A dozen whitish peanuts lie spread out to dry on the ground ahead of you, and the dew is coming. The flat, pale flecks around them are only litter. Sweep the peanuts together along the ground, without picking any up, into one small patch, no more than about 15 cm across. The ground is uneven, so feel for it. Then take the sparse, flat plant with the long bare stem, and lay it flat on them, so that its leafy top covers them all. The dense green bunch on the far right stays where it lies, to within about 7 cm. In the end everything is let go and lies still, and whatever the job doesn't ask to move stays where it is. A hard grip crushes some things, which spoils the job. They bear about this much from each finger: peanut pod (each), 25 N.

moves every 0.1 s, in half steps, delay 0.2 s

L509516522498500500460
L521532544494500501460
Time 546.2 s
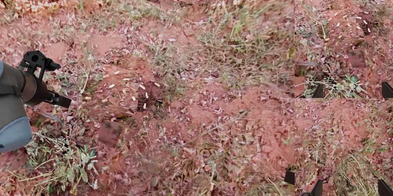C553 R601666311517588545594500465087 L429666378515588545593503464087

L538560581490500502460
L554582613484500504490
L566602639483500506460
L576614655481500507460
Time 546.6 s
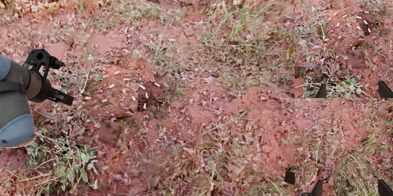C553 R601666311517588545594500465087 L433672386514590541593502463056

L581618666481500507460
L583622669479500507461
L584624673479500507465
L584626673479500507476
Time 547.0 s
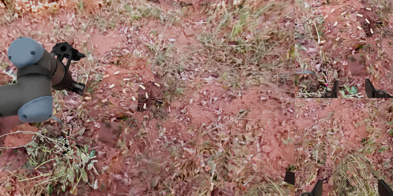C553 R601666311517588545594500465087 L440684403512593535593501463032

L583622667479500507492
L579618660481498507500
L568604640483498506500
L560590621485500506500
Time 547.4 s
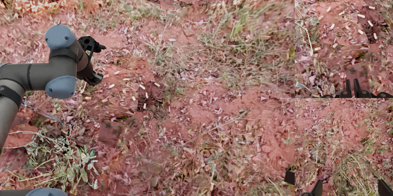C553 R601666311517588545594500465087 L450698423510596526593501463009

L545570594488500503500
L536552572492500502500
L523534546
L515520527
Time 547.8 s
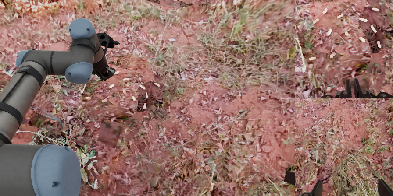C553 R601666311517588545594500465087 L457709438508598520593500463009

L508512515
L504506507
L501502504
hold
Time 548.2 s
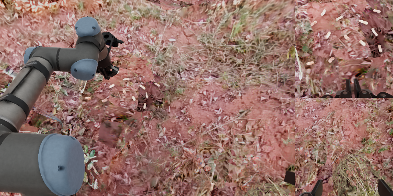C553 R601666311517588545594500465087 L459711441508598519593500464009

hold
hold
hold
hold
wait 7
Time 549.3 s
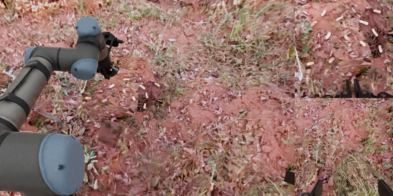C553 R601666311517588545594500465087 L459711441508598520593500464009

L511516510492482502500
L521530520484462502500
L538556538470430505500
L553576551460406505500
L564592563452384507500
L572602569447372509500
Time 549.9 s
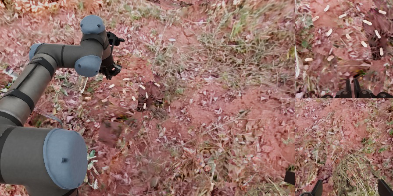C553 R601666311517588545594500465087 L461715443504599513598498482009

L577610574454364507500
L580614576463358507500
L582618577475354508500
L585620581486352510500
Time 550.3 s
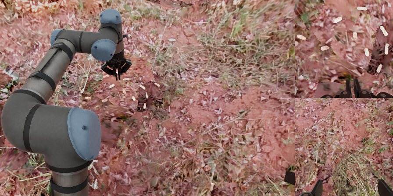C553 R601666311517588545594500465087 L470727452500600493593502536009

L585622582495350512500
L588622584499350513500
L588622584501348512500
L588622584503348512500
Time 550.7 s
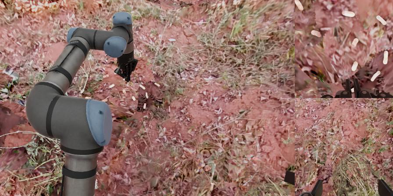C553 R601666311517588545594500465087 L481743463502599488548509587009

L585620582503352512500
L583616579502356510500
L572604571502374510500
L564592563504388507500
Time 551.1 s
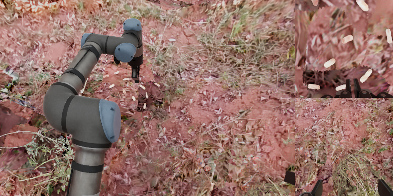C553 R601666311517588545594500465087 L490755472504600491494509599009

L550572548503414505500
L539556536501434504500
L526538523501458504500
L515524513500474502500
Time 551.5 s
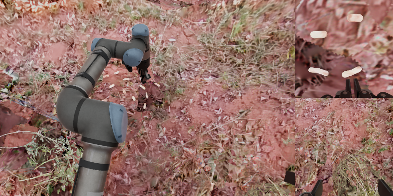C553 R601666311517588545594500465087 L497765479504600494452507587009

L508516506500486502500
L505510503500494500500
L502508501
L502506501
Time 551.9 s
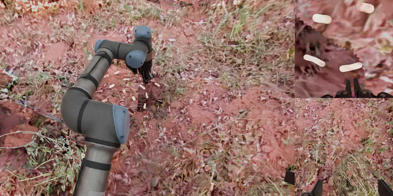C553 R601666311517588545594500465087 L499767481504600495443506582009

L502506500
L502504500
hold
hold
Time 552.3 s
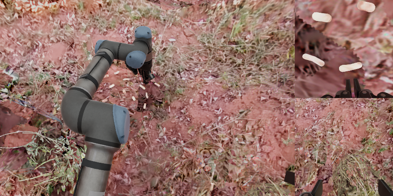C553 R601666311517588545594500465087 L499768481504600495443507582009

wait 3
L500500500
L500502500
L500504500
L500506500
L500508500
L500510500
L500510500
L500510500
L500510500
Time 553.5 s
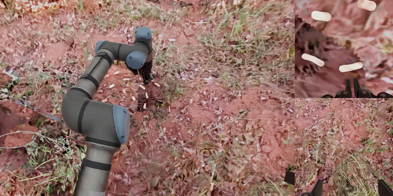C553 R601666311517588545594500465087 L499769481504600495443507582009

L500510500
L500510500
L500510500
L500510500
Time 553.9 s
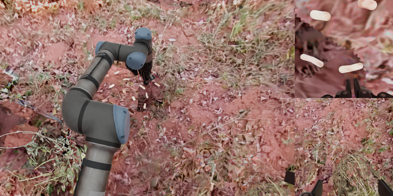C553 R601666311517588545594500465087 L499770481504600495443507582009

L500510500
L500510500
L500510498
L500510498
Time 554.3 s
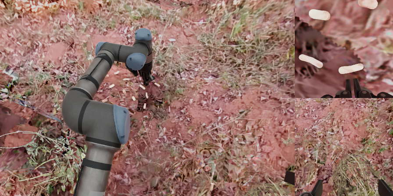C553 R601666311517588545594500465087 L499771481504600495443507582009

L500510500
L500508500
L500508500
L500508500
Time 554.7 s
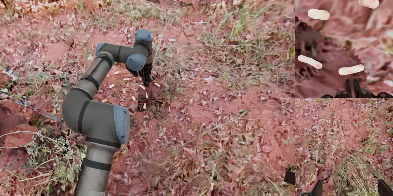C553 R601666311517588545594500465087 L499772481504600495443507582009

L500508500
L500510500
L498508500
L498508500
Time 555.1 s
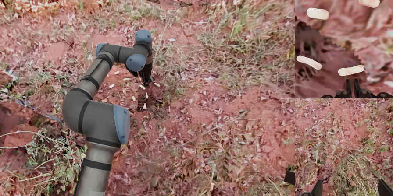C553 R601666311517588545594500465087 L499773481504600495443507582009

L498508500
L500508500
L500500500
hold
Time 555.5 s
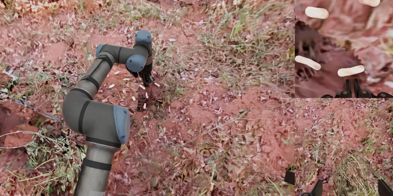C553 R601666311517588545594500465087 L499773481504600495443506582009

L500498500
L500496500
L500494500
L500492500
L500492502
L500494502
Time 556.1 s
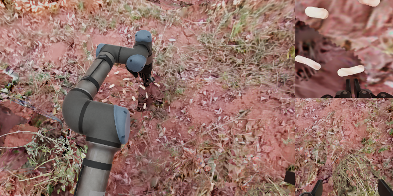C553 R601666311517588545594500465087 L499773481504600495443507582009

L500494502
hold
hold
hold
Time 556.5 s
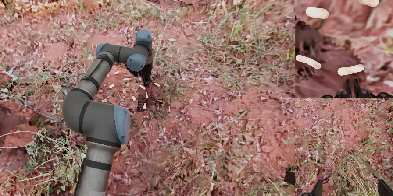C553 R601666311517588545594500465087 L499772481504600495443507582009

L495494497
L492492494500500502500
L480490484499500502500
L470486478
L459484475499500504500
L450486471
L445488468
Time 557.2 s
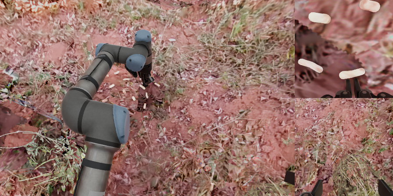C553 R601666311517588545594500465087 L496772479503600494443507582009

L443490468
L443490466
L443490466
L450492471
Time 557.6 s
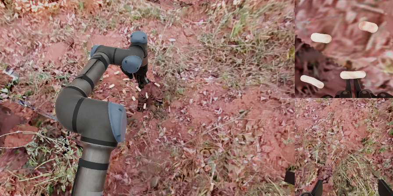C553 R601666311517588545594500465087 L491771475502600493443506582009

L455492474
L467492483
L479494489
L502478501
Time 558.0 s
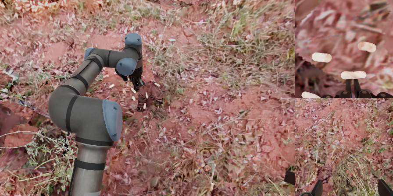C553 R601666311517588545594500465087 L485771472502600494443506582009

L522460515
L570462537498504500500
L614470555498508500500
L648492568505510488500
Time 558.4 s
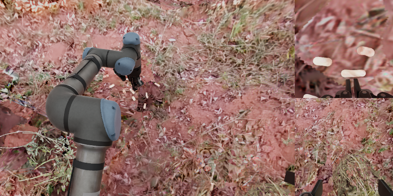C553 R601666311517588545594500465087 L486767473502600494443506582009

L668506573513512476500
L662518568517510469500
L649524563516510465500
L619524550513508470500
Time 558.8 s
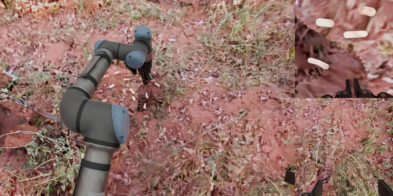C553 R601666311517588545594500465087 L506767482509600497447507585009

L592520540511506477500
L559514525506504484500
L534508514504502491500
L518504508
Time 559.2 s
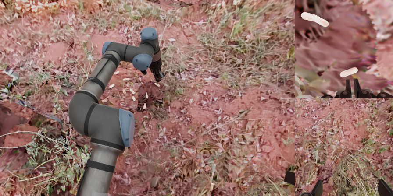C553 R601666311517588545594500465087 L518770487519598501450509586009

L509502504
L505502503
hold
hold
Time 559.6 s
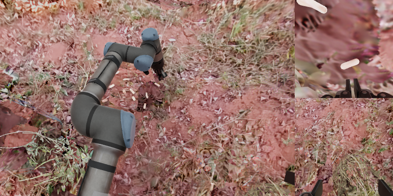C553 R601666311517588545594500465087 L519770488521598502451509586009

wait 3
L501514498
L503530497500502498500
L503532495
L503532495
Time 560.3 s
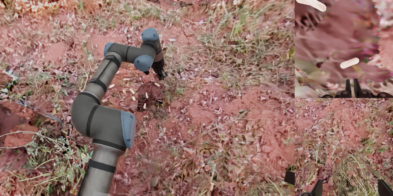C553 R601666311517588545594500465087 L520771488521598502451509587009

L494520493500502502500
L488512493
L476504485496502507500
L465494482495502512500
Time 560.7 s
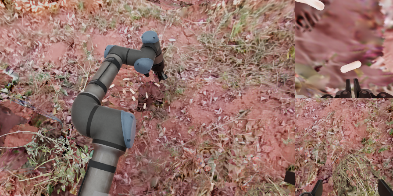C553 R601666311517588545594500465087 L520775487521598502451509587009

L456486480491502514500
L447484476490502517500
L445484474490502519500
L443482475490502519500
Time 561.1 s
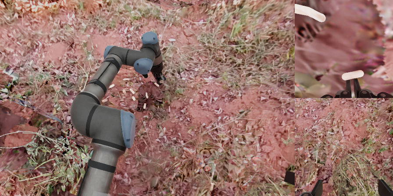C553 R601666311517588545594500465087 L515775485516599498452510587009

L441482475492502518500
L440484473492504516500
L438486474492504516500
L438486474490504517500
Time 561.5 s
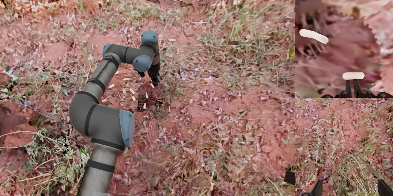C553 R601666311517588545594500465087 L510774482509599494452509587009

L438486474491504514500
L438486474491502514500
L440486473493502512500
L441488475494500510500
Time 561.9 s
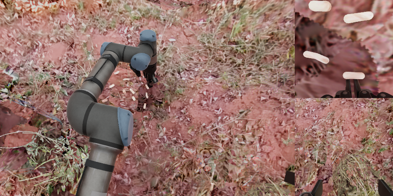C553 R601666311517588545594500465087 L502773478502599490453510588009

L441488475496500507500
L441488475
L441490475
L441490475
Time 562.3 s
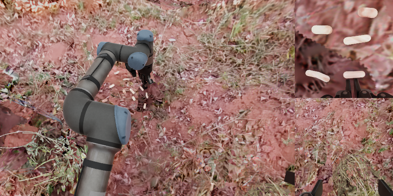C553 R601666311517588545594500465087 L495772475499599488453510587009

L447490478
L454492480
L466492487
L478492493
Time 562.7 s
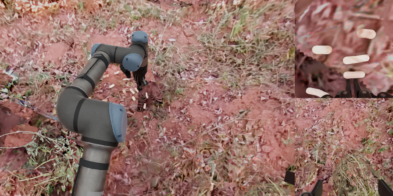C553 R601666311517588545594500465087 L489772472498599487453510587009

L501474498501504498500
L521456501503510495500
L557454482505544486500
L592454462505576478500
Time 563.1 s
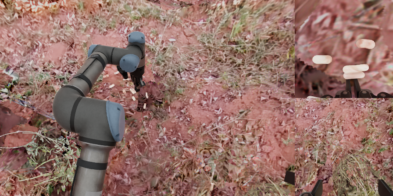C553 R601666311517588545594500465087 L487771472499599487453511588009

L603468449513592476500
L603484442519596477500
L585492451522580480500
L566498460521564485500
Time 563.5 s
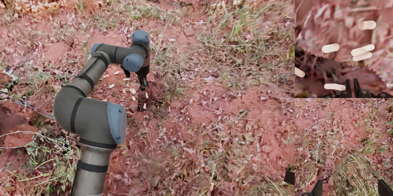C553 R601666311517588545594500465087 L498767467504599490482510598009

L543498473516542490500
L525496484511526493500
L514494490505514497500
L507494496503506497500
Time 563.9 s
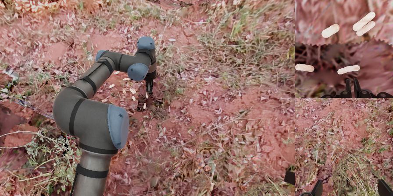C553 R601666311517588545594500465087 L505767463508600497508503600009

L503494497
L502494500
L500494500
L500496500
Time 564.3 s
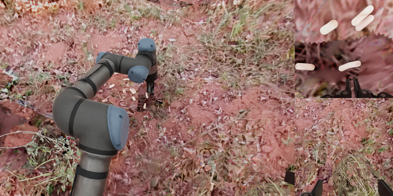C553 R601666311517588545594500465087 L506767462509600498510501599009

hold
hold
hold
hold
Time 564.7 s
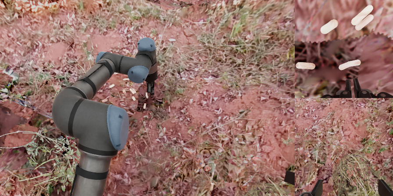C553 R601666311517588545594500465087 L506766462509600498510501599009

hold
L498512499498500500500
L498524499498502500500
L498530499
L498536499
L492532500495502503500
L485526499491502506500
L471520501487500507500
L460514503484500510500
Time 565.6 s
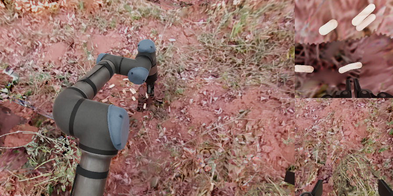C553 R601666311517588545594500465087 L506769462509600497511502599009

L448510506482502510500
L440508508480502511500
L437508511480502509500
L435506511481502509500
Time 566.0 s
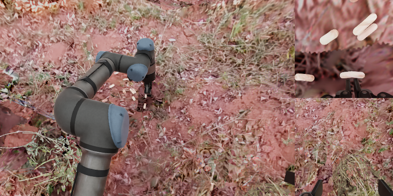C553 R601666311517588545594500465087 L501770463505599490511509599009

L441506510481502507500
L448506508483502506500
L463504507487500505500
L476504504493500504500
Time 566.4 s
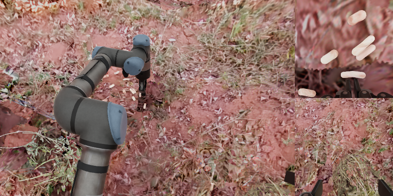C553 R601666311517588545594500465087 L493770464501598482511518598009

L496482499
L513462493500502500500
L529456464522520489500
L541452439544540477500
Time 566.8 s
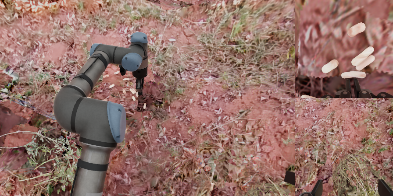C553 R601666311517588545594500465087 L491770464500598479511521597009

L550462408543560475500
L554474382534574478500
L551488379525572486500
L546500384516568490500
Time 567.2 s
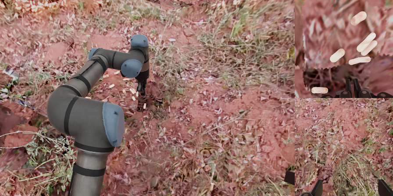C553 R601666311517588545594500465087 L496764457506600493529505596009

L538506409513554495500
L528508429509542496500
L520508454505528497500
L512504472504518499500
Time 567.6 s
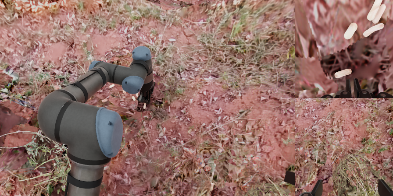C553 R601666311517588545594500465087 L502764444509600498553497585009

L506504484502510500500
L504502493
L501500496
L501500498
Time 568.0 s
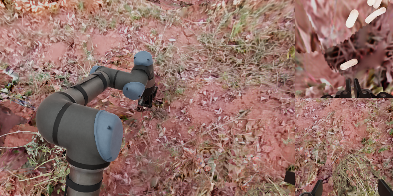C553 R601666311517588545594500465087 L503765441509600499559495581009

hold
hold
hold
hold
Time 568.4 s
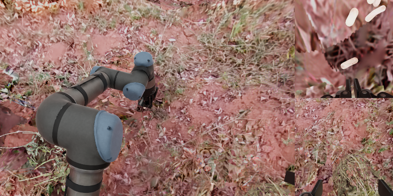C553 R601666311517588545594500465087 L503765441509600499559495580009

hold
L500512502500496500500
L500526502501494498500
L500532502500494498500
L500538500
L494532501
L487524505496498501500
L479516513495498503500
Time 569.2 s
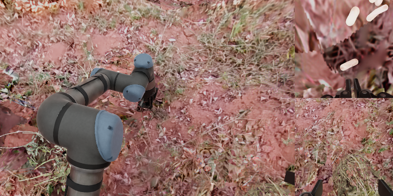C553 R601666311517588545594500465087 L504768441510600500558494581009

L470510520493498504500
L462506523495518503500
L456506523495536503500
L455506527497536503500
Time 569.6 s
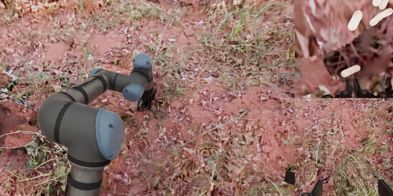C553 R601666311517588545594500465087 L501769442509600498558497582009

L454506531497530503500
L455506535499516502500
L456506539
L456508541498498500500
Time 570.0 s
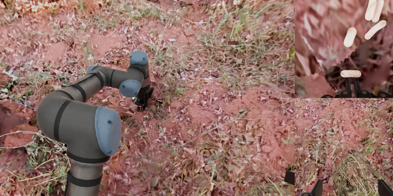C553 R601666311517588545594500465087 L495769446507600496569498572009

L456508541498494500500
L456508541498492500500
L456508541498492500500
L461506536498492500500
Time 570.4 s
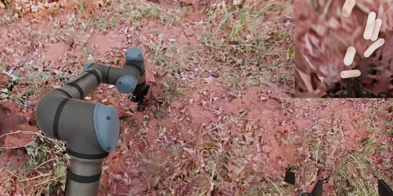C553 R601666311517588545594500465087 L491769451507600495568499573009

L467506533498492500500
L476504522
L485504514
L494482501498500500500
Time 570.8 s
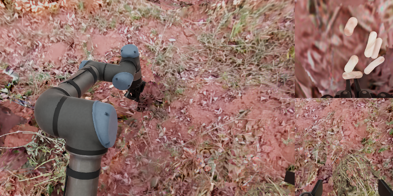C553 R601666311517588545594500465087 L486770455507600495566499575009

L500460490498504500500
L458458479494532499500
L418458474491560496500
L374472470491584496500
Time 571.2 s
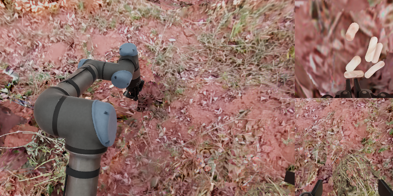C553 R601666311517588545594500465087 L485767455507600494567500574009

L344486465492602494500
L334496466499606494500
L331504464504606493500
L350508468509596494500
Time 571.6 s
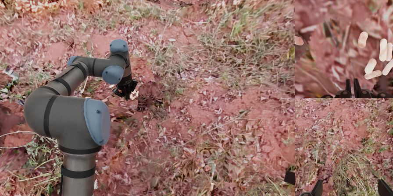C553 R601666311517588545594500465087 L468764451505599488591500541009

L368510472513584495500
L398508479511564495500
L422508484509550496500
L448504490508532498500
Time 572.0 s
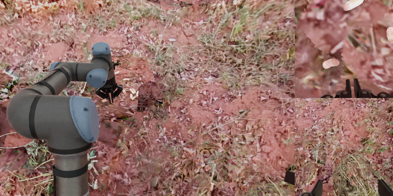C553 R601666311517588545594500465087 L453765447504599491600497509009

L468502493504518499500
L483502496502510500500
L491500498
L496500499
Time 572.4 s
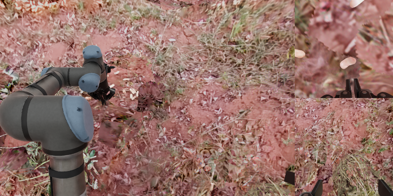C553 R601666311517588545594500465087 L447765446504600493600496495009

hold
hold
hold
hold
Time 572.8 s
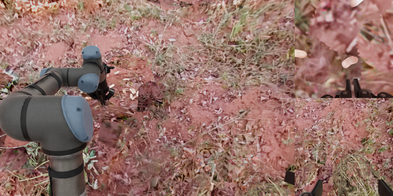C553 R601666311517588545594500465087 L446765446504600493600496494009

hold
L500514500494496501500
L502526500488492501500
L500532502488492501500
L502536500490494500500
L502530508494496501500
L501522514
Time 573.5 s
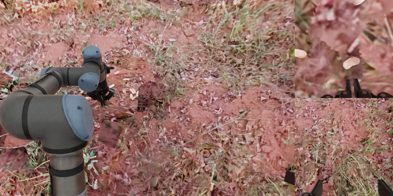C553 R601666311517588545594500465087 L446768446504599489600496497009

L502516526
L503512536
L500510543500522498500
L497508546501544498500
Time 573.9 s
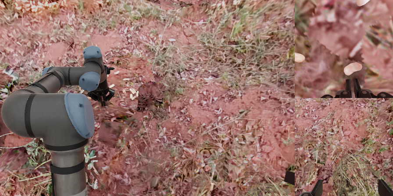C553 R601666311517588545594500465087 L446770448504599488600496498009

L495506547503580495500
L493506547503608493500
L495506548504628491500
L499508549504642491500
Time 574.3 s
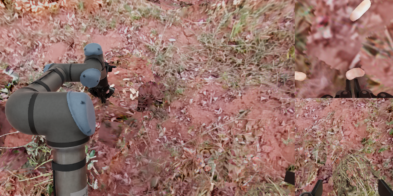C553 R601666311517588545594500465087 L445770455502599489595495470009

L508508550504648491500
L514508548504650491500
L521508544506652490500
L527508543506652490500
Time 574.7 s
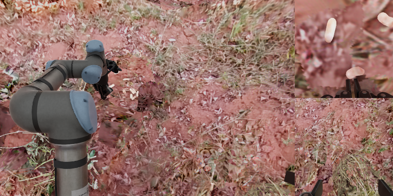C553 R601666311517588545594500465087 L446771460500600490561492421009

L535506535504636491500
L541504527503618493500
L547504518501582496500
L549504509500552498500
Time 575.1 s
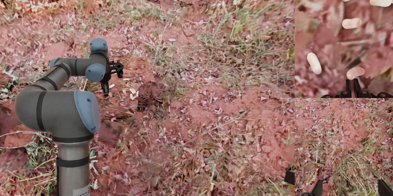C553 R601666311517588545594500465087 L449771464499600493512493401009

L552504504498528499500
L553504500496514499500
L553504500496508501500
L555504497496504501500
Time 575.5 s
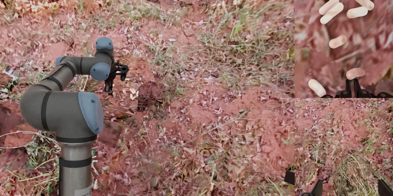C553 R601666311517588545594500465087 L455771466498600493491493401009

L551504498494504501500
L547504497
L533504498
L522502499
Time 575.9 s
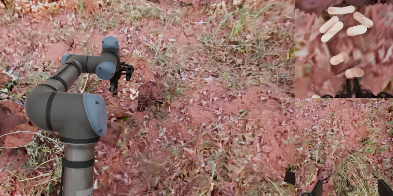C553 R601666311517588545594500465087 L461771465498600491489491401009

L498480500499500504500
L477456499501500506500
L437448494511506530500
L401438489523510554500
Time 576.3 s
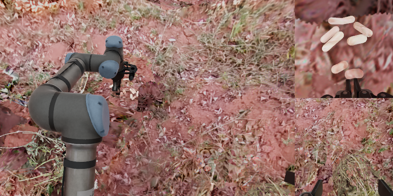C553 R601666311517588545594500465087 L462769465496599490489490401009

L368446482528514576500
L351454478533516589500
L344464475530516590500
L342474474525516589500
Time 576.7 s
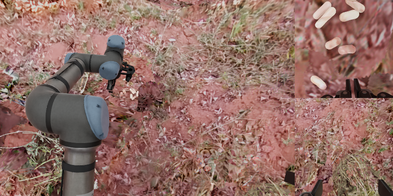C553 R601666311517588545594500465087 L447763464469595502485497401009

L359490478516514576500
L377506482509512564500
L401526489500508545500
L419544495493506532500
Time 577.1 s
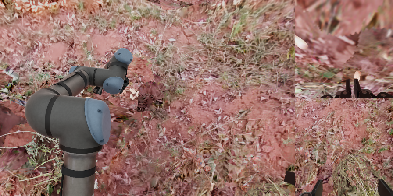C553 R601666311517588545594500465087 L431761461442581511481500402009

L436550499491502521500
L451550499489502515500
L467538500492500508500
L480526501495500505500
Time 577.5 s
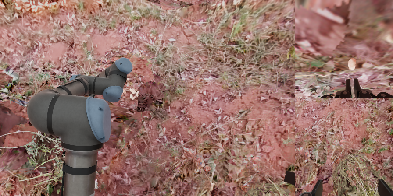C553 R601666311517588545594500465087 L421766461432573510479494402009

L490516502
L494510501
L498506500
L500504500
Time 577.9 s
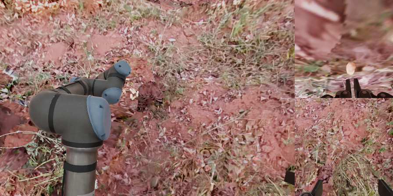C553 R601666311517588545594500465087 L419768461431572509479492403009

L500504500
hold
hold
hold
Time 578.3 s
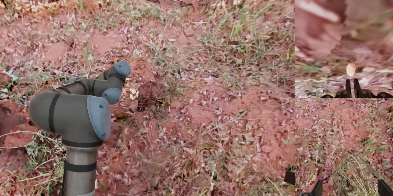C553 R601666311517588545594500465087 L419768461431572509479492403009

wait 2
L500500500
L498502500
L498504500
L496506501
L496508501
L496508501
L496508501
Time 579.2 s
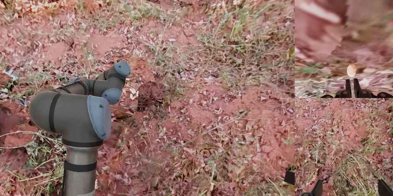C553 R601666311517588545594500465087 L419769461431572509479492403009

L496508501
L494508501
L494508501
L492506502
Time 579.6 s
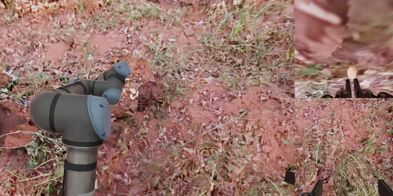C553 R601666311517588545594500465087 L418770461431572509479492403009

L492506502
L492506502
L492506502
L494506499
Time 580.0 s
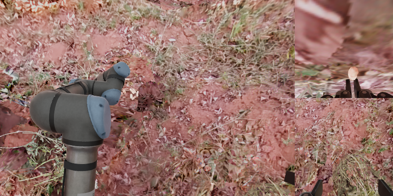C553 R601666311517588545594500465087 L418770461431572509479492403009

L498502499500500498500
L500500498499500494500
L501500498498500492500
L503498497498500490500
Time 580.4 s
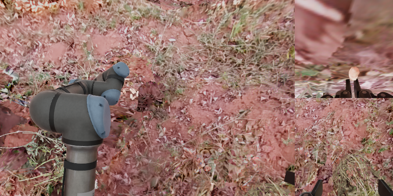C553 R601666311517588545594500465087 L417771461431572509479492403009

L506494499498500490500
L508496498498500490500
L508496498498500490500
L508496498498498490500
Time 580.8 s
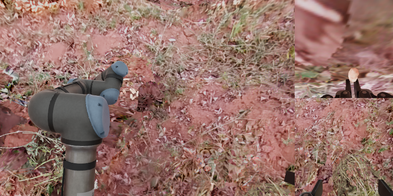C553 R601666311517588545594500465087 L418771461434574509478492403009

L508494498500498492500
L508494498500498492500
L508494498500498492500
L508494498500500490500
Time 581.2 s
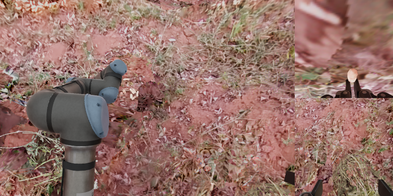C553 R601666311517588545594500465087 L419771461437577508479492403009

L508494498500500490500
L508494498498500490500
L508496498498500490500
L508496498498498490500
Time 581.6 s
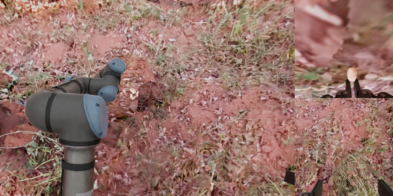C553 R601666311517588545594500465087 L420771461440580507478493403009

L508496498498498490500
L508494498500498490500
L508494498500498490500
L508494498500500490500
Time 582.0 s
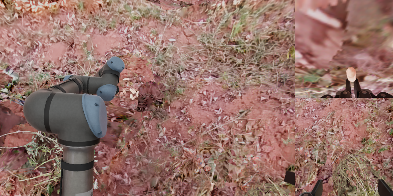C553 R601666311517588545594500465087 L421771460443582506479492403009

L508494498499500488500
L508496498497500488500
L508496498497500488500
L508496498497498488500
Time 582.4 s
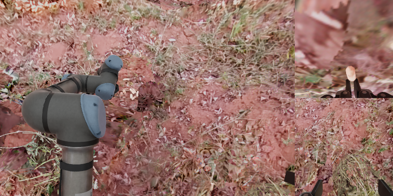C553 R601666311517588545594500465087 L422771460446584506479493403009

L508494498499498488500
L508494498499498488500
L510494498499500488500
L510494498500500490500
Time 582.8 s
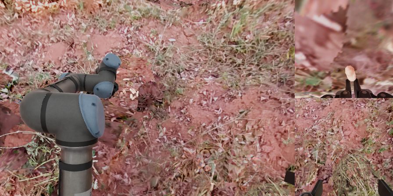C553 R601666311517588545594500465087 L423771460451587504479493403009

L510494498498500490500
L508496498498500490500
L508496498497498488500
L508494498499498488500
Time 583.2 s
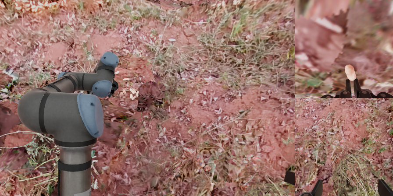C553 R601666311517588545594500465087 L424771460454589504478493403009

L508494498499498488500
L508494498499500488500
L508494498499500488500
L508496498498500490500
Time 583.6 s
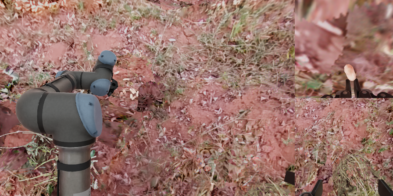C553 R601666311517588545594500465087 L425771460459591503479493402009

L510496498498500490500
L510496498498500490500
L508494498500498490500
L508494498500498490500
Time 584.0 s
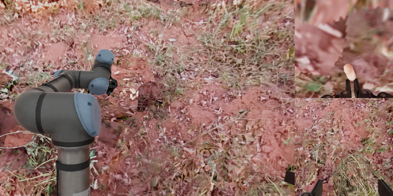C553 R601666311517588545594500465087 L426771459462593502478493403009

L508494498500498490500
L508494498497500488500
L508496498498500490500
L508496498498500490500
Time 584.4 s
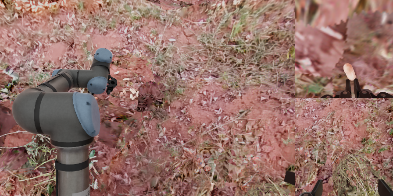C553 R601666311517588545594500465087 L427771459467594501479494402009

L508498500500498492500
L506498501501498494500
L506500501501496494500
L506500501
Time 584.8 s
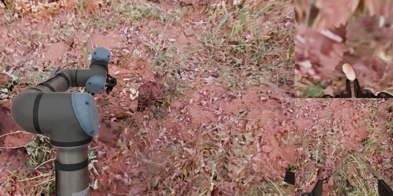C553 R601666311517588545594500465087 L428771459470595500479494402009

L506500501
L506500501499498496500
L506500501499498496500
L507500503499496494500
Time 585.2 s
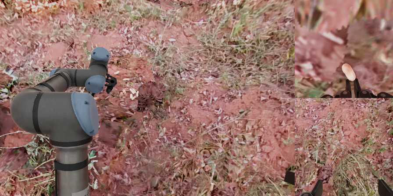C553 R601666311517588545594500465087 L429771459472596500480494402009

L507502503499496494500
L507502503499496494500
L507502503499496494500
L507502503
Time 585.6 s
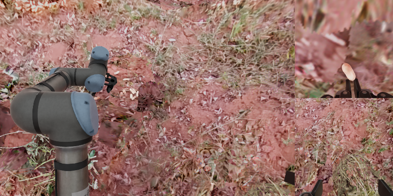C553 R601666311517588545594500465087 L430771459474597499481494402009

L507502503500496498500
L507502503
L507500504501496498500
L507500504
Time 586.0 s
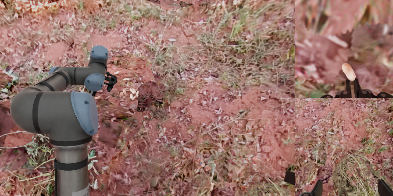C553 R601666311517588545594500465087 L430771460475597499482494402009

L509500504500496498500
L507500504
L509500504500496498500
L509502504
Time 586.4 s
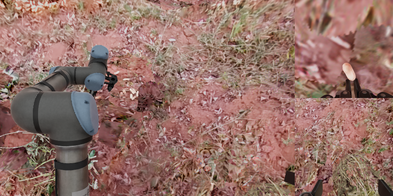C553 R601666311517588545594500465087 L431771460476597499484495401009

L507502504500496498500
L507502504
L507500504500496500500
L507500504
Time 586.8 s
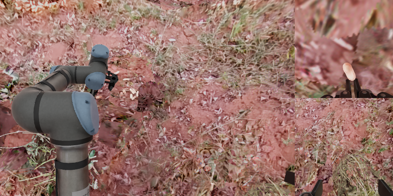C553 R601666311517588545594500465087 L432771461476597498485495401009

L509500504500496500500
L507500503
L507500503498496499500
L507500503
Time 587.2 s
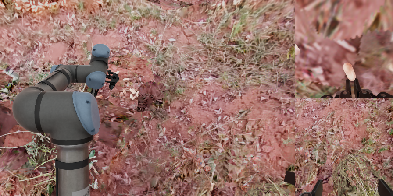C553 R601666311517588545594500465087 L433771461476597498486495401009

L507502504498496499500
L509502504
L507502504
L507500503
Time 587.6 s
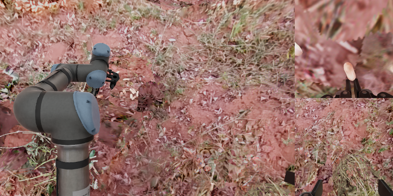C553 R601666311517588545594500465087 L433771462477597497488494401009

L504498501
hold
hold
hold
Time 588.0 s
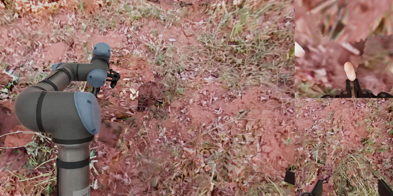C553 R601666311517588545594500465087 L434771462477597497488494401009

hold
L504500499500496500500
L506500499500494498500
L506500501500492498500
L506502501498492499500
L506502501498492499500
L508502500498492499500
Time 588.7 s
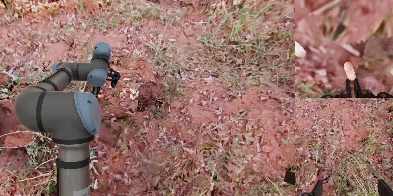C553 R601666311517588545594500465087 L435771462477597496491494401009

L506502501
L506502501
L506502501500494498500
L508502500500494498500
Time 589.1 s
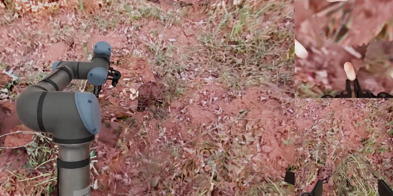C553 R601666311517588545594500465087 L436771462478597494494493400009

L508502500501492498500
L508502498501492498500
L508502498501492498500
L508500500500494498500
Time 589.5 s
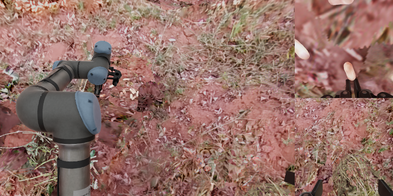C553 R601666311517588545594500465087 L437771462479598494497493400009

L506500501500494498500
L506500501500494498500
L506500501500494498500
L506502501500494498500
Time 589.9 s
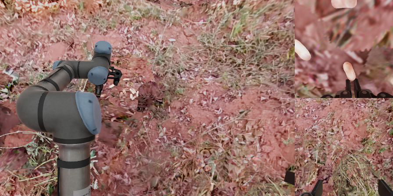C553 R601666311517588545594500465087 L438771462480598494500493400009

L508502500500494498500
L508502500500492498500
L508502500500492498500
L508502500500492498500
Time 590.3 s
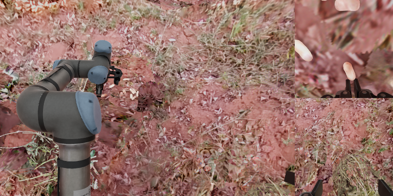C553 R601666311517588545594500465087 L439771462481598493502493400009

L506502499500494498500
L506500499
L506500499500496498500
L508500500
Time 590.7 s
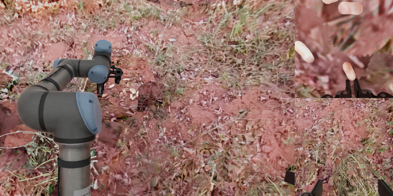C553 R601666311517588545594500465087 L440771462482598492505493400009

L508500500
L508502500500496498500
L508502500
L508502500
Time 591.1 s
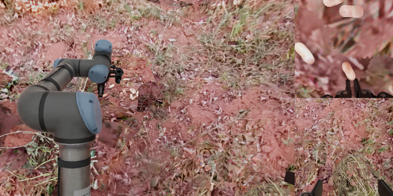C553 R601666311517588545594500465087 L441771462483598492507493400009

L506502501
L506502501500498498500
L506502501
L506502501
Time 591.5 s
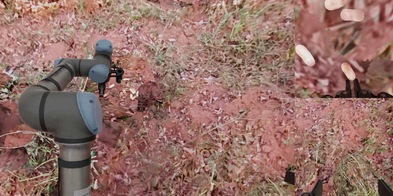C553 R601666311517588545594500465087 L442771462484598491508493401009

L508502500
L508500500498500499500
L508500500
L508500500
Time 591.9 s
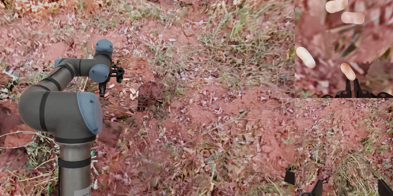C553 R601666311517588545594500465087 L443771462484598491508492401009

L506502501
L506502501
L506502501
L506502501498500499500
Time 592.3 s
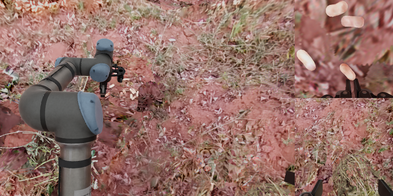C553 R601666311517588545594500465087 L443771462485598490508492401009

L506502501
L508502500
L509502502
L509502502
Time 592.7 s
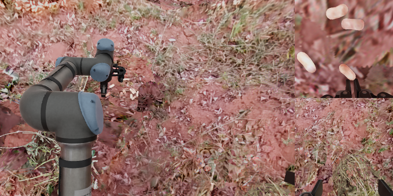C553 R601666311517588545594500465087 L444771462485598490508491401009

L506502501
L506502501
L506502501
L506502501
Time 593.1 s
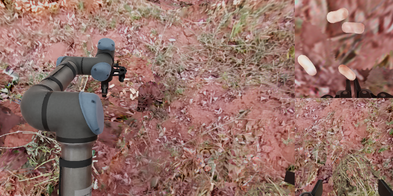C553 R601666311517588545594500465087 L445771463485598489508491401009

L506500501498500499500
L508500500
L508500500
L508502500
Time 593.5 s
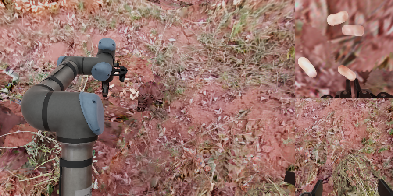C553 R601666311517588545594500465087 L446771463486598489508490401009

L506502501
L506502501
L506502501
L506502501
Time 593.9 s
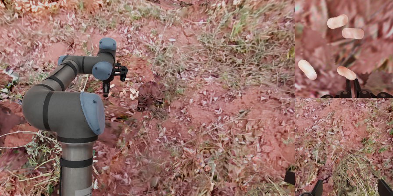C553 R601666311517588545594500465087 L447771463486598488509490401009

L508502500
L508500500
L508500500
L508500500498500500500
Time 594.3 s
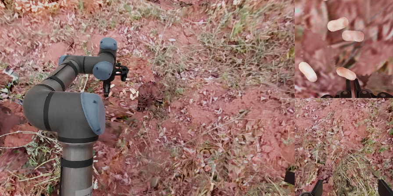C553 R601666311517588545594500465087 L448771463486598488509490401009

L506500501
L506502501
L506502501
L506502501
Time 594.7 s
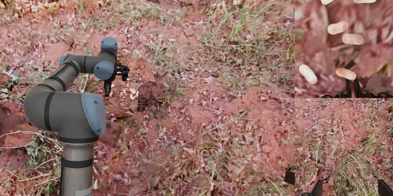C553 R601666311517588545594500465087 L449771463486598488509489401009

L506502501
L506502501
L509500502498500500500
L509500502
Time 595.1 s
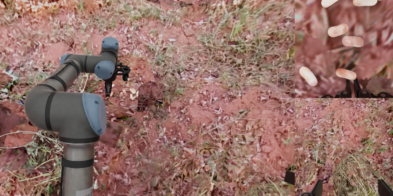C553 R601666311517588545594500465087 L450771463486598488509489401009

L506500501
L506500501
L506500501
L506502501
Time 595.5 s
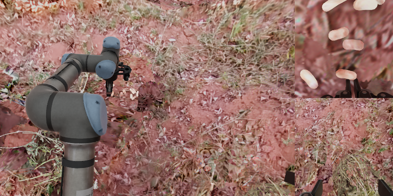C553 R601666311517588545594500465087 L451771463486598487509488401009

L506502501
L506502501498500499500
L506500501
L506500501
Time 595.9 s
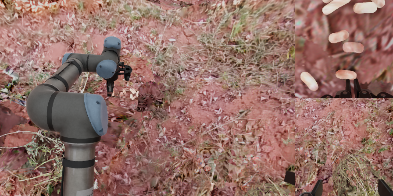C553 R601666311517588545594500465087 L452771463486598487509488401009

L504500501
L504500501
L506500501
L506500501
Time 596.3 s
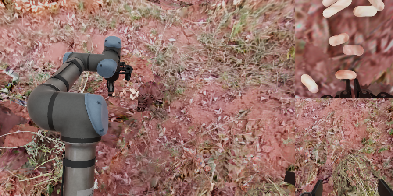C553 R601666311517588545594500465087 L453771463486598486509487401009

L506500501
L506502501
L506502501
L506502501
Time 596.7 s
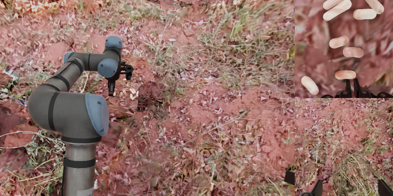C553 R601666311517588545594500465087 L454771463486598486509487401009

L506500501
L506500501
L506500501498500500500
L506500501
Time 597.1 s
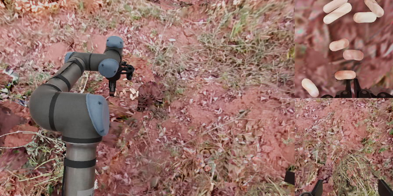C553 R601666311517588545594500465087 L455771463486598486509487401009

L506502501
L506502501
L506502501
L506500501
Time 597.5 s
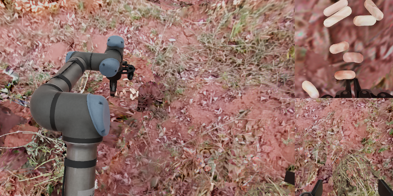C553 R601666311517588545594500465087 L456771463486598485509486401009

L504500501
L504500501
L504502501
L506502501500500498500
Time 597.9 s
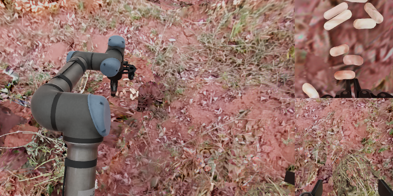C553 R601666311517588545594500465087 L457771464486598485509486401009

L506502501
L506502501
L506500501
L506500501
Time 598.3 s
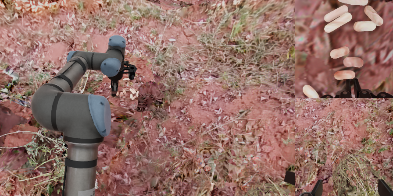C553 R601666311517588545594500465087 L458771464487598485509486401009

L506500501
L506500501
L506502501
L506502501498500499500
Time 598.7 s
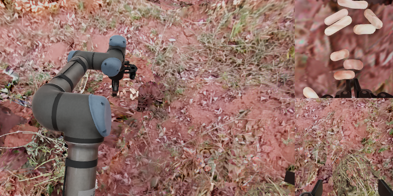C553 R601666311517588545594500465087 L459771464487598485509486401009

L506502501
L506502501
L506502501
L506500501
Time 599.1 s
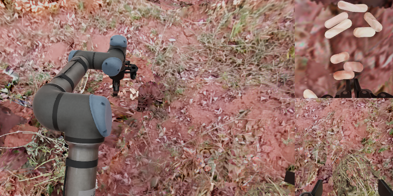C553 R601666311517588545594500465087 L460771464488598484509485402009

L504500501
L504500501
L504500501
L506502501
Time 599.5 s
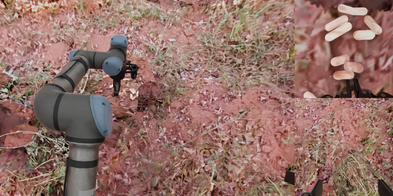C553 R601666311517588545594500465087 L460771464488598484509485402009

L506502501
L506502501
L506502501
L504500499
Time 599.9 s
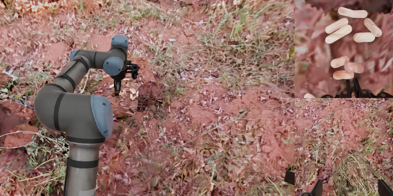C553 R601666311517588545594500465087 L461771464488598484509485402009

L504500499
hold
hold
hold
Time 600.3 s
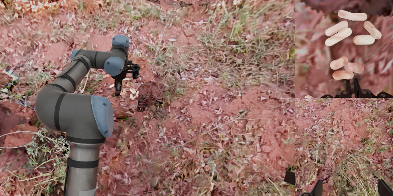C553 R601666311517588545594500465087 L462771464488598484509485402009

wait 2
L492480502
L486458501
L468458528505522486500
L453460554512546474500
L435476581514570472500
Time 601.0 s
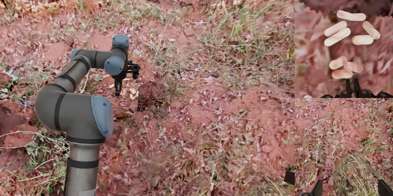C553 R601666311517588545594500465087 L461768465489598484506485401009

L423492601514588474500
L425502598521586483500
L430510593526580488500
L445514573527562492500
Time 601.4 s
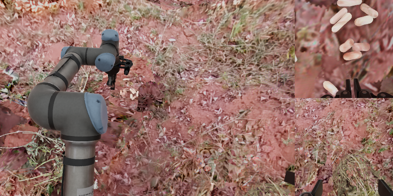C553 R601666311517588545594500465087 L453766475496600493473492404009

L458514555525548494500
L471512534518530496500
L482506521512518497500
L490498511506510499500
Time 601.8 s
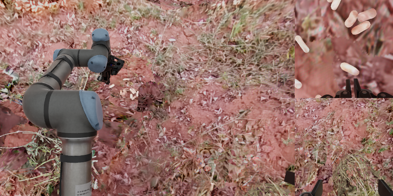C553 R601666311517588545594500465087 L447769482499600503453503412009

L495494505
L497494503
L499494502
L499494502
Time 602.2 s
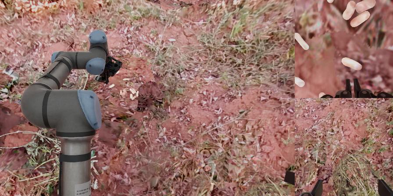C553 R601666311517588545594500465087 L447769483499600505450504414009

L498496500
hold
hold
hold
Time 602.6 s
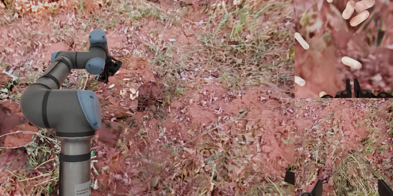C553 R601666311517588545594500465087 L446768484500600505450504414009

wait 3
L500514500
L502526501
L502532501
L502538500
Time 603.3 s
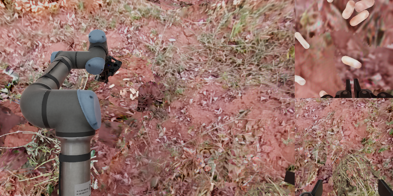C553 R601666311517588545594500465087 L446768484500600506450505414009

L507532496496498501500
L513524493492498502500
L521516487486500503500
L531510482482500504500
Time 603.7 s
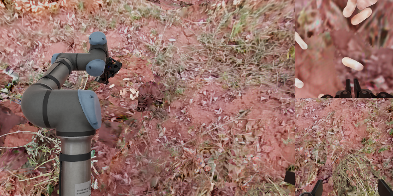C553 R601666311517588545594500465087 L447772483499600505450504413009

L536506477479482505500
L537504473477464506500
L539504472480444509500
L539502472482428510500
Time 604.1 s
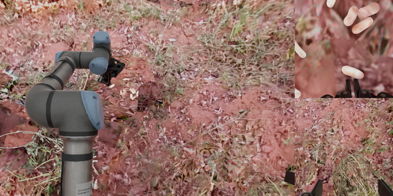C553 R601666311517588545594500465087 L450772481498600498454497411009

L544504477486440510500
L547504483489458507500
L551504488493476504500
L552504492493488504500
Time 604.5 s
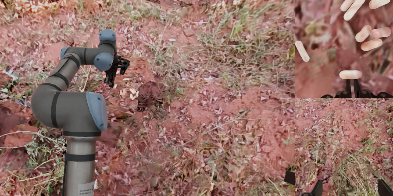C553 R601666311517588545594500465087 L456772478496599489480489403009

L554504493494496501500
L554504493
L554504493
L554504493496502501500
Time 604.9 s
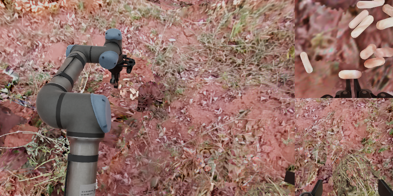C553 R601666311517588545594500465087 L462772477495599487483486402009

L550504494494502501500
L544504496495500503500
L532504496
L520502497
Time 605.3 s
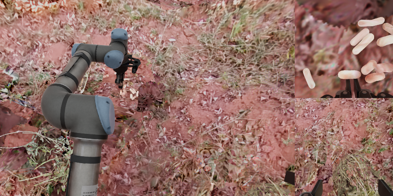C553 R601666311517588545594500465087 L467772477495599486483485403009

L500482502498502500500
L483462506
L453464534505522495500
L425470563514538489500
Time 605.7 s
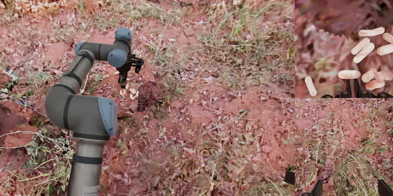C553 R601666311517588545594500465087 L468770477494599485482484403009

L400480590516558488500
L384494610518570490500
L379506613515574494500
L378520611511574502500
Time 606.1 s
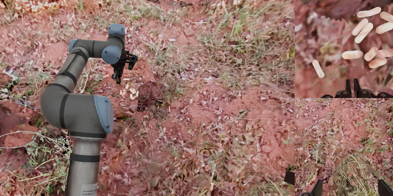C553 R601666311517588545594500465087 L458767486496600492462491408009

L392522598508566506500
L405524586506558509500
L427522565504546509500
L444518550504536507500
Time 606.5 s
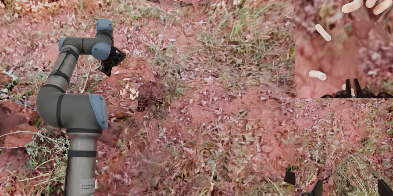C553 R601666311517588545594500465087 L446768498494600497440494420009

L464514531503522505500
L477512518501514504500
L488510509500508502500
L493508506
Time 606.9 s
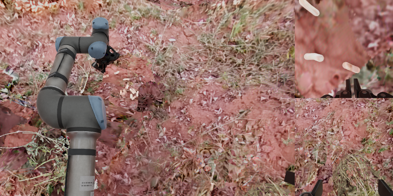C553 R601666311517588545594500465087 L439770504491600500430493429009

L497506503
L498506500
L498506500
L500504500
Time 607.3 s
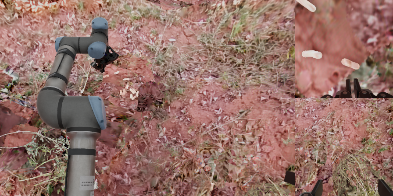C553 R601666311517588545594500465087 L439770504490600500429493430009

hold
hold
hold
hold
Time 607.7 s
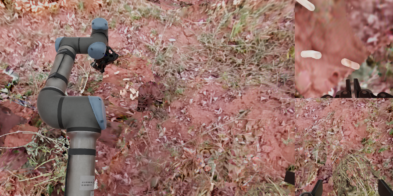C553 R601666311517588545594500465087 L439771504490600500428493431009

hold
L500512500
L499524504502502500500
L499528504
L500528502
L505520495
L510512489499502496500
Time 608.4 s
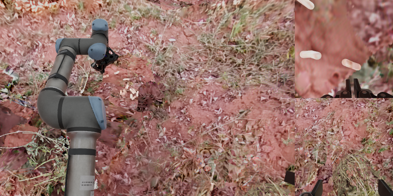C553 R601666311517588545594500465087 L439773505490600501428493431009

L520504479495500495500
L530494470492500492500
L537488465489498490500
L544488459489496490500
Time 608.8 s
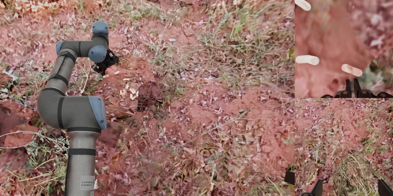C553 R601666311517588545594500465087 L440775502492600499428493431009

L545488456489496490500
L547488456490498492500
L549488455492498494500
L549488455493500496500
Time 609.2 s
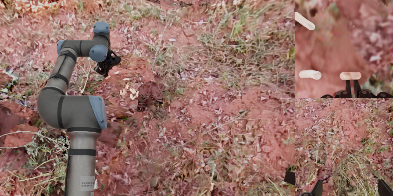C553 R601666311517588545594500465087 L445775498496600494429493430009

L549488455
L549486455
L548486458
L548486458
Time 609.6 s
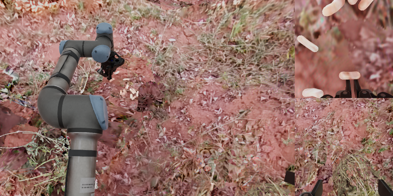C553 R601666311517588545594500465087 L451774492497600491428492431009

L548488458
L548488458
L549490457
L549490457
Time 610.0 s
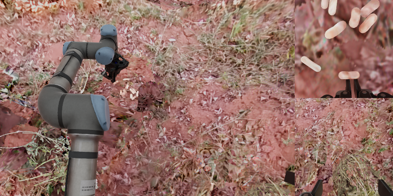C553 R601666311517588545594500465087 L456773487497600491428492431009

L549490457
L547490456
L542490461
L537490466
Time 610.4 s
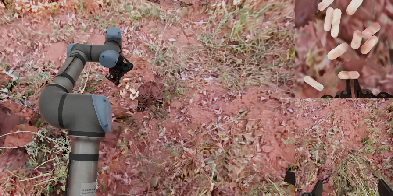C553 R601666311517588545594500465087 L462773481497600491428492431009

L527492475
L519492485
L505476505502504500500
L495458522
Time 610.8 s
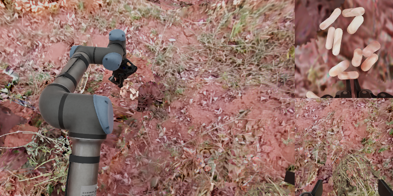C553 R601666311517588545594500465087 L466772478497600491428492431009

L500460562508520498500
L507468597512532499500
L510490611513538503500
L515506614514542507500
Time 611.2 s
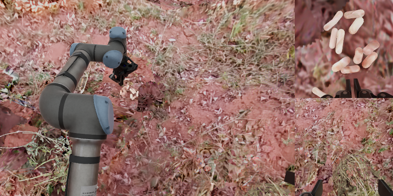C553 R601666311517588545594500465087 L466768484497600494424494435009

L516512595513536509500
L514516575511528510500
L510512549508520506500
L507508529505512505500
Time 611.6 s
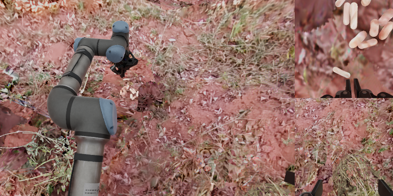C553 R601666311517588545594500465087 L468769496494600500415494447009

L503506514502506501500
L501504506
hold
hold
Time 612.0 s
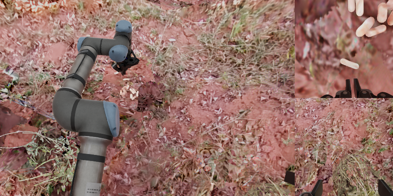C553 R601666311517588545594500465087 L468770499492600501413494450009

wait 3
L502512501500502500500
L504524501
L504526501
L504526499
L506518492
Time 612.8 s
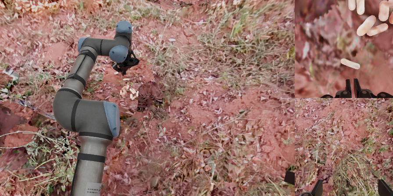C553 R601666311517588545594500465087 L468771499492600502413494451009

L509512486500502498500
L514504474495502497500
L521494466492500494500
L525488457490500494500
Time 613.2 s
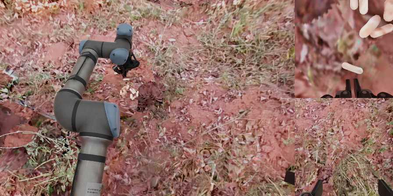C553 R601666311517588545594500465087 L469774498493600501413494451009

L529486450486500493500
L531486447486500495500
L532486445488500495500
L534488445491500496500
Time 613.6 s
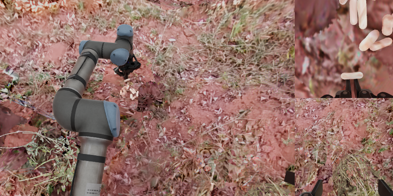C553 R601666311517588545594500465087 L472774493495600496413494452009

L534488445493500497500
L534488445
L532488445
L530488452
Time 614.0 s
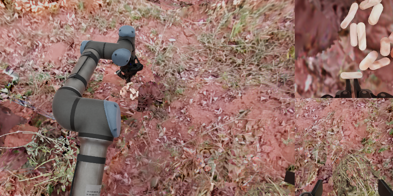C553 R601666311517588545594500465087 L477773486497600492412494452009

L525490457
L518490471
L512492481
L495474505
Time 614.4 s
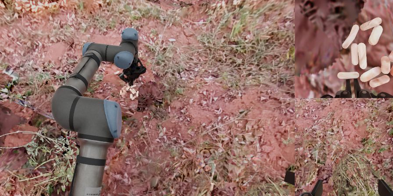C553 R601666311517588545594500465087 L480772481497600492412493452009

L483458525502498500500
L448460568510494500500
L418470604516490500500
L393490630529486508500
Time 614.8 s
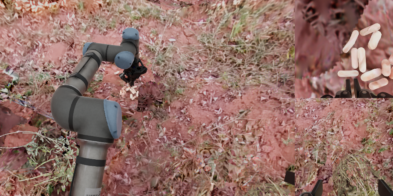C553 R601666311517588545594500465087 L478769484497600493413494452009

L377502647536484514500
L381512639538484520500
L388518627534484523500
L413518601525488521500
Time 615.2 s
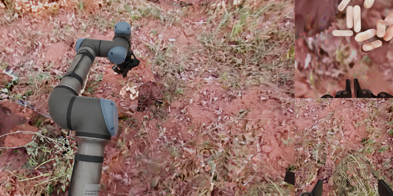C553 R601666311517588545594500465087 L465769500493600506416497446009

L432516578519490518500
L454510550513494511500
L472506529508496508500
L485502514505498503500
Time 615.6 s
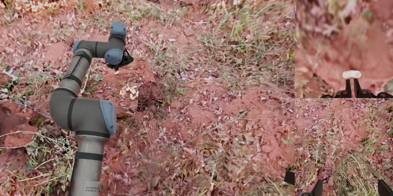C553 R601666311517588545594500465087 L456770510485598514418496442009

L491500506
L495500503
L496500501
hold
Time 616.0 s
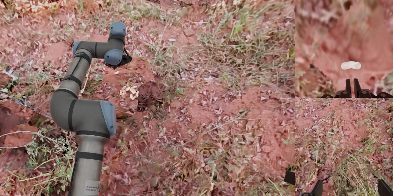C553 R601666311517588545594500465087 L455771512484597516419496442009

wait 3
L500512500
L502524500
L502526500
L502528500
L504522493498500500500
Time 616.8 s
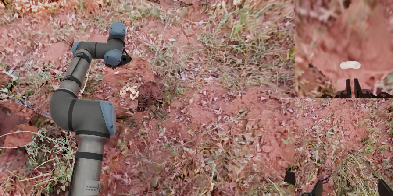C553 R601666311517588545594500465087 L454772512484597516419497442009

L509514487496500499500
L519508475491498496500
L527502465488498495500
L533498459486498491500
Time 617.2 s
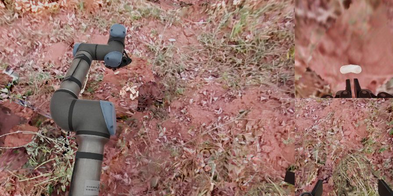C553 R601666311517588545594500465087 L455774510484598515419496441009

L536492454486498491500
L540488453483498490500
L542490451483500490500
L542490451483500490500
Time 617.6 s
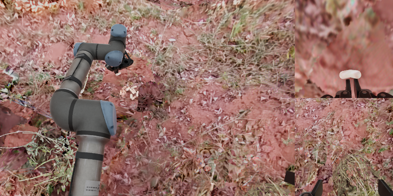C553 R601666311517588545594500465087 L459775505488599508420495441009

L542488453485500489500
L542488453485500489500
L542490451485500489500
L542490451486500491500
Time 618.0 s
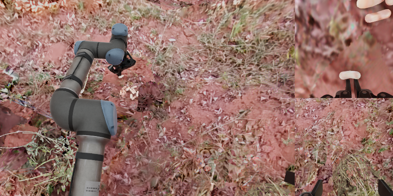C553 R601666311517588545594500465087 L463774499492600501419494441009

L542490451487500491500
L542490451488500493500
L542490451490500494500
L542490451493500496500
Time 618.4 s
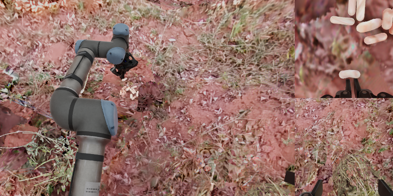C553 R601666311517588545594500465087 L467773494495600496419494441009

L542492451495500497500
L542492451
L540492453498502499500
L537492458
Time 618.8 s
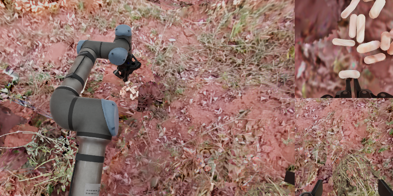C553 R601666311517588545594500465087 L473773487497600492419493441009

L534492463
L525492474
L517492484
L503470497
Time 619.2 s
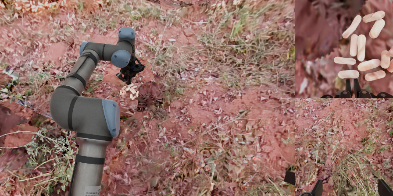C553 R601666311517588545594500465087 L476772483497600492419493442009

L490448511
L473408508508500500500
L456372504516500500500
L450362497520500499500
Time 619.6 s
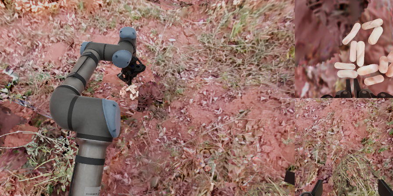C553 R601666311517588545594500465087 L476769482497600492419493442009

L449362492523500501500
L456386490518500500500
L465408492515500501500
L478438493510502500500
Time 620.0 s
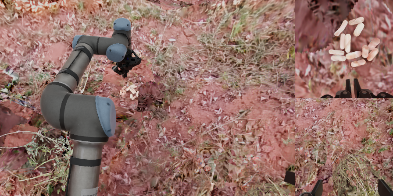C553 R601666311517588545594500465087 L470753482497600500419498442009

L487462497506502501500
L494478499
L496488501
L498492500
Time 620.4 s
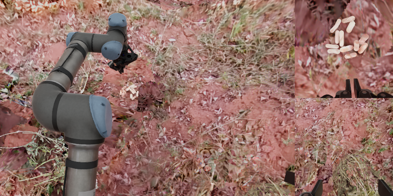C553 R601666311517588545594500465087 L467746481497600504419500442009

L500494500
L500496500
hold
hold
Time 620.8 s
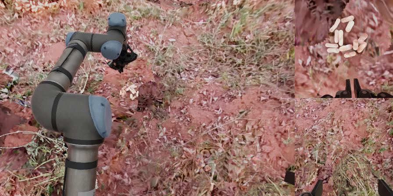C553 R601666311517588545594500465087 L467746481497600504418500442009

hold
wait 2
L480488484500494498537
L461478466498488499537
L424456438497476497537
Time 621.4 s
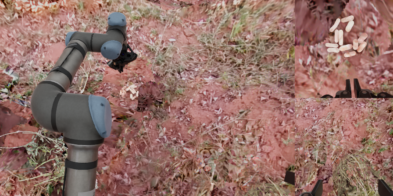C553 R601666311517588545594500465087 L467745481497600504419500442009

L395440412495468495537
L369430389495460495529
L351426375495456495514
L338436364495452495500
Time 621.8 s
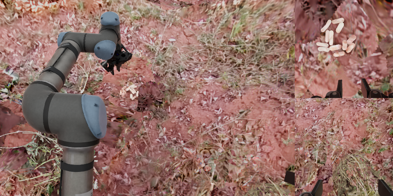C553 R601666311517588545594500465087 L455739472498600502426500433046

L332446357497450495500
L327464352497450497500
L325478351500450498500
L322492349500450498500
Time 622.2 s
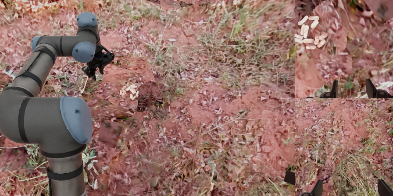C553 R601666311517588545594500465087 L438732457499600500439500421046

L322500349500450500500
L322506349500450500500
L322510349500450500500
L322512349500450500500
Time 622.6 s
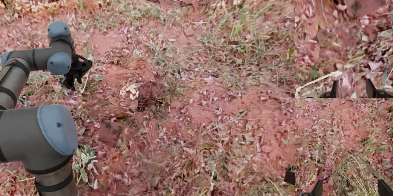C553 R601666311517588545594500465087 L416731439500600500457500410046

L322516347500450500500
L327522350500450500500
L330530355500450500500
L340542363500456500500
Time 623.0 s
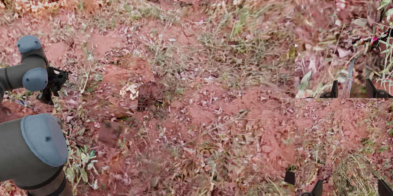C553 R601666311517588545594500465087 L394732421500600500477500403046

L348552370500462500500
L358564378500468500500
L366572386500472500500
L384572400500476500500
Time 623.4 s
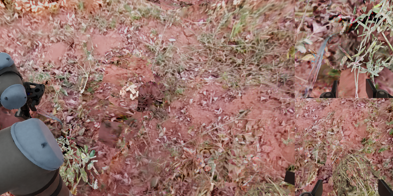C553 R601666311517588545594500465087 L373738403500600500496500400046

L397568412500480500500
L420556431500484500500
L440544446500488498500
L461530466500492498500
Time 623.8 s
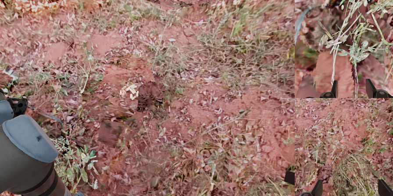C553 R601666311517588545594500465087 L360746393499600500505500400046

L476520479
L489512490
L495508495
L500506498
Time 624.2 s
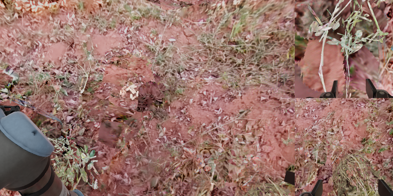C553 R601666311517588545594500465087 L356748389500600500508500400046

L500504498
hold
hold
hold
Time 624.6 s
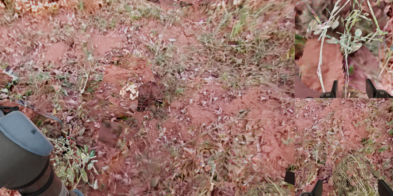C553 R601666311517588545594500465087 L356749389500600500508500400046

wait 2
L501522504504500501500
L499546506507500503500
L498570509513500501500
L498590509515500503500
L497592507515500501500
L499588504511500502500
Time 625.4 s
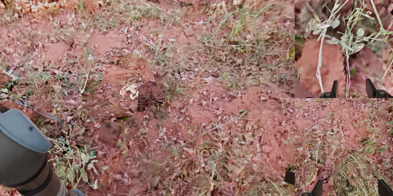C553 R601666311517588545594500465087 L356755390500600504508504400046

L499582504508500500500
L500576502
L500566502
L500556500
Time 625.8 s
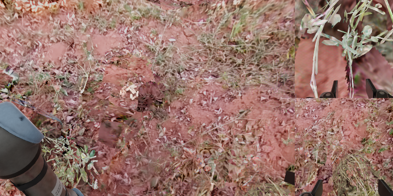C553 R601666311517588545594500465087 L356766390500600508508508401046

L500546500
L500538500
L500526500500500502460
L500516500500500502460
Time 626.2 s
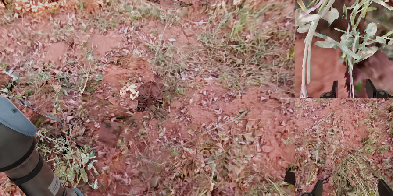C553 R601666311517588545594500465087 L356772390500600509508509401046

L498508500500500500460
L498504500
L500504500498500500462
L501504498498500500477
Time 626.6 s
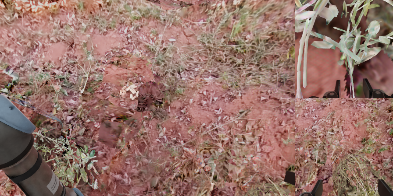C553 R601666311517588545594500465087 L355774391499600509508509401023

L500496498498500500493
L500496500498500500494
L500496500
L500496502
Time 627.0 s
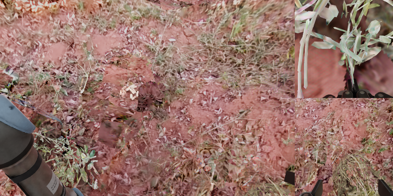C553 R601666311517588545594500465087 L356774390500600508508508401003

L499496502
L499496502
L499496502
L499496502
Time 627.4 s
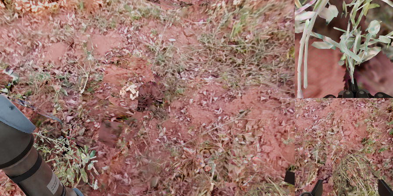C553 R601666311517588545594500465087 L356774390500600508508508401003

L499496502
L499496502
hold
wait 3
L502486500502500489497
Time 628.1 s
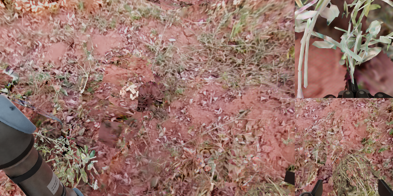C553 R601666311517588545594500465087 L356774391499600508508508401003

L506470501501500477497
L511444504500500459498
L514422505499500445498
L516404506499498434498
L518390508499498426498
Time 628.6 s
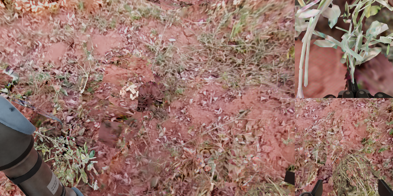C553 R601666311517588545594500465087 L357768391514599508509507401003

L523384509498498422498
L527380508497498420498
L540380511502492421498
L551380515506486422498
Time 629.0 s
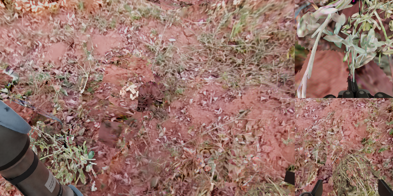C553 R601666311517588545594500465087 L359757392540591507510503401003

L569380521511476425498
L584382525513468427498
L597392528514462431498
L606402532515460433498
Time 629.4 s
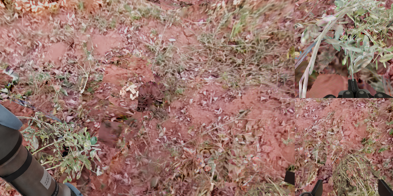C553 R601666311517588545594500465087 L366743393566574513517501402002

L611420533513456450498
L611440533510452465498
L611458535507450478498
L611472535505448488498
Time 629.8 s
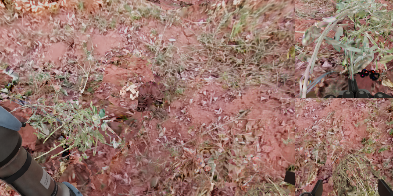C553 R601666311517588545594500465087 L379731397579554529534500406003

L611482535504450493498
L613490535503450495498
L613494535503450495498
L613496535501450498498
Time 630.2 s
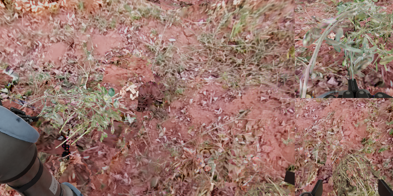C553 R601666311517588545594500465087 L393728402572550548556500417003

L615498534501452498498
L615498532501452498498
L615498532503452497498
L592496523505462497498
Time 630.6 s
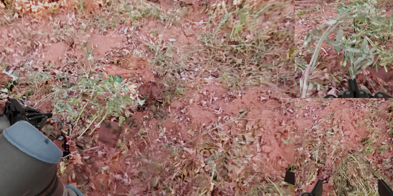C553 R601666311517588545594500465087 L406729407560550562572500430002

L592496523505462497498
L576496517505470495498
L581500520505466497498
L572500516505470495498
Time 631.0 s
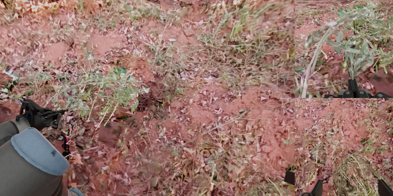C553 R601666311517588545594500465087 L416728410551549571581501441003

L586502523507462496498
L572502518507468496498
L590502524509460496498
L603502529511452495498
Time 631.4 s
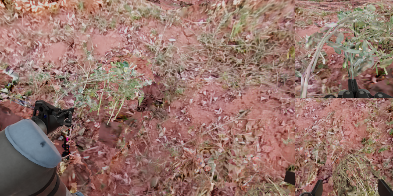C553 R601666311517588545594500465087 L426729413540547579589501454002

L615504532511448493498
L617502534513446493498
L608500530513450493498
L597500526511456493498
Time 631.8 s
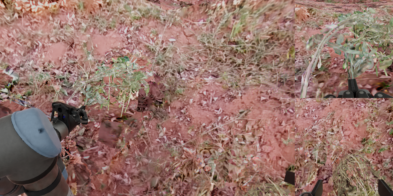C553 R601666311517588545594500465087 L439730417523544587596502473002

L576500519509466496498
L559500515507474496498
L539500509506482499498
L524502505504490499498
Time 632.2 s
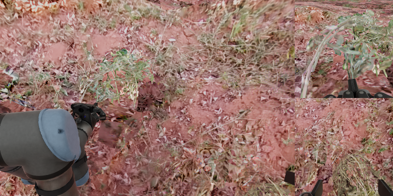C553 R601666311517588545594500465087 L448730420510540591599500489002

L513502501502494500498
L506502501
hold
hold
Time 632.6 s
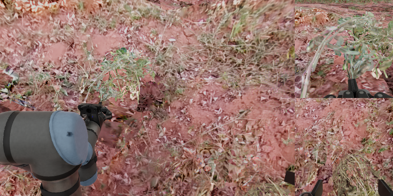C553 R601666311517588545594500465087 L451730420507539592600500492002

hold
L500524500
L498546500498500500498
L498568500
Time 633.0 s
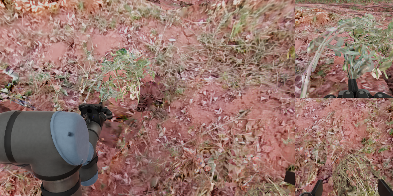C553 R601666311517588545594500465087 L451731420507539592600500493002

L498582499496500499498
L498582499494500499498
L497580497492500500498
L497574495490500500498
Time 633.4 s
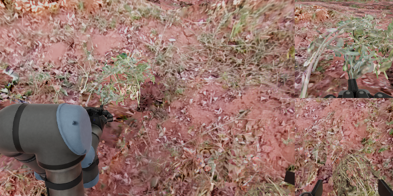C553 R601666311517588545594500465087 L451738420507540591600500493002

L497570495490500500498
L497568495490500500498
L496568493488500501498
L496566493484500502498
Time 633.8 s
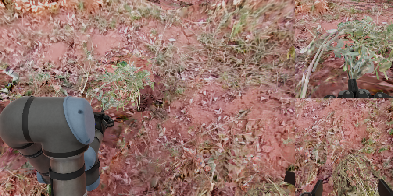C553 R601666311517588545594500465087 L450748419506544589600500493002

L496564493478500503498
L496564493474502502498
L496562493470500503498
L497554495472502503498
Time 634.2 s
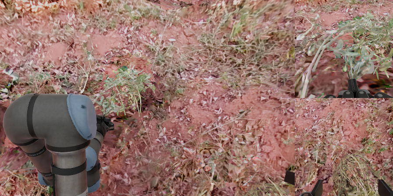C553 R601666311517588545594500465087 L450755419506550586600500493002

L499544496476500502498
L499530496482500502533
L498518499490500500533
L500508498494500499533
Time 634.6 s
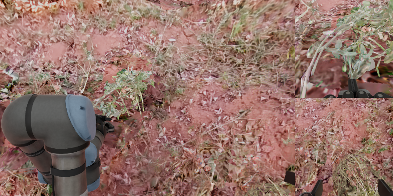C553 R601666311517588545594500465087 L450762418506560580600500493002

L500504500498500500533
L500500500498500500525
L500500500500500500510
hold
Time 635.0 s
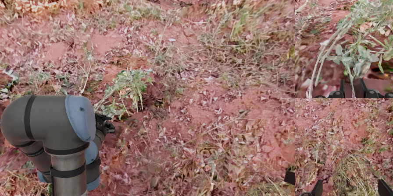C553 R601666311517588545594500465087 L450763418506561579600500493036

hold
hold
hold
hold
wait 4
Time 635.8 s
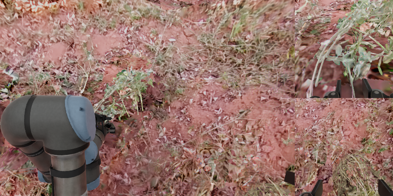C553 R601666311517588545594500465087 L450762418506562579600500493035

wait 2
L498474492
L499446486
L497412470496500501500
L496386458494502499500
L496366439488502501500
L494354423484502502500
L495358419482500502500
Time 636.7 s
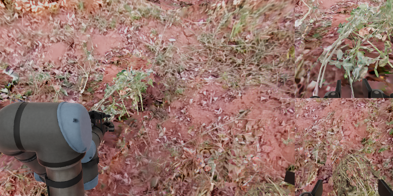C553 R601666311517588545594500465087 L449752414506563577600500493035

L495364417482500502500
L495390429486500501500
L495412444488500501500
L497442462492500500500
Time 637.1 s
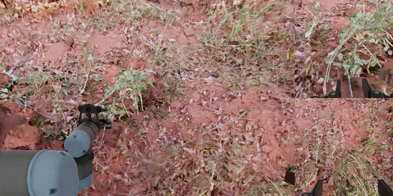C553 R601666311517588545594500465087 L449734404506569572600500492035

L496464476
L499480488
L499488494
L500492498
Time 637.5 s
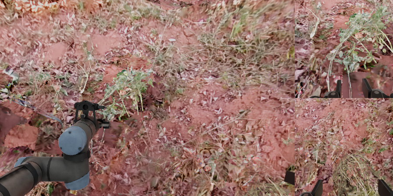C553 R601666311517588545594500465087 L448729400506571570600500492035

L500494500
L500496502
hold
hold
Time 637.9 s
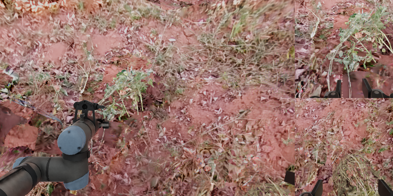C553 R601666311517588545594500465087 L448728400506571570600500492035

hold
hold
hold
hold
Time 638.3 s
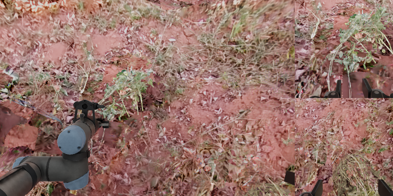C553 R601666311517588545594500465087 L448728400506571570600500492035

hold
hold
hold
hold
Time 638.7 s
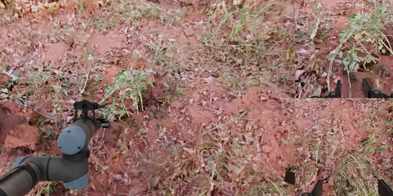C553 R601666311517588545594500465087 L448728401506571570600500492035

hold
hold
hold
hold
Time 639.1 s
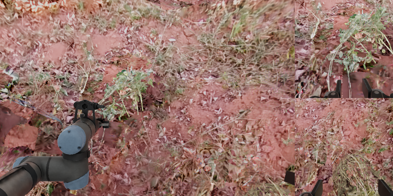C553 R601666311517588545594500465087 L448728401506571570600500492035

done
